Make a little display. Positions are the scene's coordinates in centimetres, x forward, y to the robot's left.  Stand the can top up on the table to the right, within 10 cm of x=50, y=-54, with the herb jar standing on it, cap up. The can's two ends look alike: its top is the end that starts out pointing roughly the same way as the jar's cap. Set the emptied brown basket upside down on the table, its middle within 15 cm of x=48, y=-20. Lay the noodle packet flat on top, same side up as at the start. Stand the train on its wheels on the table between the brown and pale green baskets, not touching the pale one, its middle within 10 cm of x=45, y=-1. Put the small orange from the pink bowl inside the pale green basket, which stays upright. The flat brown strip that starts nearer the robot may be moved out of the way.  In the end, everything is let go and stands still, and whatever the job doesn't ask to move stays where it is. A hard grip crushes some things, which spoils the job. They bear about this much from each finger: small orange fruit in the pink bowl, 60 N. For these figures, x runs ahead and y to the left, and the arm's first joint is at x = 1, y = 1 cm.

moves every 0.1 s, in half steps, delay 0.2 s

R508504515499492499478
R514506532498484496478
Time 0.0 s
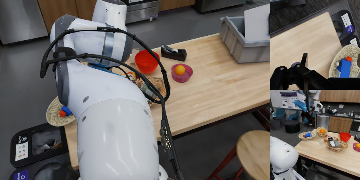C548 R466648370473596487404474511088e497586260

R529514568497466494480
R542516602495452490491
R553526634493438490500
R558534655490430488500
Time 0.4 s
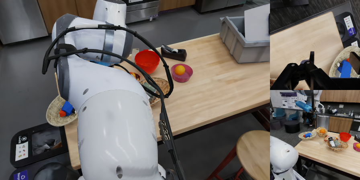C548 R468649373476596485403476502065e497583265

R560546665487424488500
R562554669484422488500
R561560666483422489500
R563564662481424491500
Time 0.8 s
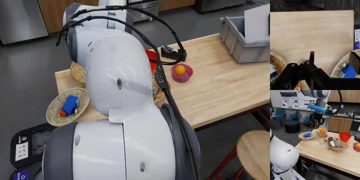C548 R478656393490596475408481465066e495576292

R564570655478426491500
R565572648478426491500
R562572634477432492500
R557570624477436492500
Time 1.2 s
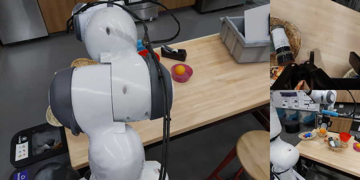C548 R486667412503594467424481438066e491577317

R549558606479446494500
R544548590481454496500
R535530571486466498500
R530516555489476498500
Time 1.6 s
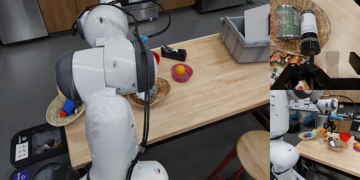C548 R494679428518590461446476420066e486584339

R521500536493486499500
R515490522496492499500
R512484514499494499500
R510482510
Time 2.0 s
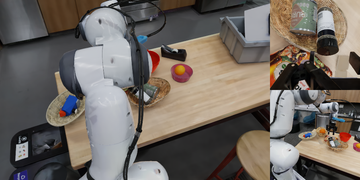C548 R497685435523588459455472415066e484590348

R507484507
R509486505
R507490504
R504494504
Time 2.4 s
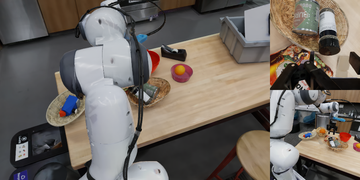C548 R497684436523588459456472415066e484590349

hold
hold
hold
hold
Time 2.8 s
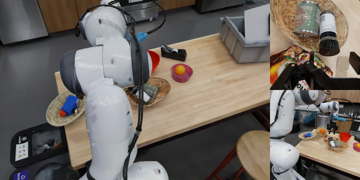C548 R498682436524588459457472414066e484591349

hold
hold
hold
hold
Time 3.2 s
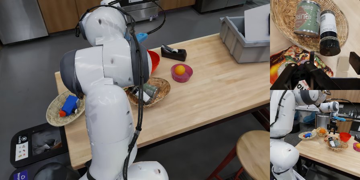C548 R498683437524588459457472414066e484591349

R504514490
R509530481502502504500
R516552468
R518570460506502505500
R515576457506502505500
R512572454506502505500
R506554459506502505500
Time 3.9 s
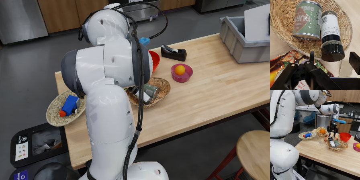C548 R501691434523588458456471415066e485591349

R503540465507502504500
R500528470507500504500
R499520475507500504500
R496510480507502504500
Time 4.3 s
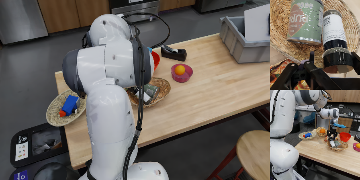C548 R503699430523588457456470415066e486591349

R497504483507502504500
R495498485507502504460
R494498486506502503460
R492498488506500503460
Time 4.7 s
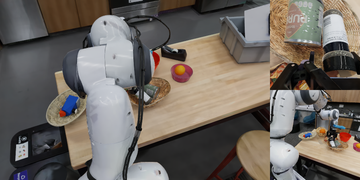C548 R504701429522588457456470415064e486590349

R492500488506500503460
R492502488506502503460
R494502489504502501460
R494502489501502501460
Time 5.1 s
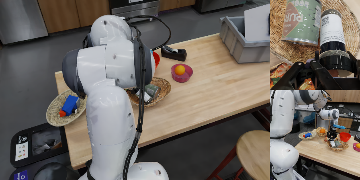C548 R503700429522589459457472414050e486589347

R495504490
R496504496
R496504499
R496504502
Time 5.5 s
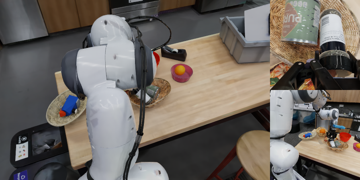C548 R503700427521589460457472414050e487588346

R496504502
R496504502
R496504502
R496504502
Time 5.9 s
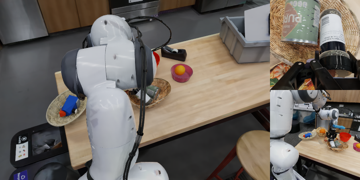C548 R503700427521589460456472414050e487588345

R497504503
R499502501
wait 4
R499482504
R500462506
R499422510
R502386513
R516358518507498507490
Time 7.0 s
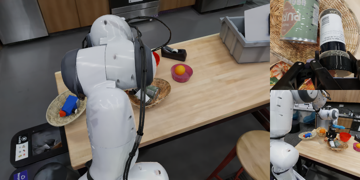C548 R502699427520589459456471415050e487588345

R530342520515498514490
R569338520525498529490
R601338520534498543490
R634352518542500555490
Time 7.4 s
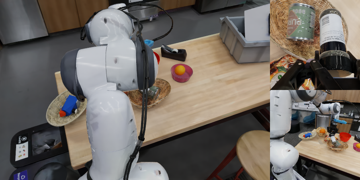C548 R503681431515592464456473414050e489585340

R651366520549500562490
R659400525555498564490
R663430533559498566490
R654468537558498562490
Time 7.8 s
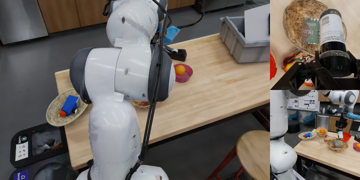C548 R523662434483597485460479411050e497581333

R646494540554498556490
R623544541546496545490
R603582536537494537490
R573610530525492526490
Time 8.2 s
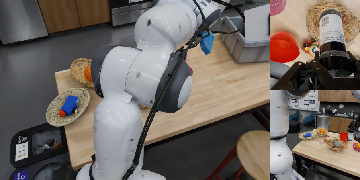C548 R542659437454588510462491408050e505583333

R553618522518490516490
R535604519512490508490
R526586516511492502490
R522558515510494498490
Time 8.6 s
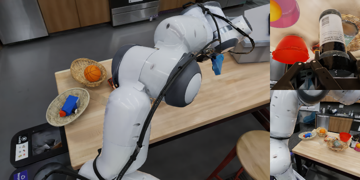C548 R552679440439577520463495407050e513590343

R519538512510494495490
R517512508508496494490
R517496505508496494490
R517488505507496495490
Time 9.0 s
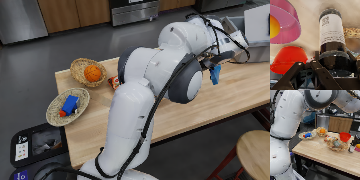C548 R553690441438576520464496407050e516594348

R516486504507496495490
R516486504507496495490
R516486504507496495490
R514486502507498495490
R510490501
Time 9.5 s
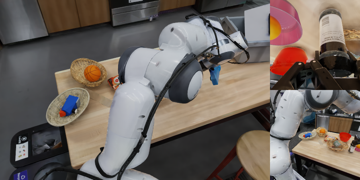C548 R554690442439576521464497407050e516595348

R504494498
R498496496
R496496496
R496498496
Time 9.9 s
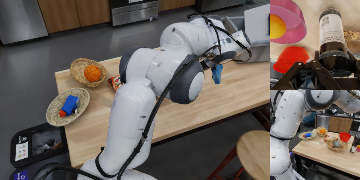C548 R555689442439576523465500406050e517595348

R497500494
R498502493
R498502493
R498502493
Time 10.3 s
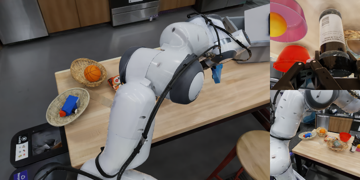C548 R555688442439576523465500406050e517594347

R498502496
hold
hold
hold
hold
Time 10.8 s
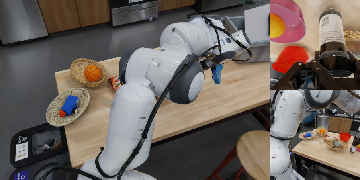C548 R555688442440576523465500406050e516594347

hold
R501506499
R504514498497500497490
R504518498
R504520501
R503520503
R503522503
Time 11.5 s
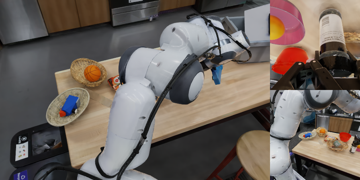C548 R555689441440577522465500406050e516594347

R503518503
R504516504
R505512507501498499530
R505510507501498499530
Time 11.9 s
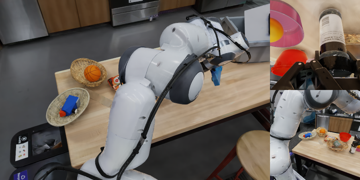C548 R555691441440577522464499407050e516594347

R505510507501498499530
R504510504500498500523
R504510504500498500514
R504510504
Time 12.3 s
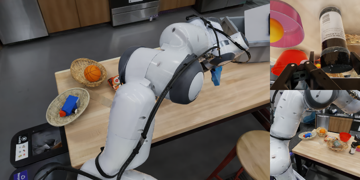C548 R555691441441577522465500406075e516594347

R504508504
R503504506
R505500507
R505498507
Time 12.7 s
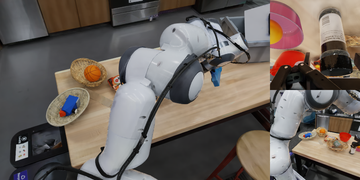C548 R555693441441577521465499406080e517595348

R503496506
hold
hold
hold
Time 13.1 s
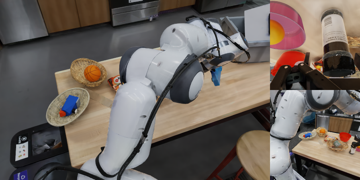C548 R556693442441578522466500406080e517595348

hold
hold
R497498497
R496498499
R496498499
R497498497
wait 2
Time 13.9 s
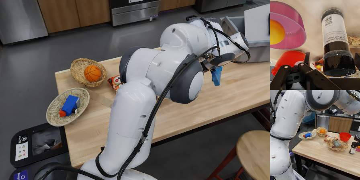C548 R556692442441578522465500406080e517595348

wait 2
R508484497
R517468494
R528442488500502497500
R536422484497502494500
R518422481494504483508
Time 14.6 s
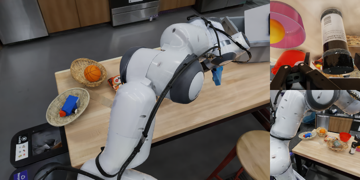C548 R557690441440577522465500406080e517595348

R499428477489506474508
R455452480483510454506
R420474486478512439500
R383492485475516427500
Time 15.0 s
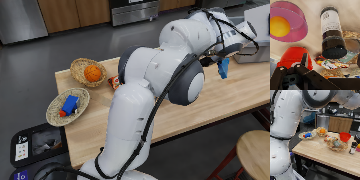C548 R560680440449584520463499407088e513591344

R365502481474516422500
R362508476477516419500
R369512474480516419500
R375518476481516420500
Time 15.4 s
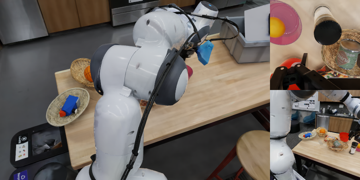C548 R543680441487599505455498411087e501583335

R382520480483516419500
R393524488484514423500
R401524490483512427500
R421532497485512437500
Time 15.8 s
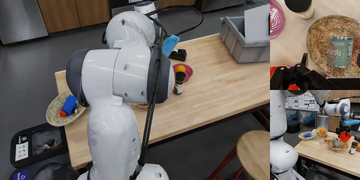C548 R523683437528596491449507414087e492581332

R438538508485510445500
R462534517490508458500
R477530522492504468500
R492514523498502479500
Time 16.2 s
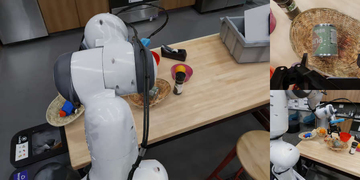C548 R510689434552583480446513417087e485584338

R501500520501500487500
R502490515503498491500
R502486513503496494500
R502488510503496494500
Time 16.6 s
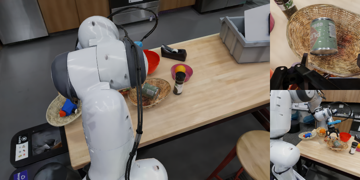C548 R509693436557579477446515418087e482587344

R500490508501496496500
R499492507
R497496503
hold
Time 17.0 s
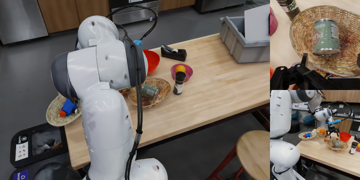C548 R509691437559578478447517417087e482587344

hold
hold
hold
hold
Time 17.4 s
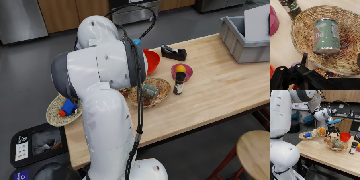C548 R509691437559577478447517417087e482587344

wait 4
R513512495
R526526489501500501500
R543546483503498503500
R554562480504498504500
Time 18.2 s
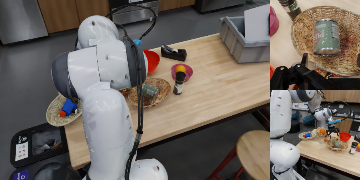C548 R510692437559577477447517417087e482587344

R559570478504498504500
R556570478
R542560484
R529548489
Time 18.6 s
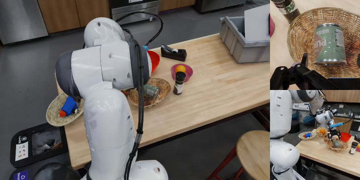C548 R519700434559578478447516417087e484588345

R520536494
R515528498
R511520500
R509516503
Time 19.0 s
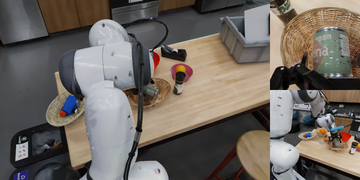C548 R522705432558578478447516417087e485588346

R506512503504498501460
R504510504504498501460
R506510503504498501460
R504510501504498501460
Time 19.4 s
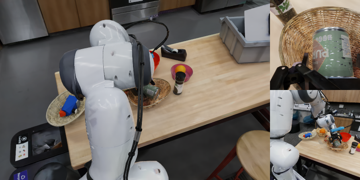C548 R523706432558578478447516417080e485588346

R504508498503500503460
R501508499501500501460
R501508499501500501460
R501508499
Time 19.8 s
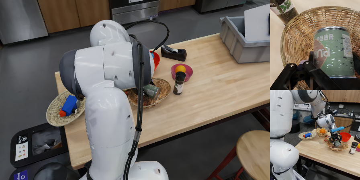C548 R523706432558578479447517417068e485588346

R501508499
R500508497
R500508497
R500508497
R500508497
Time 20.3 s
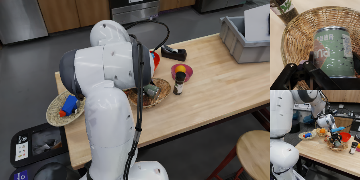C548 R523706432558578479447517417068e486588345

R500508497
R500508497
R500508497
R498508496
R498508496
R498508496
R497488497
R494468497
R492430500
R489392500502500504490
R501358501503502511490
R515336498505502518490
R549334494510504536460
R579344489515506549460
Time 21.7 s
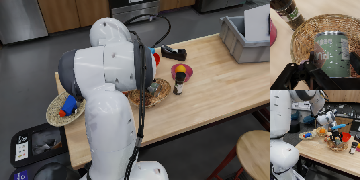C548 R524693434556580482446519418057e488585339

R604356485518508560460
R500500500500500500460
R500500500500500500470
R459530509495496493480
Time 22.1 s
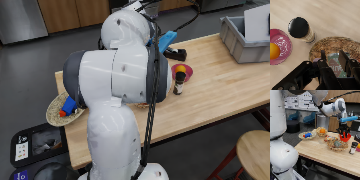C548 R539673432538592486438514423020e492580330

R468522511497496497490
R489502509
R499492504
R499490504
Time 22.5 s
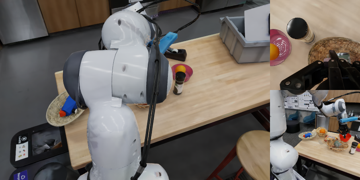C548 R535678433540590485440514422000e493580330

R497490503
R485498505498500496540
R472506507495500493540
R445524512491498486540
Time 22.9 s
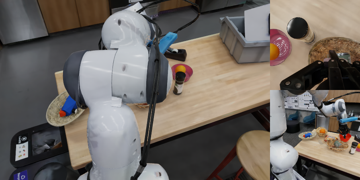C548 R535678433541590486440514421002e492580330

R423542513486498479540
R407556515484500477540
R403562519481500474540
R417554519482500475540
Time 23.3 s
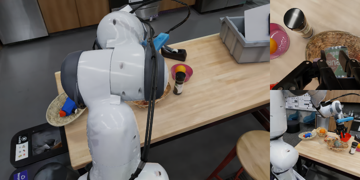C548 R525682435547587484443517420040e490582334

R433544520485502478538
R454530517489502482529
R471518514491502486520
R486506509493504490510
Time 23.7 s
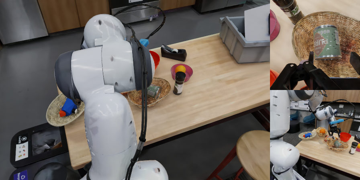C548 R512691437556580480446517418077e484586341

R494498503493504493500
R499494501494504495500
R497494500496502496500
R497494500496502496500
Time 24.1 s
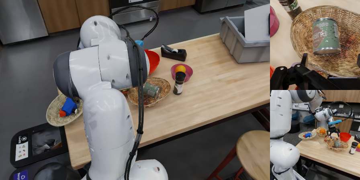C548 R511692438558578478446518418088e483588344

R497496497496502496500
R496498499
hold
hold
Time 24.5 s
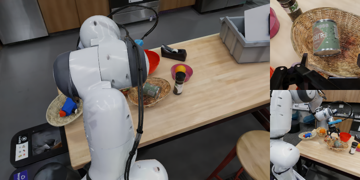C548 R511691438559577477445517418088e482588345

hold
hold
hold
hold
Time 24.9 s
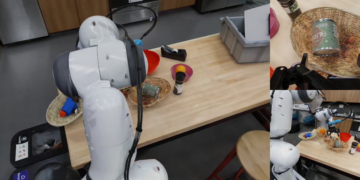C548 R510692438560577476445517418088e482589346

hold
R514512494501496501500
R529524489501494501500
R546544483500490503500
R559560478502488504500
R561568475503488506500
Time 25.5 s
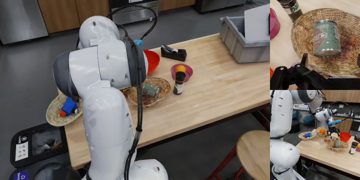C548 R513693437561576477447518417088e482589346

R557568474502490507500
R542556479502492507500
R529544483502494507500
R521534489502494504500
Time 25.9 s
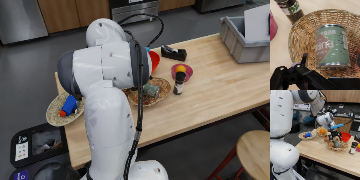C548 R521701435561576479449518416088e484589346

R515528492502496504500
R511520494502496504500
R508516497503496506500
R506512497503496506460
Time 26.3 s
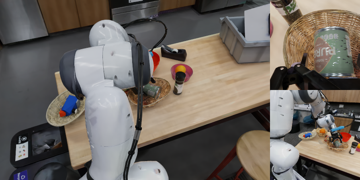C548 R524706433561576479450517415088e485589347

R506510497503496506460
R506510497502496504460
R504510496502496504460
R504508496502498504460
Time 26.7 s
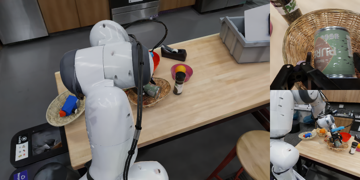C548 R524706434561576479450517415068e485589347

R504508496502498504460
R504508496502498504460
R503508494
R503508494
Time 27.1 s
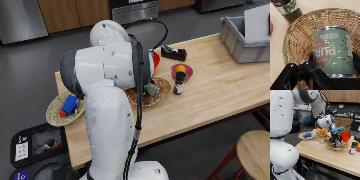C548 R524706434561577480450517415068e485589347

R503508494
R501508496
R501508496
R501508496
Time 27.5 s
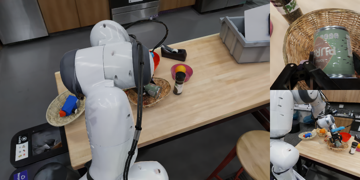C548 R524706434561577480450518415068e486588346

R501508496
R501508496
R501508496
R501508496
R501508496
R503508494
R498488496
R497468497
R494430497
R490392499
R504358498503500511490
R515340495506504520490
R549338491511508538490
R582342486515510552490
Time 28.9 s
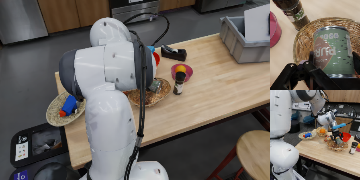C548 R525693435559579483450519415068e488585340

R607350485519512562490
R616358487525512567490
R619386496534510572490
R619412504540510575490
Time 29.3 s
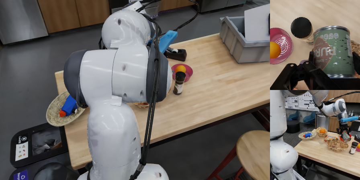C548 R538675434537592486441512420068e494580330

R618460511547508573490
R618496520552508570490
R614546527559508566490
R610580534560508561490
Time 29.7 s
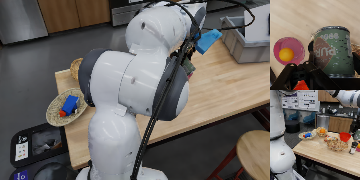C548 R561664430494599509431502428068e502579325

R610606537562508557490
R608618537561508554490
R595612536556506549490
R584598539551504545490
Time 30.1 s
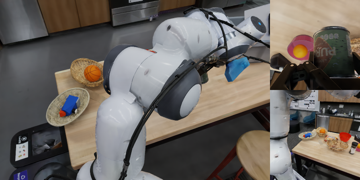C548 R577676429468587536426500433068e510583331

R558578546541500532490
R536564550532498524490
R513540550522494515490
R498520550516492509490
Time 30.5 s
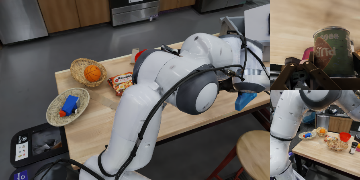C548 R591698428454568557421498439068e525595343

R493494546514492505490
R492476541514494505490
R493466534513494504490
R494466530513494504490
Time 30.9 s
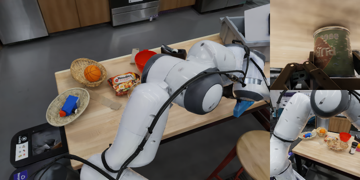C548 R592705430452566558422498438068e530601346

R493466529513494504490
R491468527512494505490
R495474523510496504490
R496486516506498503490
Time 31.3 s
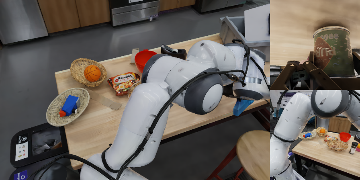C548 R591702432451564559422499437068e530601346

R499496507
hold
R500504500
hold
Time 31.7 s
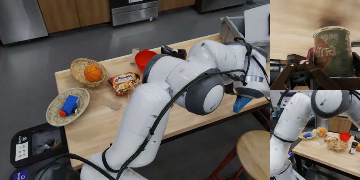C548 R591700434450562560423500436068e530601346

hold
hold
hold
hold
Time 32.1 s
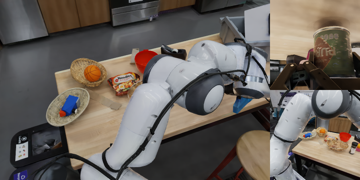C548 R591701434450562560423500436068e531602347

R500510500
R500522500
R500528500
R501530501
R501526501
R504522501
R506514503
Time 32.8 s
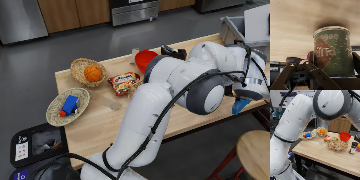C548 R591704434449562560423499436068e532603347

R506508503
R506506503500500497520
R504506501500500497520
R504506501500500497520
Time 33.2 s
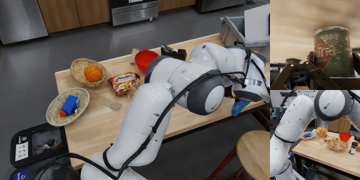C548 R591705434449562560423499436068e532604348

R503508500499500499514
R501510499
R500512497
R500510497
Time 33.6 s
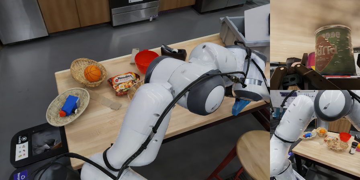C548 R591705435449562560423499436087e532604348

R501508499
R501506499
hold
hold
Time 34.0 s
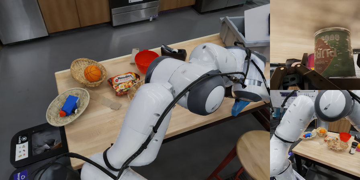C548 R591706434449562560423499436087e532604348

hold
hold
hold
hold
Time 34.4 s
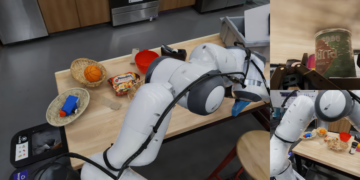C548 R591706434450562560423499436087e533604348

hold
R507486490
R515472481
R523444467499500499500
R525418455496502499500
R499398460484506494486
R469386471473510488486
R421386497457516479488
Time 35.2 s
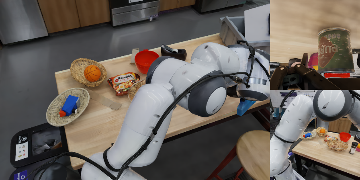C548 R597700430452565559423501436086e530601345

R380392517446522469500
R351404528438524464500
R338414527436526460500
R351432517439528463500
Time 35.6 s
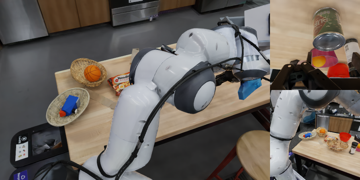C548 R590686432465582544420498440073e520592341

R372446509445528465500
R402474499454526471500
R426494494459524476500
R450510489468520484500
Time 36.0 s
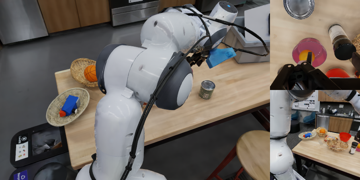C548 R565674440491598515414500450073e504583335

R466516487474518490500
R485514486483514495500
R495510487487510499500
R501506487492508500500
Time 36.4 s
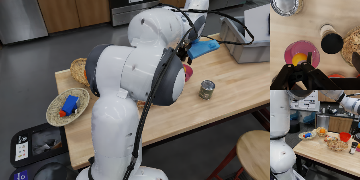C548 R558675441500600504411502455073e501583336

R501502487492508500500
R501502487492508500500
R499502486493508502500
R500502492494506500500
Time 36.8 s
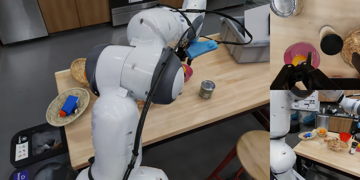C548 R558675441500600503410501456073e500583337

R501502493
hold
hold
hold
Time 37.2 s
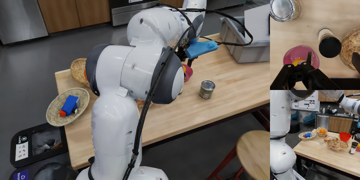C548 R558676439500600500409500459073e500584337

hold
hold
hold
hold
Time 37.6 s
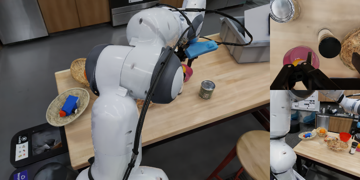C548 R558676439500600500409500459073e500584338

R499514499
R499530499
R497554497
R497572497
R497578500
R496574502
R493558505506498503500
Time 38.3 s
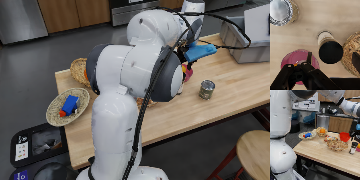C548 R558683438501600497409500459073e500585340

R492544506507498504500
R490532507509498505500
R490526507509498505500
R489518506509496505500
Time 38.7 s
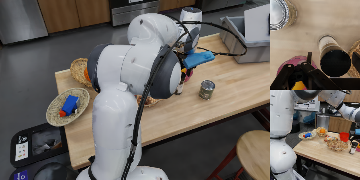C548 R559691438502600496409500459073e500586342

R490514505507496504500
R490510505507496504460
R492508506507496504460
R492508506507496504460
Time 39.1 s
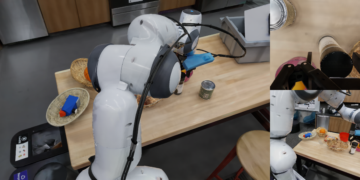C548 R559692438501600496409500460071e500587343

R492508506507496504460
R494508503507498504460
R494508500506498503460
R496508496503500503460
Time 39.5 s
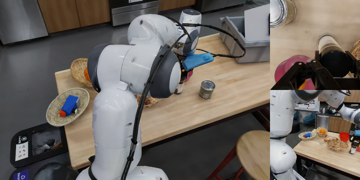C548 R558692439501600498409500458049e500587343

R496508496501500501460
R496508496
R496508496
R496508496
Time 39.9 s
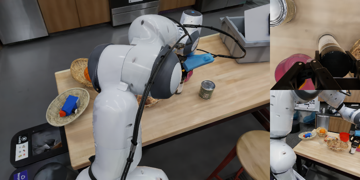C548 R558692439500600500409500458049e501586342

R496508496
R496508496
R496508496
R496508496
R496508496
R496508496
R496508496
R496508496
R496508496
R496488496
R498468496
R515430495
R532394495
R570364492
R603352486496498499490
R627364478
R636384471493498499490
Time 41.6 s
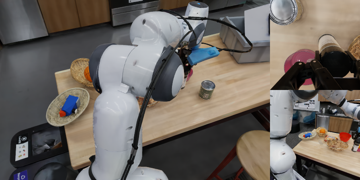C548 R565678440499600502409500458049e503585340

R625416471493500499490
R614444477494500500490
R584486488494500500490
R562516495493500499490
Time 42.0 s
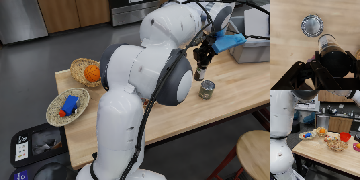C548 R582664434500600503409501458049e507586339

R535532500493500499490
R520534505493500499490
R512518508
R512502508
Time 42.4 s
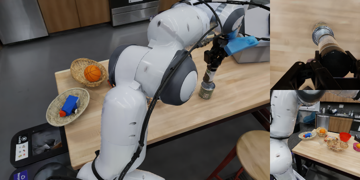C548 R591668432499600501409499458049e511589343

R510490507
R509484505
R509484505
R509484505
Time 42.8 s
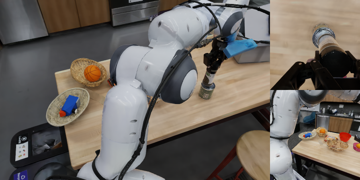C548 R591670432499600500409499458049e511590344

R507488504
R504494501
hold
R496502499
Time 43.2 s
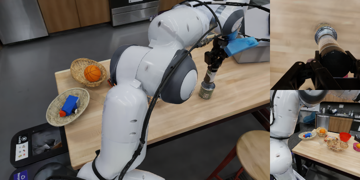C548 R592668433500600501409501458049e511590344

R496502499
hold
hold
hold
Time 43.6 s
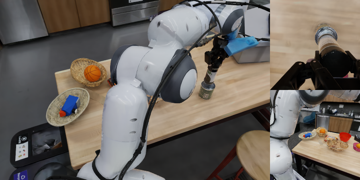C548 R592668433500600500409500458049e511591345

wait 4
R500508494
R502518489
R501524487
R501528487
R501526493
R503524497
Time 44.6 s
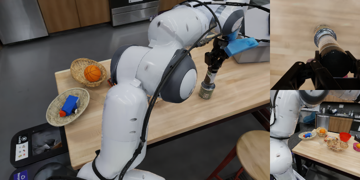C548 R592669432499600499409499458049e511591345

R503518500
R504514501
R503510503504500498531
R503510503504500498531
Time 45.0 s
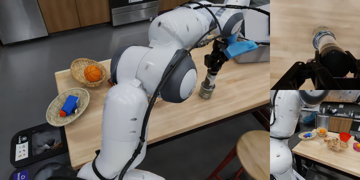C548 R592671431499600498409498459049e511591345

R503510503504500498531
R504510501504500498524
R503508500504498498514
R499506499503498500505
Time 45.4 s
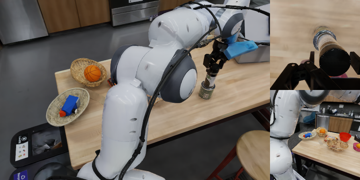C548 R592672432499600499409499459070e511591345

R497502497
R496498499
R496496499
R496494499
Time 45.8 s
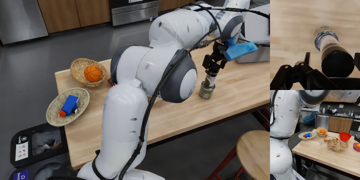C548 R593673432500600500409500458079e511591345

R496494499
R496496499
hold
hold
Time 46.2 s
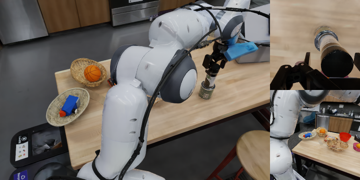C548 R593673432500600500409500458079e511590345

R501482499
R501464499
R501426499
R501396499
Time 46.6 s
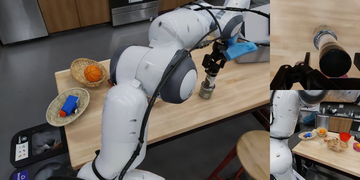C548 R592672432500600501409500458079e511590344

R503384497
R506388497
R507414495494502497500
R508440497491502497500
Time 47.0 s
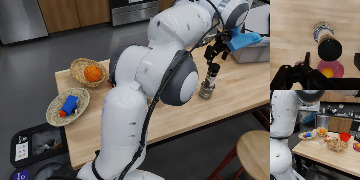C548 R592659432499600503410500457079e511588342

R507470498491504497500
R508488500490504496500
R508498500490504496500
R508502500490504496500
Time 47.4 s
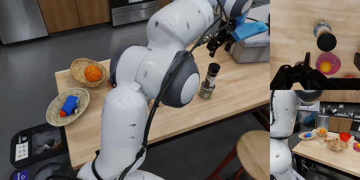C548 R591649432499600504410501457079e511588341

R510502498490504496500
R510500498491504497500
R510500501491504497500
R510500504494504497500
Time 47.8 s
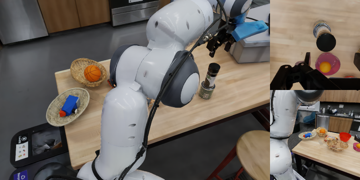C548 R591649431499600502410500457079e511588341

R507500504
R504500504
hold
hold
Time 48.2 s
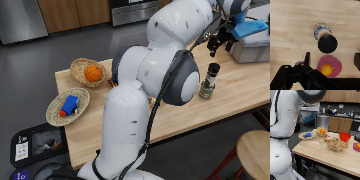C548 R592649431500600500409500459079e512590343

R500496497
R497498497
hold
R496500499
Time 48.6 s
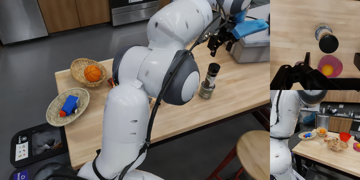C548 R593649432500600499409500459079e512590343

R496500499
R496500499
R496500499
R496500499
R496500499
R496500499
R496500499
R496500499
R496500499
R494500497e497496494
R490504496503506503500e494490489
R483508495506516503500e489484479
R474514495509526505500e485476469
R467522497513536507500e479470458
R456528495516546509500e474464446
R445536492517554511500e471458435
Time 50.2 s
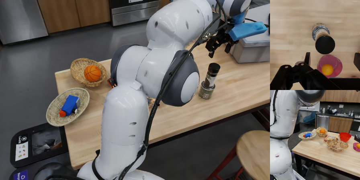C548 R591650430498600500406499466079e511588341

R432542486520560513500e466456422
R419548479520566516500e464454412
R407554471519570521500e465454402
R400558464518572522500e466458395
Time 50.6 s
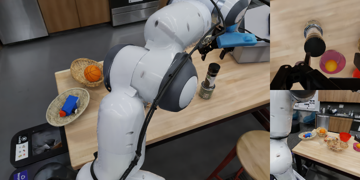C548 R582656429494599509400494496079e507583333

R394560459516574523500e469462389
R388562453515574525500e472468386
R386562446512572525500e476474385
R385562445511570526500e480480386
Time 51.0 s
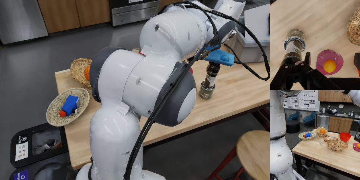C548 R566666425488598517406483531079e503578320

R389560443508566527500e486486389
R397556443507562525500e490492396
R407550447507558522500e494496404
R419544452508552521500e495500414
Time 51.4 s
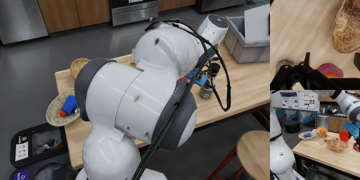C548 R549677417482596523424472559079e500575307

R432534459508544518500e499502425
R451524468506536514500e499502439
R471510481505526510500e501502457
R488498495506518505500e502502474
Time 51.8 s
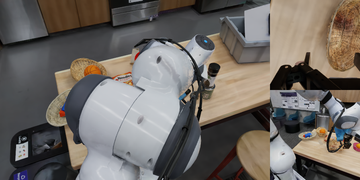C548 R537684410479594527440466572079e499575297

R502492504506512503500
R509490508504508501500
R512492511504508501500
R513492512504506501500
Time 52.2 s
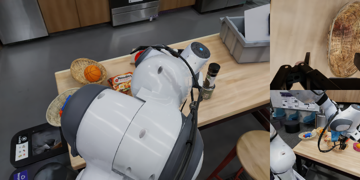C548 R533685407478593529446464576079e499575292

R513494512504506501500
R512494511503506500500
R510496507
R507498507
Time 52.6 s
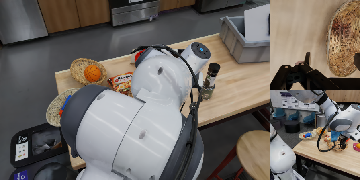C548 R534685408479593530447463576079e499575292

R504498504
R503498503
R502498504
hold
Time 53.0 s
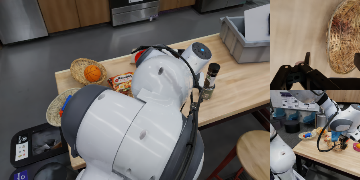C548 R535685408479593531448462577079e499575292

hold
hold
hold
hold
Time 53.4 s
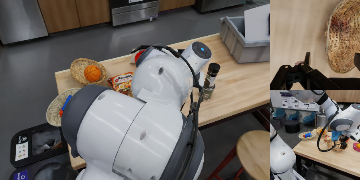C548 R535684409479593531448462577079e499575292

hold
hold
hold
hold
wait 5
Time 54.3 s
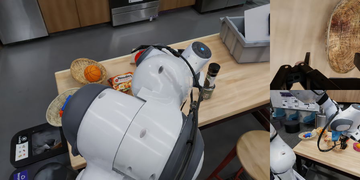C548 R535684409479593531448463577079e499575293

R497514503500496500466
R497530509500494500466
R495552517500490500468
R498568526501488499478
R500578530503490497488
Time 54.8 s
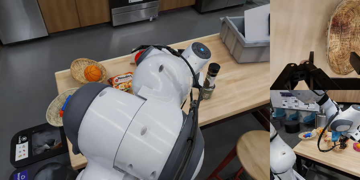C548 R534686409478593530448463577062e500575295

R500582533501492496500
R500576530501494496500
R500568527503496494500
R504552523503496494500
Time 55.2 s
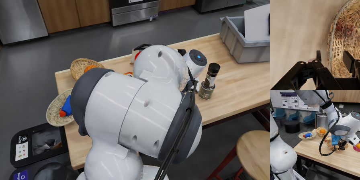C548 R532696412475592529446462575045e501575304

R506540517503496494500
R508528512503498494500
R507522510504498496500
R507514507504498496500
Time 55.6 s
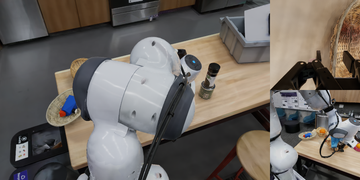C548 R530705415475593528445463575045e500576314

R509510505504498496500
R510506504504498496460
R510504501504498496460
R510504501504498496460
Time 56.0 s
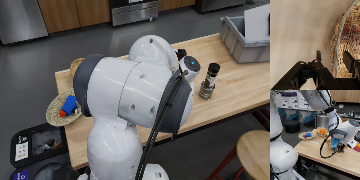C548 R530706416475593528445463575043e500576316

R508502500504498496468
R506504500503498497478
R503504497501500499488
R500504497501500499493
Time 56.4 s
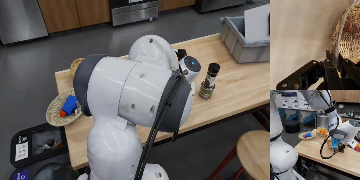C548 R531706417476593529444462574007e500576317

R500504497500500497493
R498504496499500499493
R500504494
R500504494
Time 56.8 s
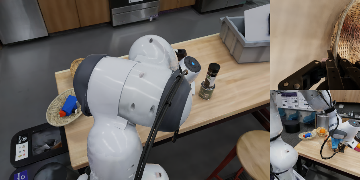C548 R531706417477593530443462573007e500576317

R498504493
R498504493
R498504493
R498504493
R498502493
R497502494
R497502494
R497502494
R497502494
R497502494
R497482494
R497462494
R499430499497498492493
R497398506495494485493
R495374520490488469493
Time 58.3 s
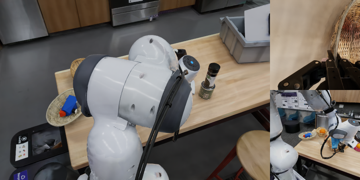C548 R532705416480594527441466574007e499576314

R495360528486484454493
R501362531479480440493
R507372531475478427493
R517392526470476420493
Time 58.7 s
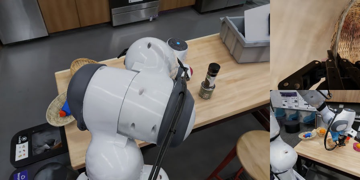C548 R531690419500598519428487568007e498575307

R523408522469476416493
R529422516470478415493
R534432513471478413493
R538446506470478412493
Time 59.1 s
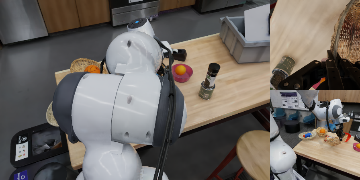C548 R531678421539592508420529553007e494575306

R538454500470478412493
R536462490471478411493
R532468483473476412493
R527476471473476412493
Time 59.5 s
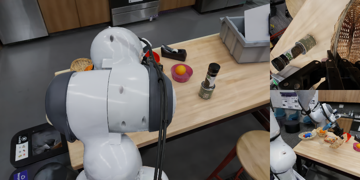C548 R534674421571570505433566535007e491575310

R526480464474476413493
R523482461479478420493
R520484461482480426493
R516484468486484438493
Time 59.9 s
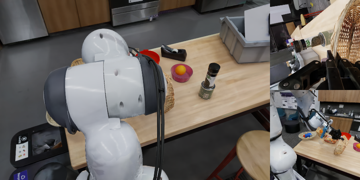C548 R538675415595530511469595510007e488576318

R512482473491486448493
R508488483496492463493
R508494488499496472493
R507500495504500481493
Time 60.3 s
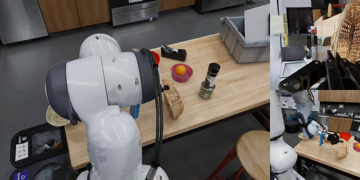C548 R539676410598505520495600499007e487578325

R507506498504502487493
R506506500504504493493
R507504501504504496493
R507504501504504498493
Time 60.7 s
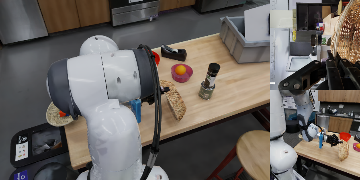C548 R539677409597498522503600499007e486579328

R508504500504504498493
R508504500504504498493
R508504500504504498493
R508504500506506500493
R508504500506506500493
R501506499504506501514
R494506497503506503500
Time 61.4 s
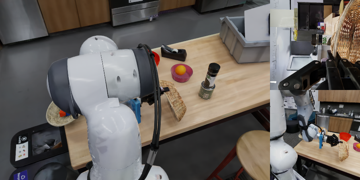C548 R539677409597497522503600499007e486580329

R486510495503506506507
R479506494505506507500
R471504493505506510500
R470510488503508514505
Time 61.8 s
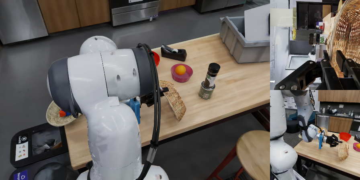C548 R537679409597498523502600497015e485580329

R468514487502508518518
R467516489499508524517
R468510490500508527524
R470502491500508527515
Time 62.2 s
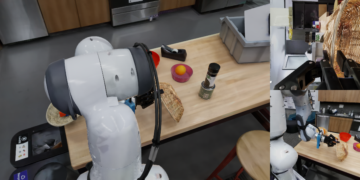C548 R532683408597506523495600496031e484580328

R473496494500508527529
R476496494497506527520
R483496495498506526527
R488498495498506523522
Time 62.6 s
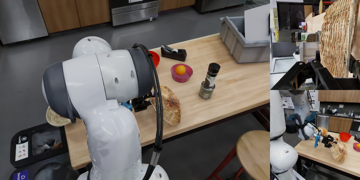C548 R527689407596520522481598494052e484579326

R497502494498506520524
R504508496498506520515
R507516495498506520513
R507522495496506519507
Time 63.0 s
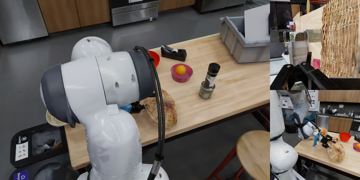C548 R524693407593530522471595492077e485578324

R506522497498508517500
R504524498498508517500
R506522503498508514500
R507520504498508511500
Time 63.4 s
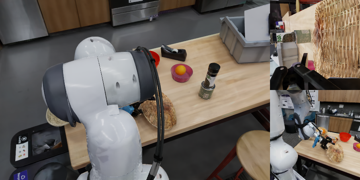C548 R523700406590539521462592490087e485578324

R510510504499508507500
R512504505500508506500
R503498506502508504500
R496496504502508504500
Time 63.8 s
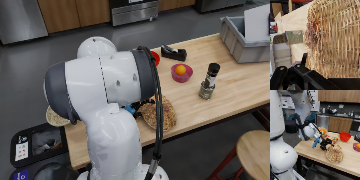C548 R522704405587544521458590489087e486578325

R483496501502508504500
R469496498502508504500
R453496495502506504500
R443496494500506503500
R442496492501506501500
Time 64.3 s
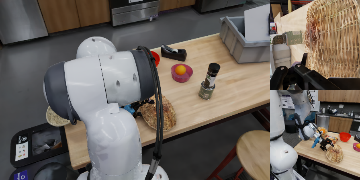C548 R521704405587545520457589489087e485578325

R447496492501506501500
R500500500500500500500
R500500500
R510498501
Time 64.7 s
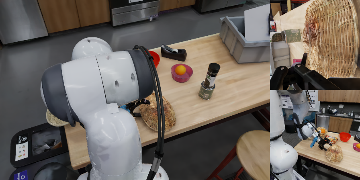C548 R515704404587545521457589488087e484578324

R511496500
R511494500
R508492500
R508492500
R496480496
R481468494
R470434491
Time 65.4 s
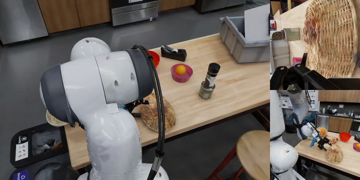C548 R515704404587545522457589488087e484578323

R461400492
R459390511499502513460
R463390528495502523460
R460418564490502543460
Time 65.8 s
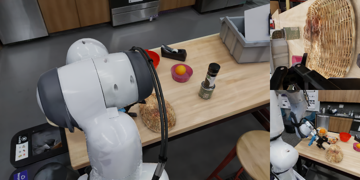C548 R509699404585547522455588486085e484577319

R454444594485502560460
R451464621480500574460
R449476638479500581460
R448482648478500586460
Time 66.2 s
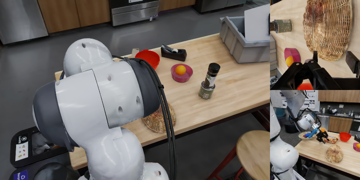C548 R502693411572566519437575480050e486575311

R444488655476498584465
R436496667476496582475
R429500677477494577485
R428504681483494563495
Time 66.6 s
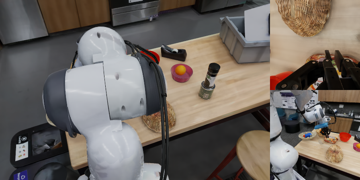C548 R492691428535593510411537473010e488576318

R427506678482494549500
R434504657486494533500
R437500638488494522500
R450494607492494514500
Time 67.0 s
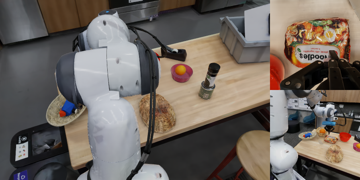C548 R481693453503600502405504469000e487584338

R462486582493496510500
R475482553495498509500
R486478533496498507500
R491476519496498507500
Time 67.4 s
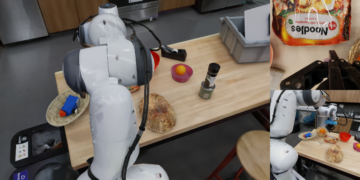C548 R476695465500600501406500467000e486591350

R492476512496498507500
R493476507496500507500
R492478506496500507500
R495482506497500506500
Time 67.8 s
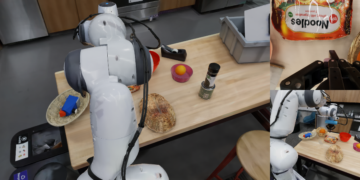C548 R475694467499600500406499467000e486593353

R499490504
R500496503
hold
hold
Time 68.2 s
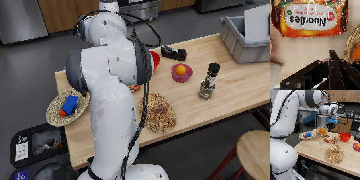C548 R474692468497600499406497467000e486593353

hold
hold
hold
hold
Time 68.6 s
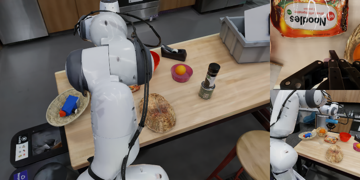C548 R474692468496600499406496466000e487594354

hold
R496518499497500509500
R493536499492498517500
R490562499488498527500
R490580502487496532500
R493586505490498526500
R495584506492498517500
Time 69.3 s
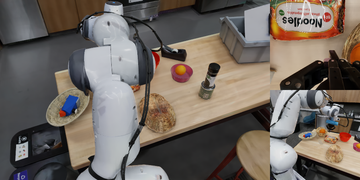C548 R473697467487599495407486466000e488596356

R497566500497498509500
R501550496
R508528486
R517514472
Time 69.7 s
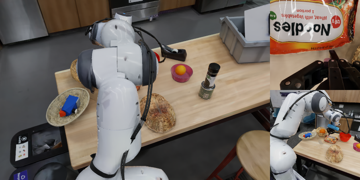C548 R473710466478597489409475466000e490601361

R525506461
R529500451
R530494444
R530492441
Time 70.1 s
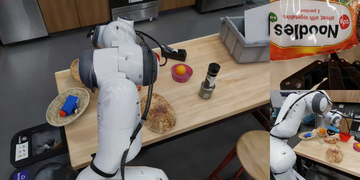C548 R475713464477597489409475466000e491601360

R519482453
R510474468
R501454482
R497436492
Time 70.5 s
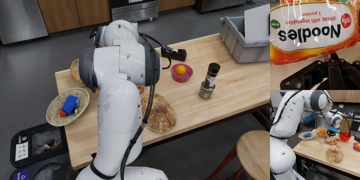C548 R478711459477597489409474466000e492597357

R496430480505500491540
R499428472505498486540
R502446450513496468540
R506466429519494453531
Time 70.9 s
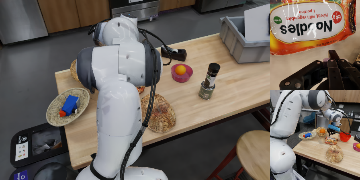C548 R477703460477597492410476464012e491593353

R506482408527492438522
R506488396533490432512
R506488391536488432500
R507486389537488433500
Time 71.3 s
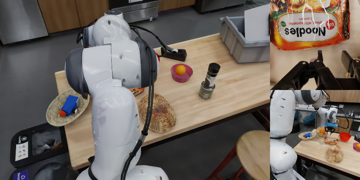C548 R478699453505600501409505458043e487587343

R509486399536488443500
R509486410532488453500
R507488430526492466500
R506490446519494477500
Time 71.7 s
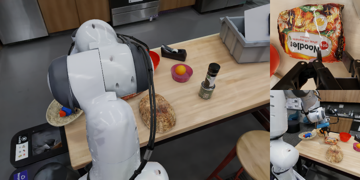C548 R478698441538591517421541455043e484581332

R504492463514496488500
R505492474508498494500
R502492480507498498500
R502492483507498498500
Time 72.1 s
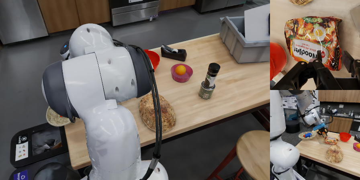C548 R479698436546586524426551456043e484579327

R501494484506498500500
R501494484
R498496485
R498496490
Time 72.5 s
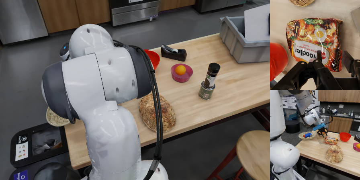C548 R479697436546585524427552457043e484579326

R498498496
hold
hold
R499502504
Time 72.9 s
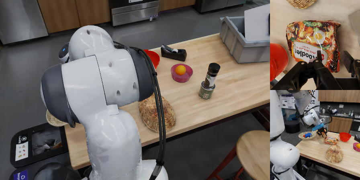C548 R479697434546585526427553457043e485578323

R499502504
R499502504
R500502503
R500502503
R500502503
R500502503
R500502503
R500502503
R500502503
R500502503
R500502503
R499502504
R499502504
R499502504
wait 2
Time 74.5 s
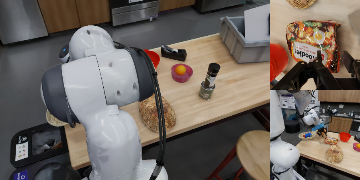C548 R479697434545585526427553457043e485578323

hold
hold
hold
hold
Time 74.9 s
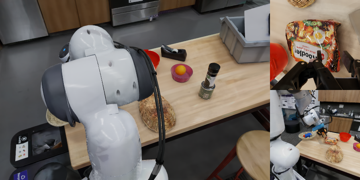C548 R479697435545585526427553457043e484578324

R499504499505498491500
R497508500511496483500
R493520499521492468500
R487532493528490455500
R485538489531490452500
R483536489531492452500
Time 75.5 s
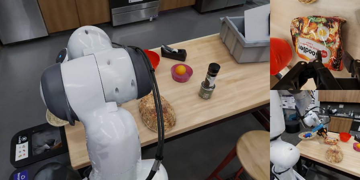C548 R479698436555575536437566459043e482579327

R491534495527494462500
R500532500523496469500
R512528505515498481500
R520524511510500490500
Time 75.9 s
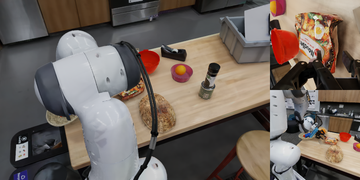C548 R477705436567556549455583466043e477582333

R523512516505502494500
R528504520
R530500520
R530500517
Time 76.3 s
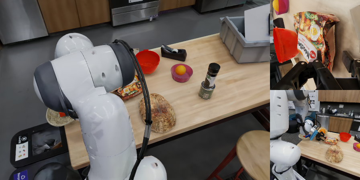C548 R479708437569552551459585468043e475585337

R522508512
R513516507
R506516503
R504514501
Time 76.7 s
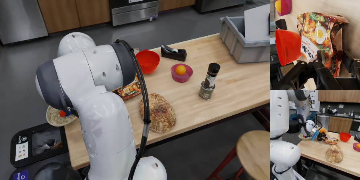C548 R482708439570551551460586469043e476585338

R503514500500500503493
R504514498500500503493
R504514498500500503495
R506510500
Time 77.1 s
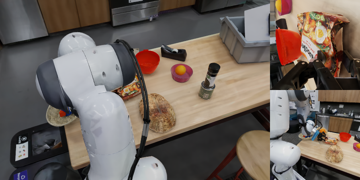C548 R482708440570550551460586469039e476585339

R504510498
R504510498
R503510497
R501510496
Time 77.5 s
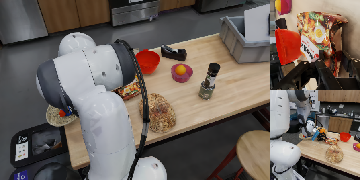C548 R482709440569550552460586469036e476586339

R501510496
R501510496
R501510496499502501464
R501510496499502501464
R501510496499502501465
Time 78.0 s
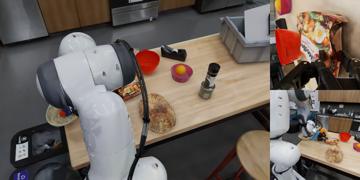C548 R483709440569550552460586470035e476586339

R501506496499500501470
R501506496499500501469
R501506496499500501470
R501506496
R500506494
R498506496
R498506496
R498506496
R498506496
R498506496
R498506496
R498506496
R498506496
R498506496
R498506496
R500488492
R500470489
R498436482
R496402475
R499368463
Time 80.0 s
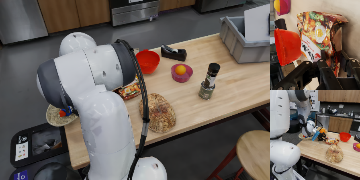C548 R483709440569551551459586470030e476585338

R501346455499500499490
R519356433498506496490
R539376414498512496490
R571406386498524493490
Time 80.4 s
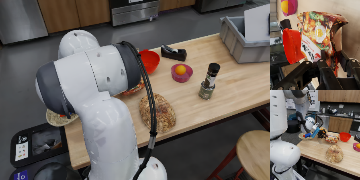C548 R482695439568553550456585470030e480581329

R594428366498530493490
R606440356497534494490
R612444356497536494490
R602450366498534496490
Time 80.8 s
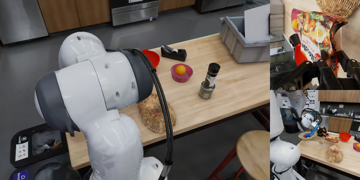C548 R493687425575553541453585476030e485576317

R590454379498530496490
R567480404500522497490
R549502423500516497490
R529512445500510497490
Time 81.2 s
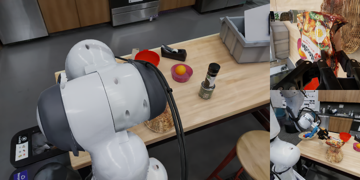C548 R506685412580552529451585482030e488575308

R517514461500508497490
R508502477
R504494487
R503488491
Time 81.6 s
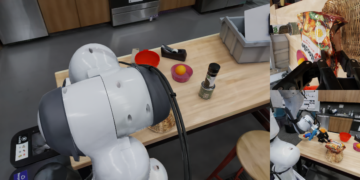C548 R510690405582553524450585485030e489575306

R503486491
R503484491
R503484491
R503484491
R503484491
R503484491
R501486493
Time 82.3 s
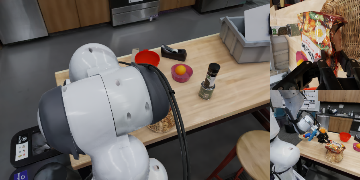C548 R510690404582552524450585485030e489575306

R498492493
R497496494
R497500494
hold
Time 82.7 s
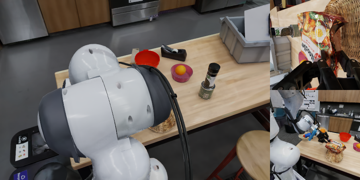C548 R511688404582551524450586486030e490574305

hold
hold
hold
hold
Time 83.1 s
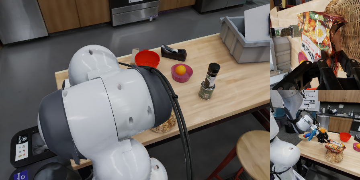C548 R511688403582551524451586485030e490574305

R507508504
R512516505
R514524505
R513532507
R510534510
R508536512
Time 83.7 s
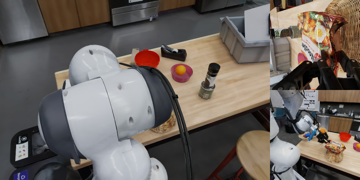C548 R511689402583552523451586485030e490574305

R505532515
R503526517
R503522517504498501514
R501518517506498503513
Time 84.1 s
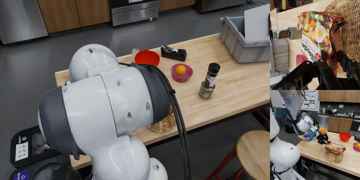C548 R512691402583551522451586484030e489575307

R498518517506498503523
R496518516506498503516
R498518511504498501507
R498516511
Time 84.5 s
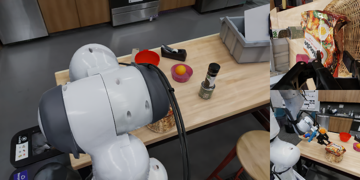C548 R512691402583551523452586484053e489575307

R498516511
R497516509
R497516509
R499514507
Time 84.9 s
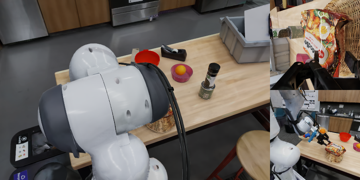C548 R512692403583551524452586485051e489575308

R500510506
R500506506
R499500504
R499498504
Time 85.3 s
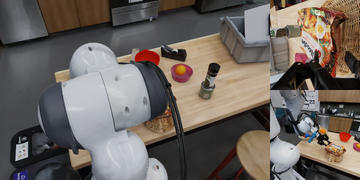C548 R512694403582551524451586485051e489575309

R497496503
hold
hold
hold
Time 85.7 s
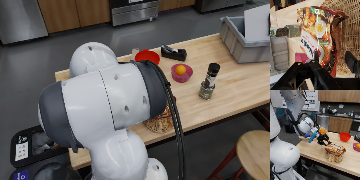C548 R511694404582551525451586485051e488575310

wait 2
R484498494
R467498489
R447492481
R431486474
R435458473
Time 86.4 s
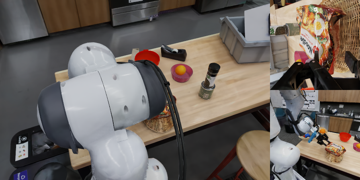C548 R508694404582552526451586485051e488575309

R444432475500506500500
R457428479500514506490
R463432482500520511490
R461454483504536523492
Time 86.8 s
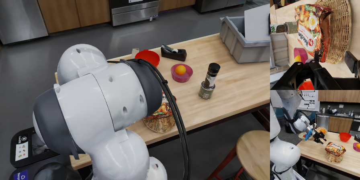C548 R498689402582552524450586487050e487575307

R454476485505548530500
R446492488506560538500
R439502492507570542500
R438510497509576544500
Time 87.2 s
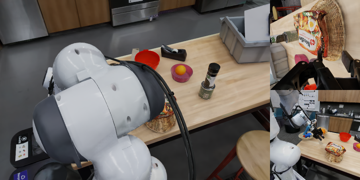C548 R492684400577563511436577502042e487575306

R438512500509578546500
R436514501509580546500
R435512500509580546500
R432510500509580546500
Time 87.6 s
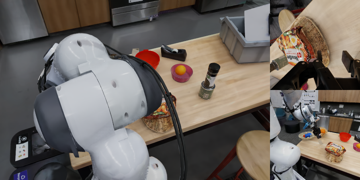C548 R482686400558581489426558533042e487575310

R428510501510578548500
R427512503510578548500
R427512503512576549500
R428510501512576549500
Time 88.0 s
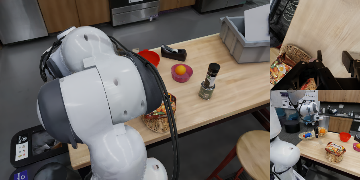C548 R472687400529593477433537565042e487575312

R429508500512578549500
R430506493512578549500
R432504486515578549500
R431502483515578549500
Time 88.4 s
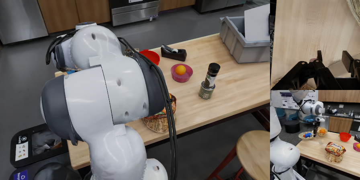C548 R461690404496597478457518588042e489575311

R433500478515578549500
R437500477513574548500
R441498475512570546500
R450498475510560539500
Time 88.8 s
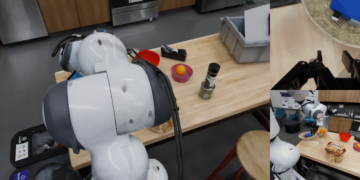C548 R451691406466594493492504600042e491575306

R455496475507552534500
R465494476505538527500
R472492477504530520500
R482492478502518513500
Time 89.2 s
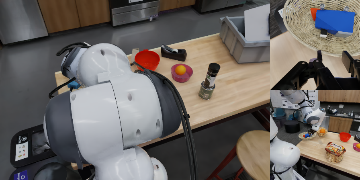C548 R444692406450586510519500598042e493574301

R486490479502510510500
R491490481500506508500
R489490482499504507500
R491492483499504507500
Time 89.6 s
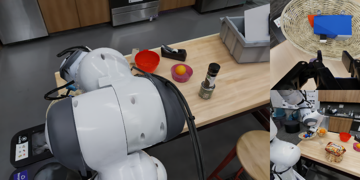C548 R443692405448585514525499597042e494574299

R489492482500502506500
R492492485
R495494487
R498496493
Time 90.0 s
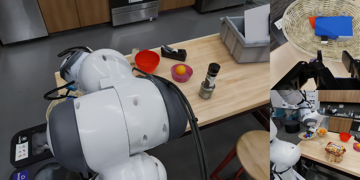C548 R442692404447584514526500597042e495574298

hold
hold
hold
R500502503
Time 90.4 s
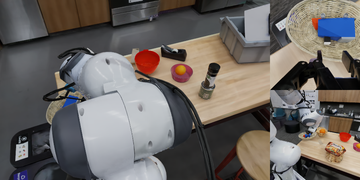C548 R442691403446583515526500597042e496575296

R500502503
R500502503
R500502503
R500502503
R500502503
R500502503
R500502503
R500502503
R500502503
R500502503
R500502503
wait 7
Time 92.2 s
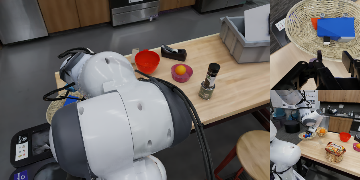C548 R442691403446583515526500596042e496575297

hold
R489514503498500496500
R479528508497498492500
R467548513497498489500
R455564516495498487500
R454572517495498490500
R455572516497500494500
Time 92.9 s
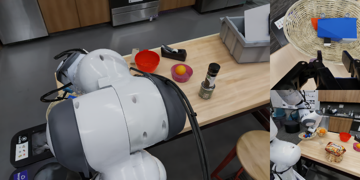C548 R439694404449585514526500597042e494574301

R465560517
R475548515
R482532513
R488522510
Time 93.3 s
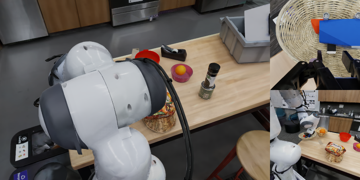C548 R433704405452587512526501597042e488575311

R492514506
R494508503
R496504502504498501460
R497502500504498501460
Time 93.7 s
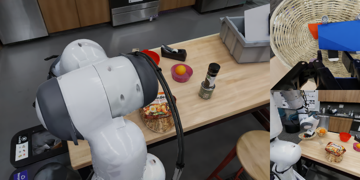C548 R431708406452587512526502596042e485576315

R499500501503498500460
R500500500501498501471
R499500499501498501481
R499500499501498501483
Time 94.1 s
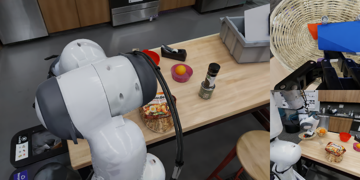C548 R431708406452587512526501597017e485576316

R500500500500500500483
R501500499500500500483
hold
hold
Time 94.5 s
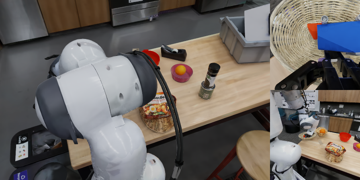C548 R431708406452587512525500597017e486576315

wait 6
R501480499
R500460500
R501422499
R504386498499500499490
R519374491500490492490
R540378483498480485490
R568402473499464469490
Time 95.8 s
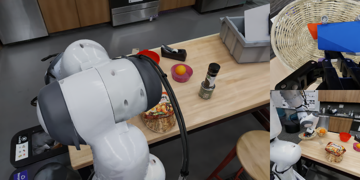C548 R431701408454588512523499597017e488575311

R589426468500454456490
R604444468501448446490
R608454469502444439490
R605460472506446432490
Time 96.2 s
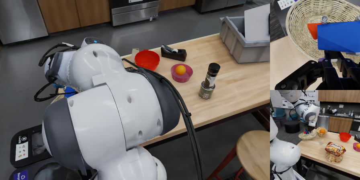C548 R441686405469595505498495600017e493574299

R600464475511448429490
R590470480520454426490
R583474481525458423490
R574482482535466421490
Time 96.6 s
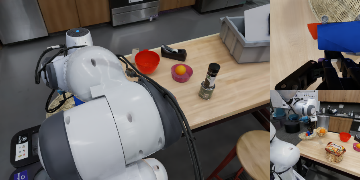C548 R453683402497600505471494595017e492575294

R570488480541472421490
R567490483547474423490
R565492489551474424490
R562490492551476427490
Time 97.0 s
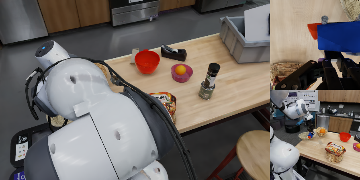C548 R461682400535590527447496585017e488576286

R559488495550476432490
R552492499544480440490
R550494502540482448490
R543514504531488458490
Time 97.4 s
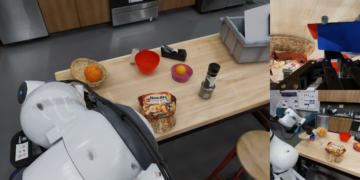C548 R466684398556565551434498575017e482577280

R537532507524494468490
R527536509516498480490
R519538512511500488490
R515520514507502493490
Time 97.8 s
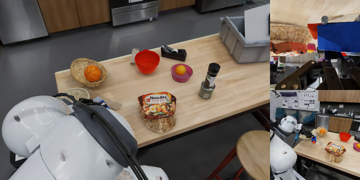C548 R470689397562548562429500570017e476578281

R512506514507502493490
R509492517507502493490e500496527
R506484517508502494490
R505482518508502494490
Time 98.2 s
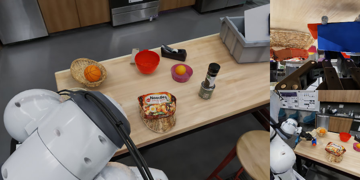C548 R471694397562548562429501571017e475577286

R506482517508502494490
R505486513506500497490
R503494508
R503498506
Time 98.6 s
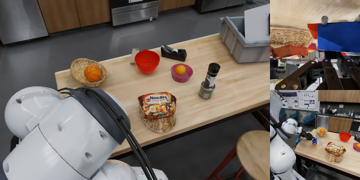C548 R471692398563545563429500571017e475577288

R503498503
hold
hold
hold
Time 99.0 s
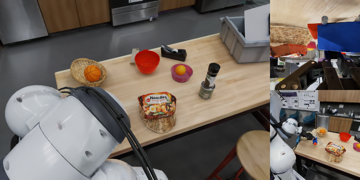C548 R471691399564544563429500571017e475577288

hold
R501518496
R501534496496500502490
R501542493
R501544493
R500536494
R498528496
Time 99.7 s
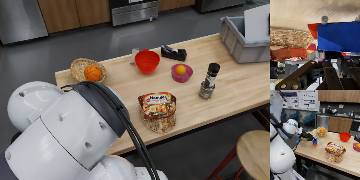C548 R472695399563545563429500571017e474577291

R497518500
R497510500
R497508497499500501521
R498508496499500501521
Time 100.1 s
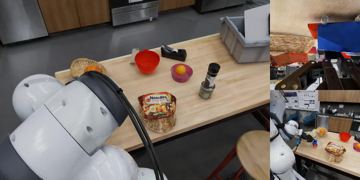C548 R472698399563545563429501571017e474576296

R498508496499500501521
R498508496499500501513
R498506496
R500504497
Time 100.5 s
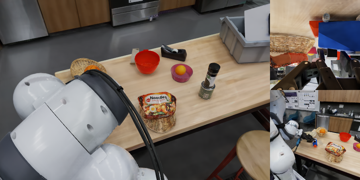C548 R472699399563546562430500571038e474576297

hold
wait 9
R497480494
R493460490
R488426486497500500500
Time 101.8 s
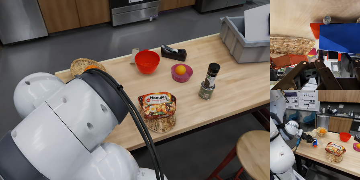C548 R471699398563546562430500571038e474576296

R484396485
R492392512487494502528
R504400537478492507528
R527426580455488513526
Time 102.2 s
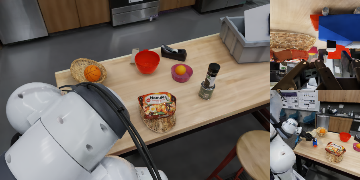C548 R469690398563549560430502572040e476577288

R541450614438488519516
R551468642426486521507
R556482661420486524500
R563500667417482524500
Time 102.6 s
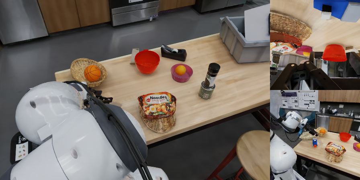C548 R474679410556566550426512566066e481577286

R569512670419478526500
R587524659426476524500
R600528648432474524500
R617532627444470522500
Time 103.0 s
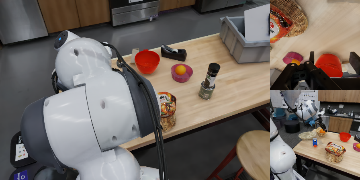C548 R485675430543585530419522554066e485575304

R626534611453468522500
R638536592464466521500
R643536578471466522500
R647536568477466522500
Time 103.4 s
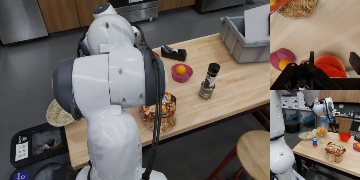C548 R508678450529595512409523534066e492579327

R648534564480464522500
R647534562480464522500
R647536565481464523500
R640536567481466523500
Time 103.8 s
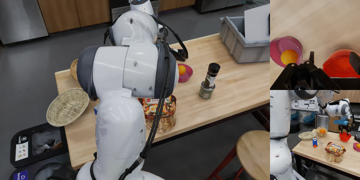C548 R533682458518598508403516517066e500585340

R636538568484466523500e572608613
R614536565485470522500e566612605
R594534560487472520500
R563528553489478515500
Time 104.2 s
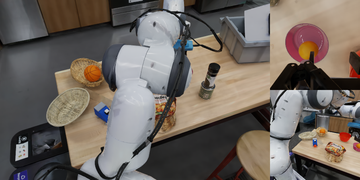C548 R556685465508600504400507503066e510595351

R541522544491482513500
R517516532492488509500
R499510521493490507500
R491508513495492506500
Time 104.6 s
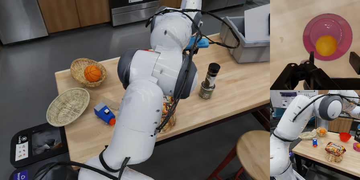C548 R567688470503600502400503495066e517605359

R486506509495494506500
R485508505496494504500
R485508502496494504500
R487510502496496504500
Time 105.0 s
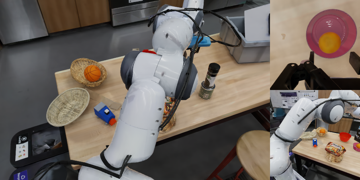C548 R567688472502600501400502494066e518609361

R492506500
R497504500
hold
hold
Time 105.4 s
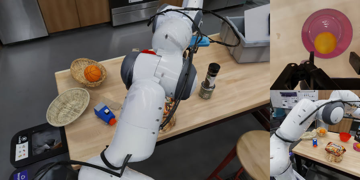C548 R565689472499600500400499492066e518610362

hold
hold
hold
hold
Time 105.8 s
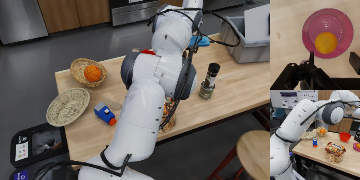C548 R566689472500600500400500492066e518611363

hold
R500516497
R503534494
R504560493
R504580493
R504588496
R503586497
R503568500
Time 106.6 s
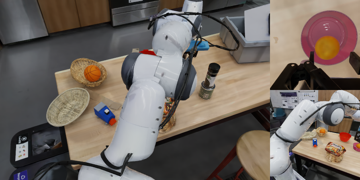C548 R566696471499600498400499492066e519612363

R501550501
R501534501
R501526501
R501516501
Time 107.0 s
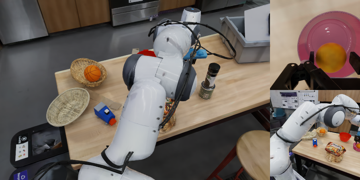C548 R566707470499600498400499492066e519614365

R500512503
R500504503504500498460
R500498503504500498460
R500498503504500498460
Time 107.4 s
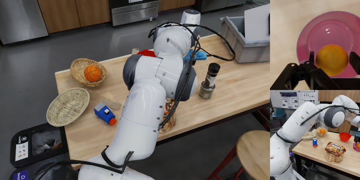C548 R566708470499600498400499492065e519615365

R500500503504500498460
R500500503504500498460
R500500503504500498460
R500500503504500498460
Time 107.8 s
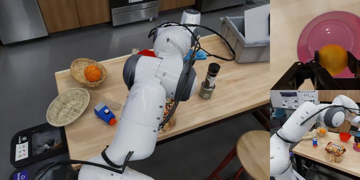C548 R566708470499600498400499492051e519615365

hold
hold
hold
R497500494
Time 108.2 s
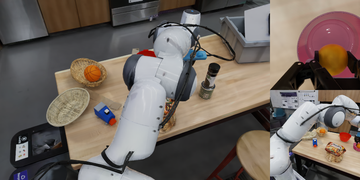C548 R567708471500600499400500492051e519614365

R497500494
R497498494
R497498494
R497500494
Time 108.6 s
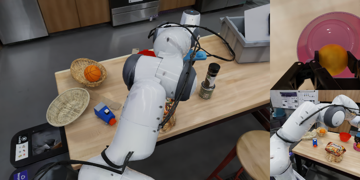C548 R566708471500600500400500492051e519614364

R498500496
hold
hold
hold
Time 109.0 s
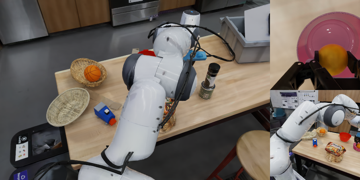C548 R566708471500600500400500492051e519613364

hold
R500480500
R500460500
R497424500
R494390497
R470382488500496500490
R447388481500492500490
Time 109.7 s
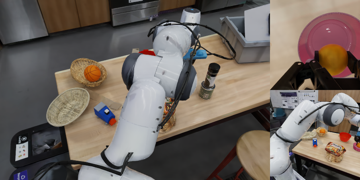C548 R566702470500600500400500492051e518610362

R404418463497488500490
R370444443497484500490
R347464427496480499490
R341472418498480496490
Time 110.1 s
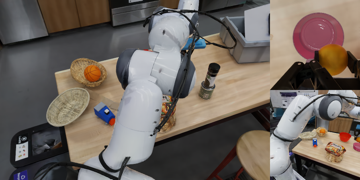C548 R555688468499600500401499487051e513601356

R344476415500480494490
R347480412503480494490
R350484415503482494490
R353486418503482494490
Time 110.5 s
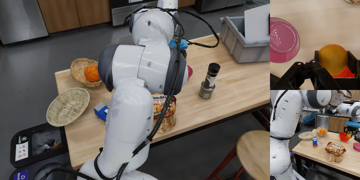C548 R532685459498600498403497477051e505591347

R353486421503484494490
R353486426505484494490
R353484429505484494490
R353484432507484495490
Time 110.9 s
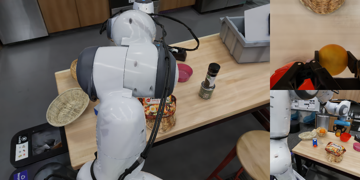C548 R504685446498600497407497464051e496582334

R352482436506484497490
R350482438507484498490
R348484441506486500490
R346484442507486501490
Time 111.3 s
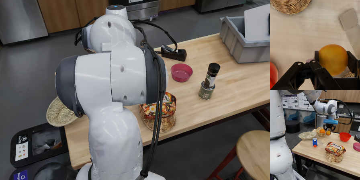C548 R481685434501600497411499454051e489578324

R346488445507484501490
R345492446507484501490
R350496451506486503490
R354498455506486503490
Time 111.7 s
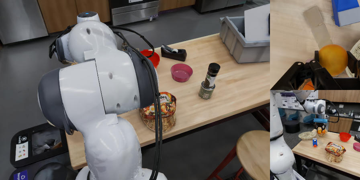C548 R460685425501600497416499446051e485576318

R374498465506490503490
R390498474506492503490
R419494488506496503490
R438492500504498504490
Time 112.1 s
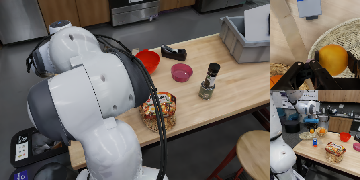C548 R437688414502600498422500437051e482576315

R461488510
R475488518
R481486521
R481486521
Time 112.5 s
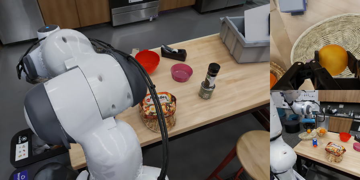C548 R432688411502600498424500435051e481576314

R481486521
R481486521
R482488519
R484490515
R488494510
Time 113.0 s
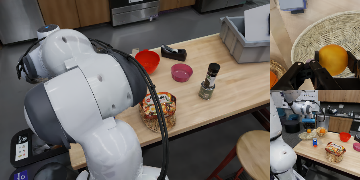C548 R431688412501600500423501436051e481576314

R493500507
R497502503
hold
hold
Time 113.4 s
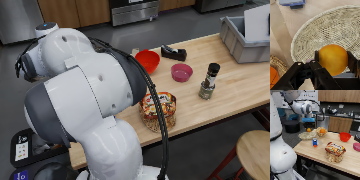C548 R429687414500600500423500437051e481576315

hold
hold
hold
hold
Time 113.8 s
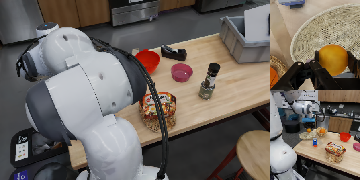C548 R429687414500600500423500437051e481576316

hold
R503498497
R503498497
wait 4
R503514500
R503532500
R503560500
R503586500
R500598503
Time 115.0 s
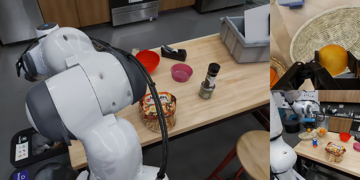C548 R429689413500600498423499437051e481577317

R500596506
R499578507
R497560509
R497542509
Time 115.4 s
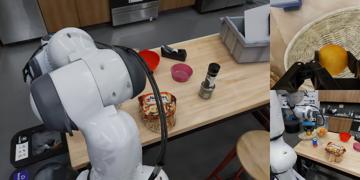C548 R430701412500600497423498437051e481578322

R499532507507498498490
R499524507507498498490
R499518504506498500490
R499516504506500500525
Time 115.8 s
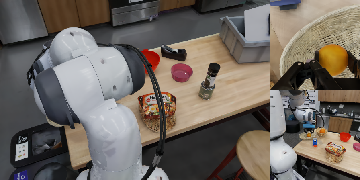C548 R429705413500600497423498436051e481579326

R499514504506500500525
R499514504506500500525
R499514504506500500519
R500514503504500498509
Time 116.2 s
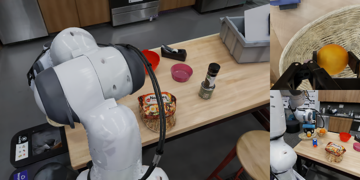C548 R429705413500600498423499436066e480579326

R500510500
R500506500
hold
hold
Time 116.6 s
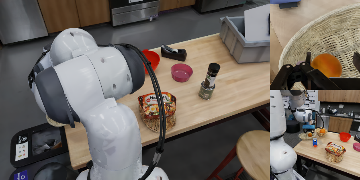C548 R429707413501600500423500436076e480579326

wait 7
R500482500
R500464500
R500426500
R501392496
R501366493
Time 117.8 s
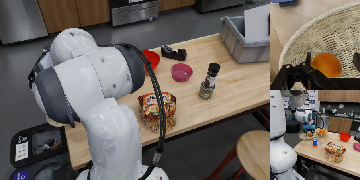C548 R429705415501600501423501437076e480579325

R501354487
R501368484
R501386484494496503500
R501416484494496503500
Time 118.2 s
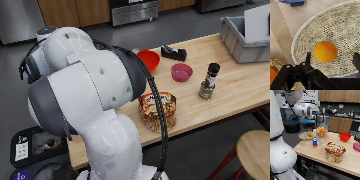C548 R429686415502600502422503438076e481577317

R501440487494494503500
R502464489493494505500
R502480489493496505500
R504490490493496505500
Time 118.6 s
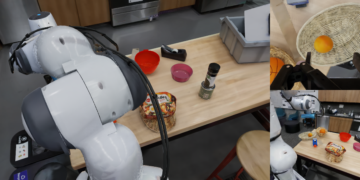C548 R429676415502600503422503438076e481576311

R504492490493496505500
R502492489493496505500
R501492490493496505500
R501490493494496503500
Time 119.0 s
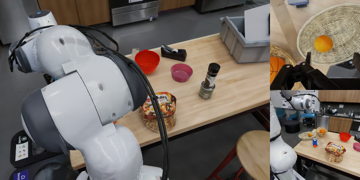C548 R429675414501600502422502437076e481576311

R501492496
R501494499
hold
hold
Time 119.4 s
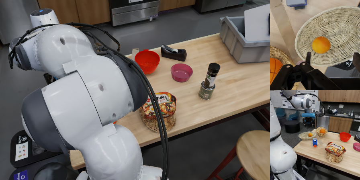C548 R429674414500600499423500436076e481576311

hold
hold
hold
hold
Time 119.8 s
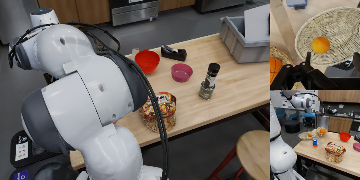C548 R429674414500600499423500436076e481576311

hold
hold
hold
hold
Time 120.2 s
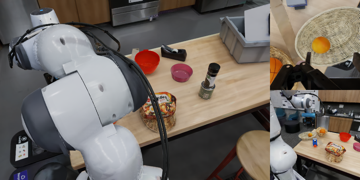C548 R429674414500600499423500436076e481576311

hold
hold
hold
hold
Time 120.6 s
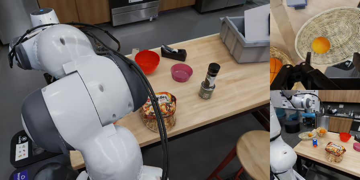C548 R429674414500600499423500436076e481576311

done
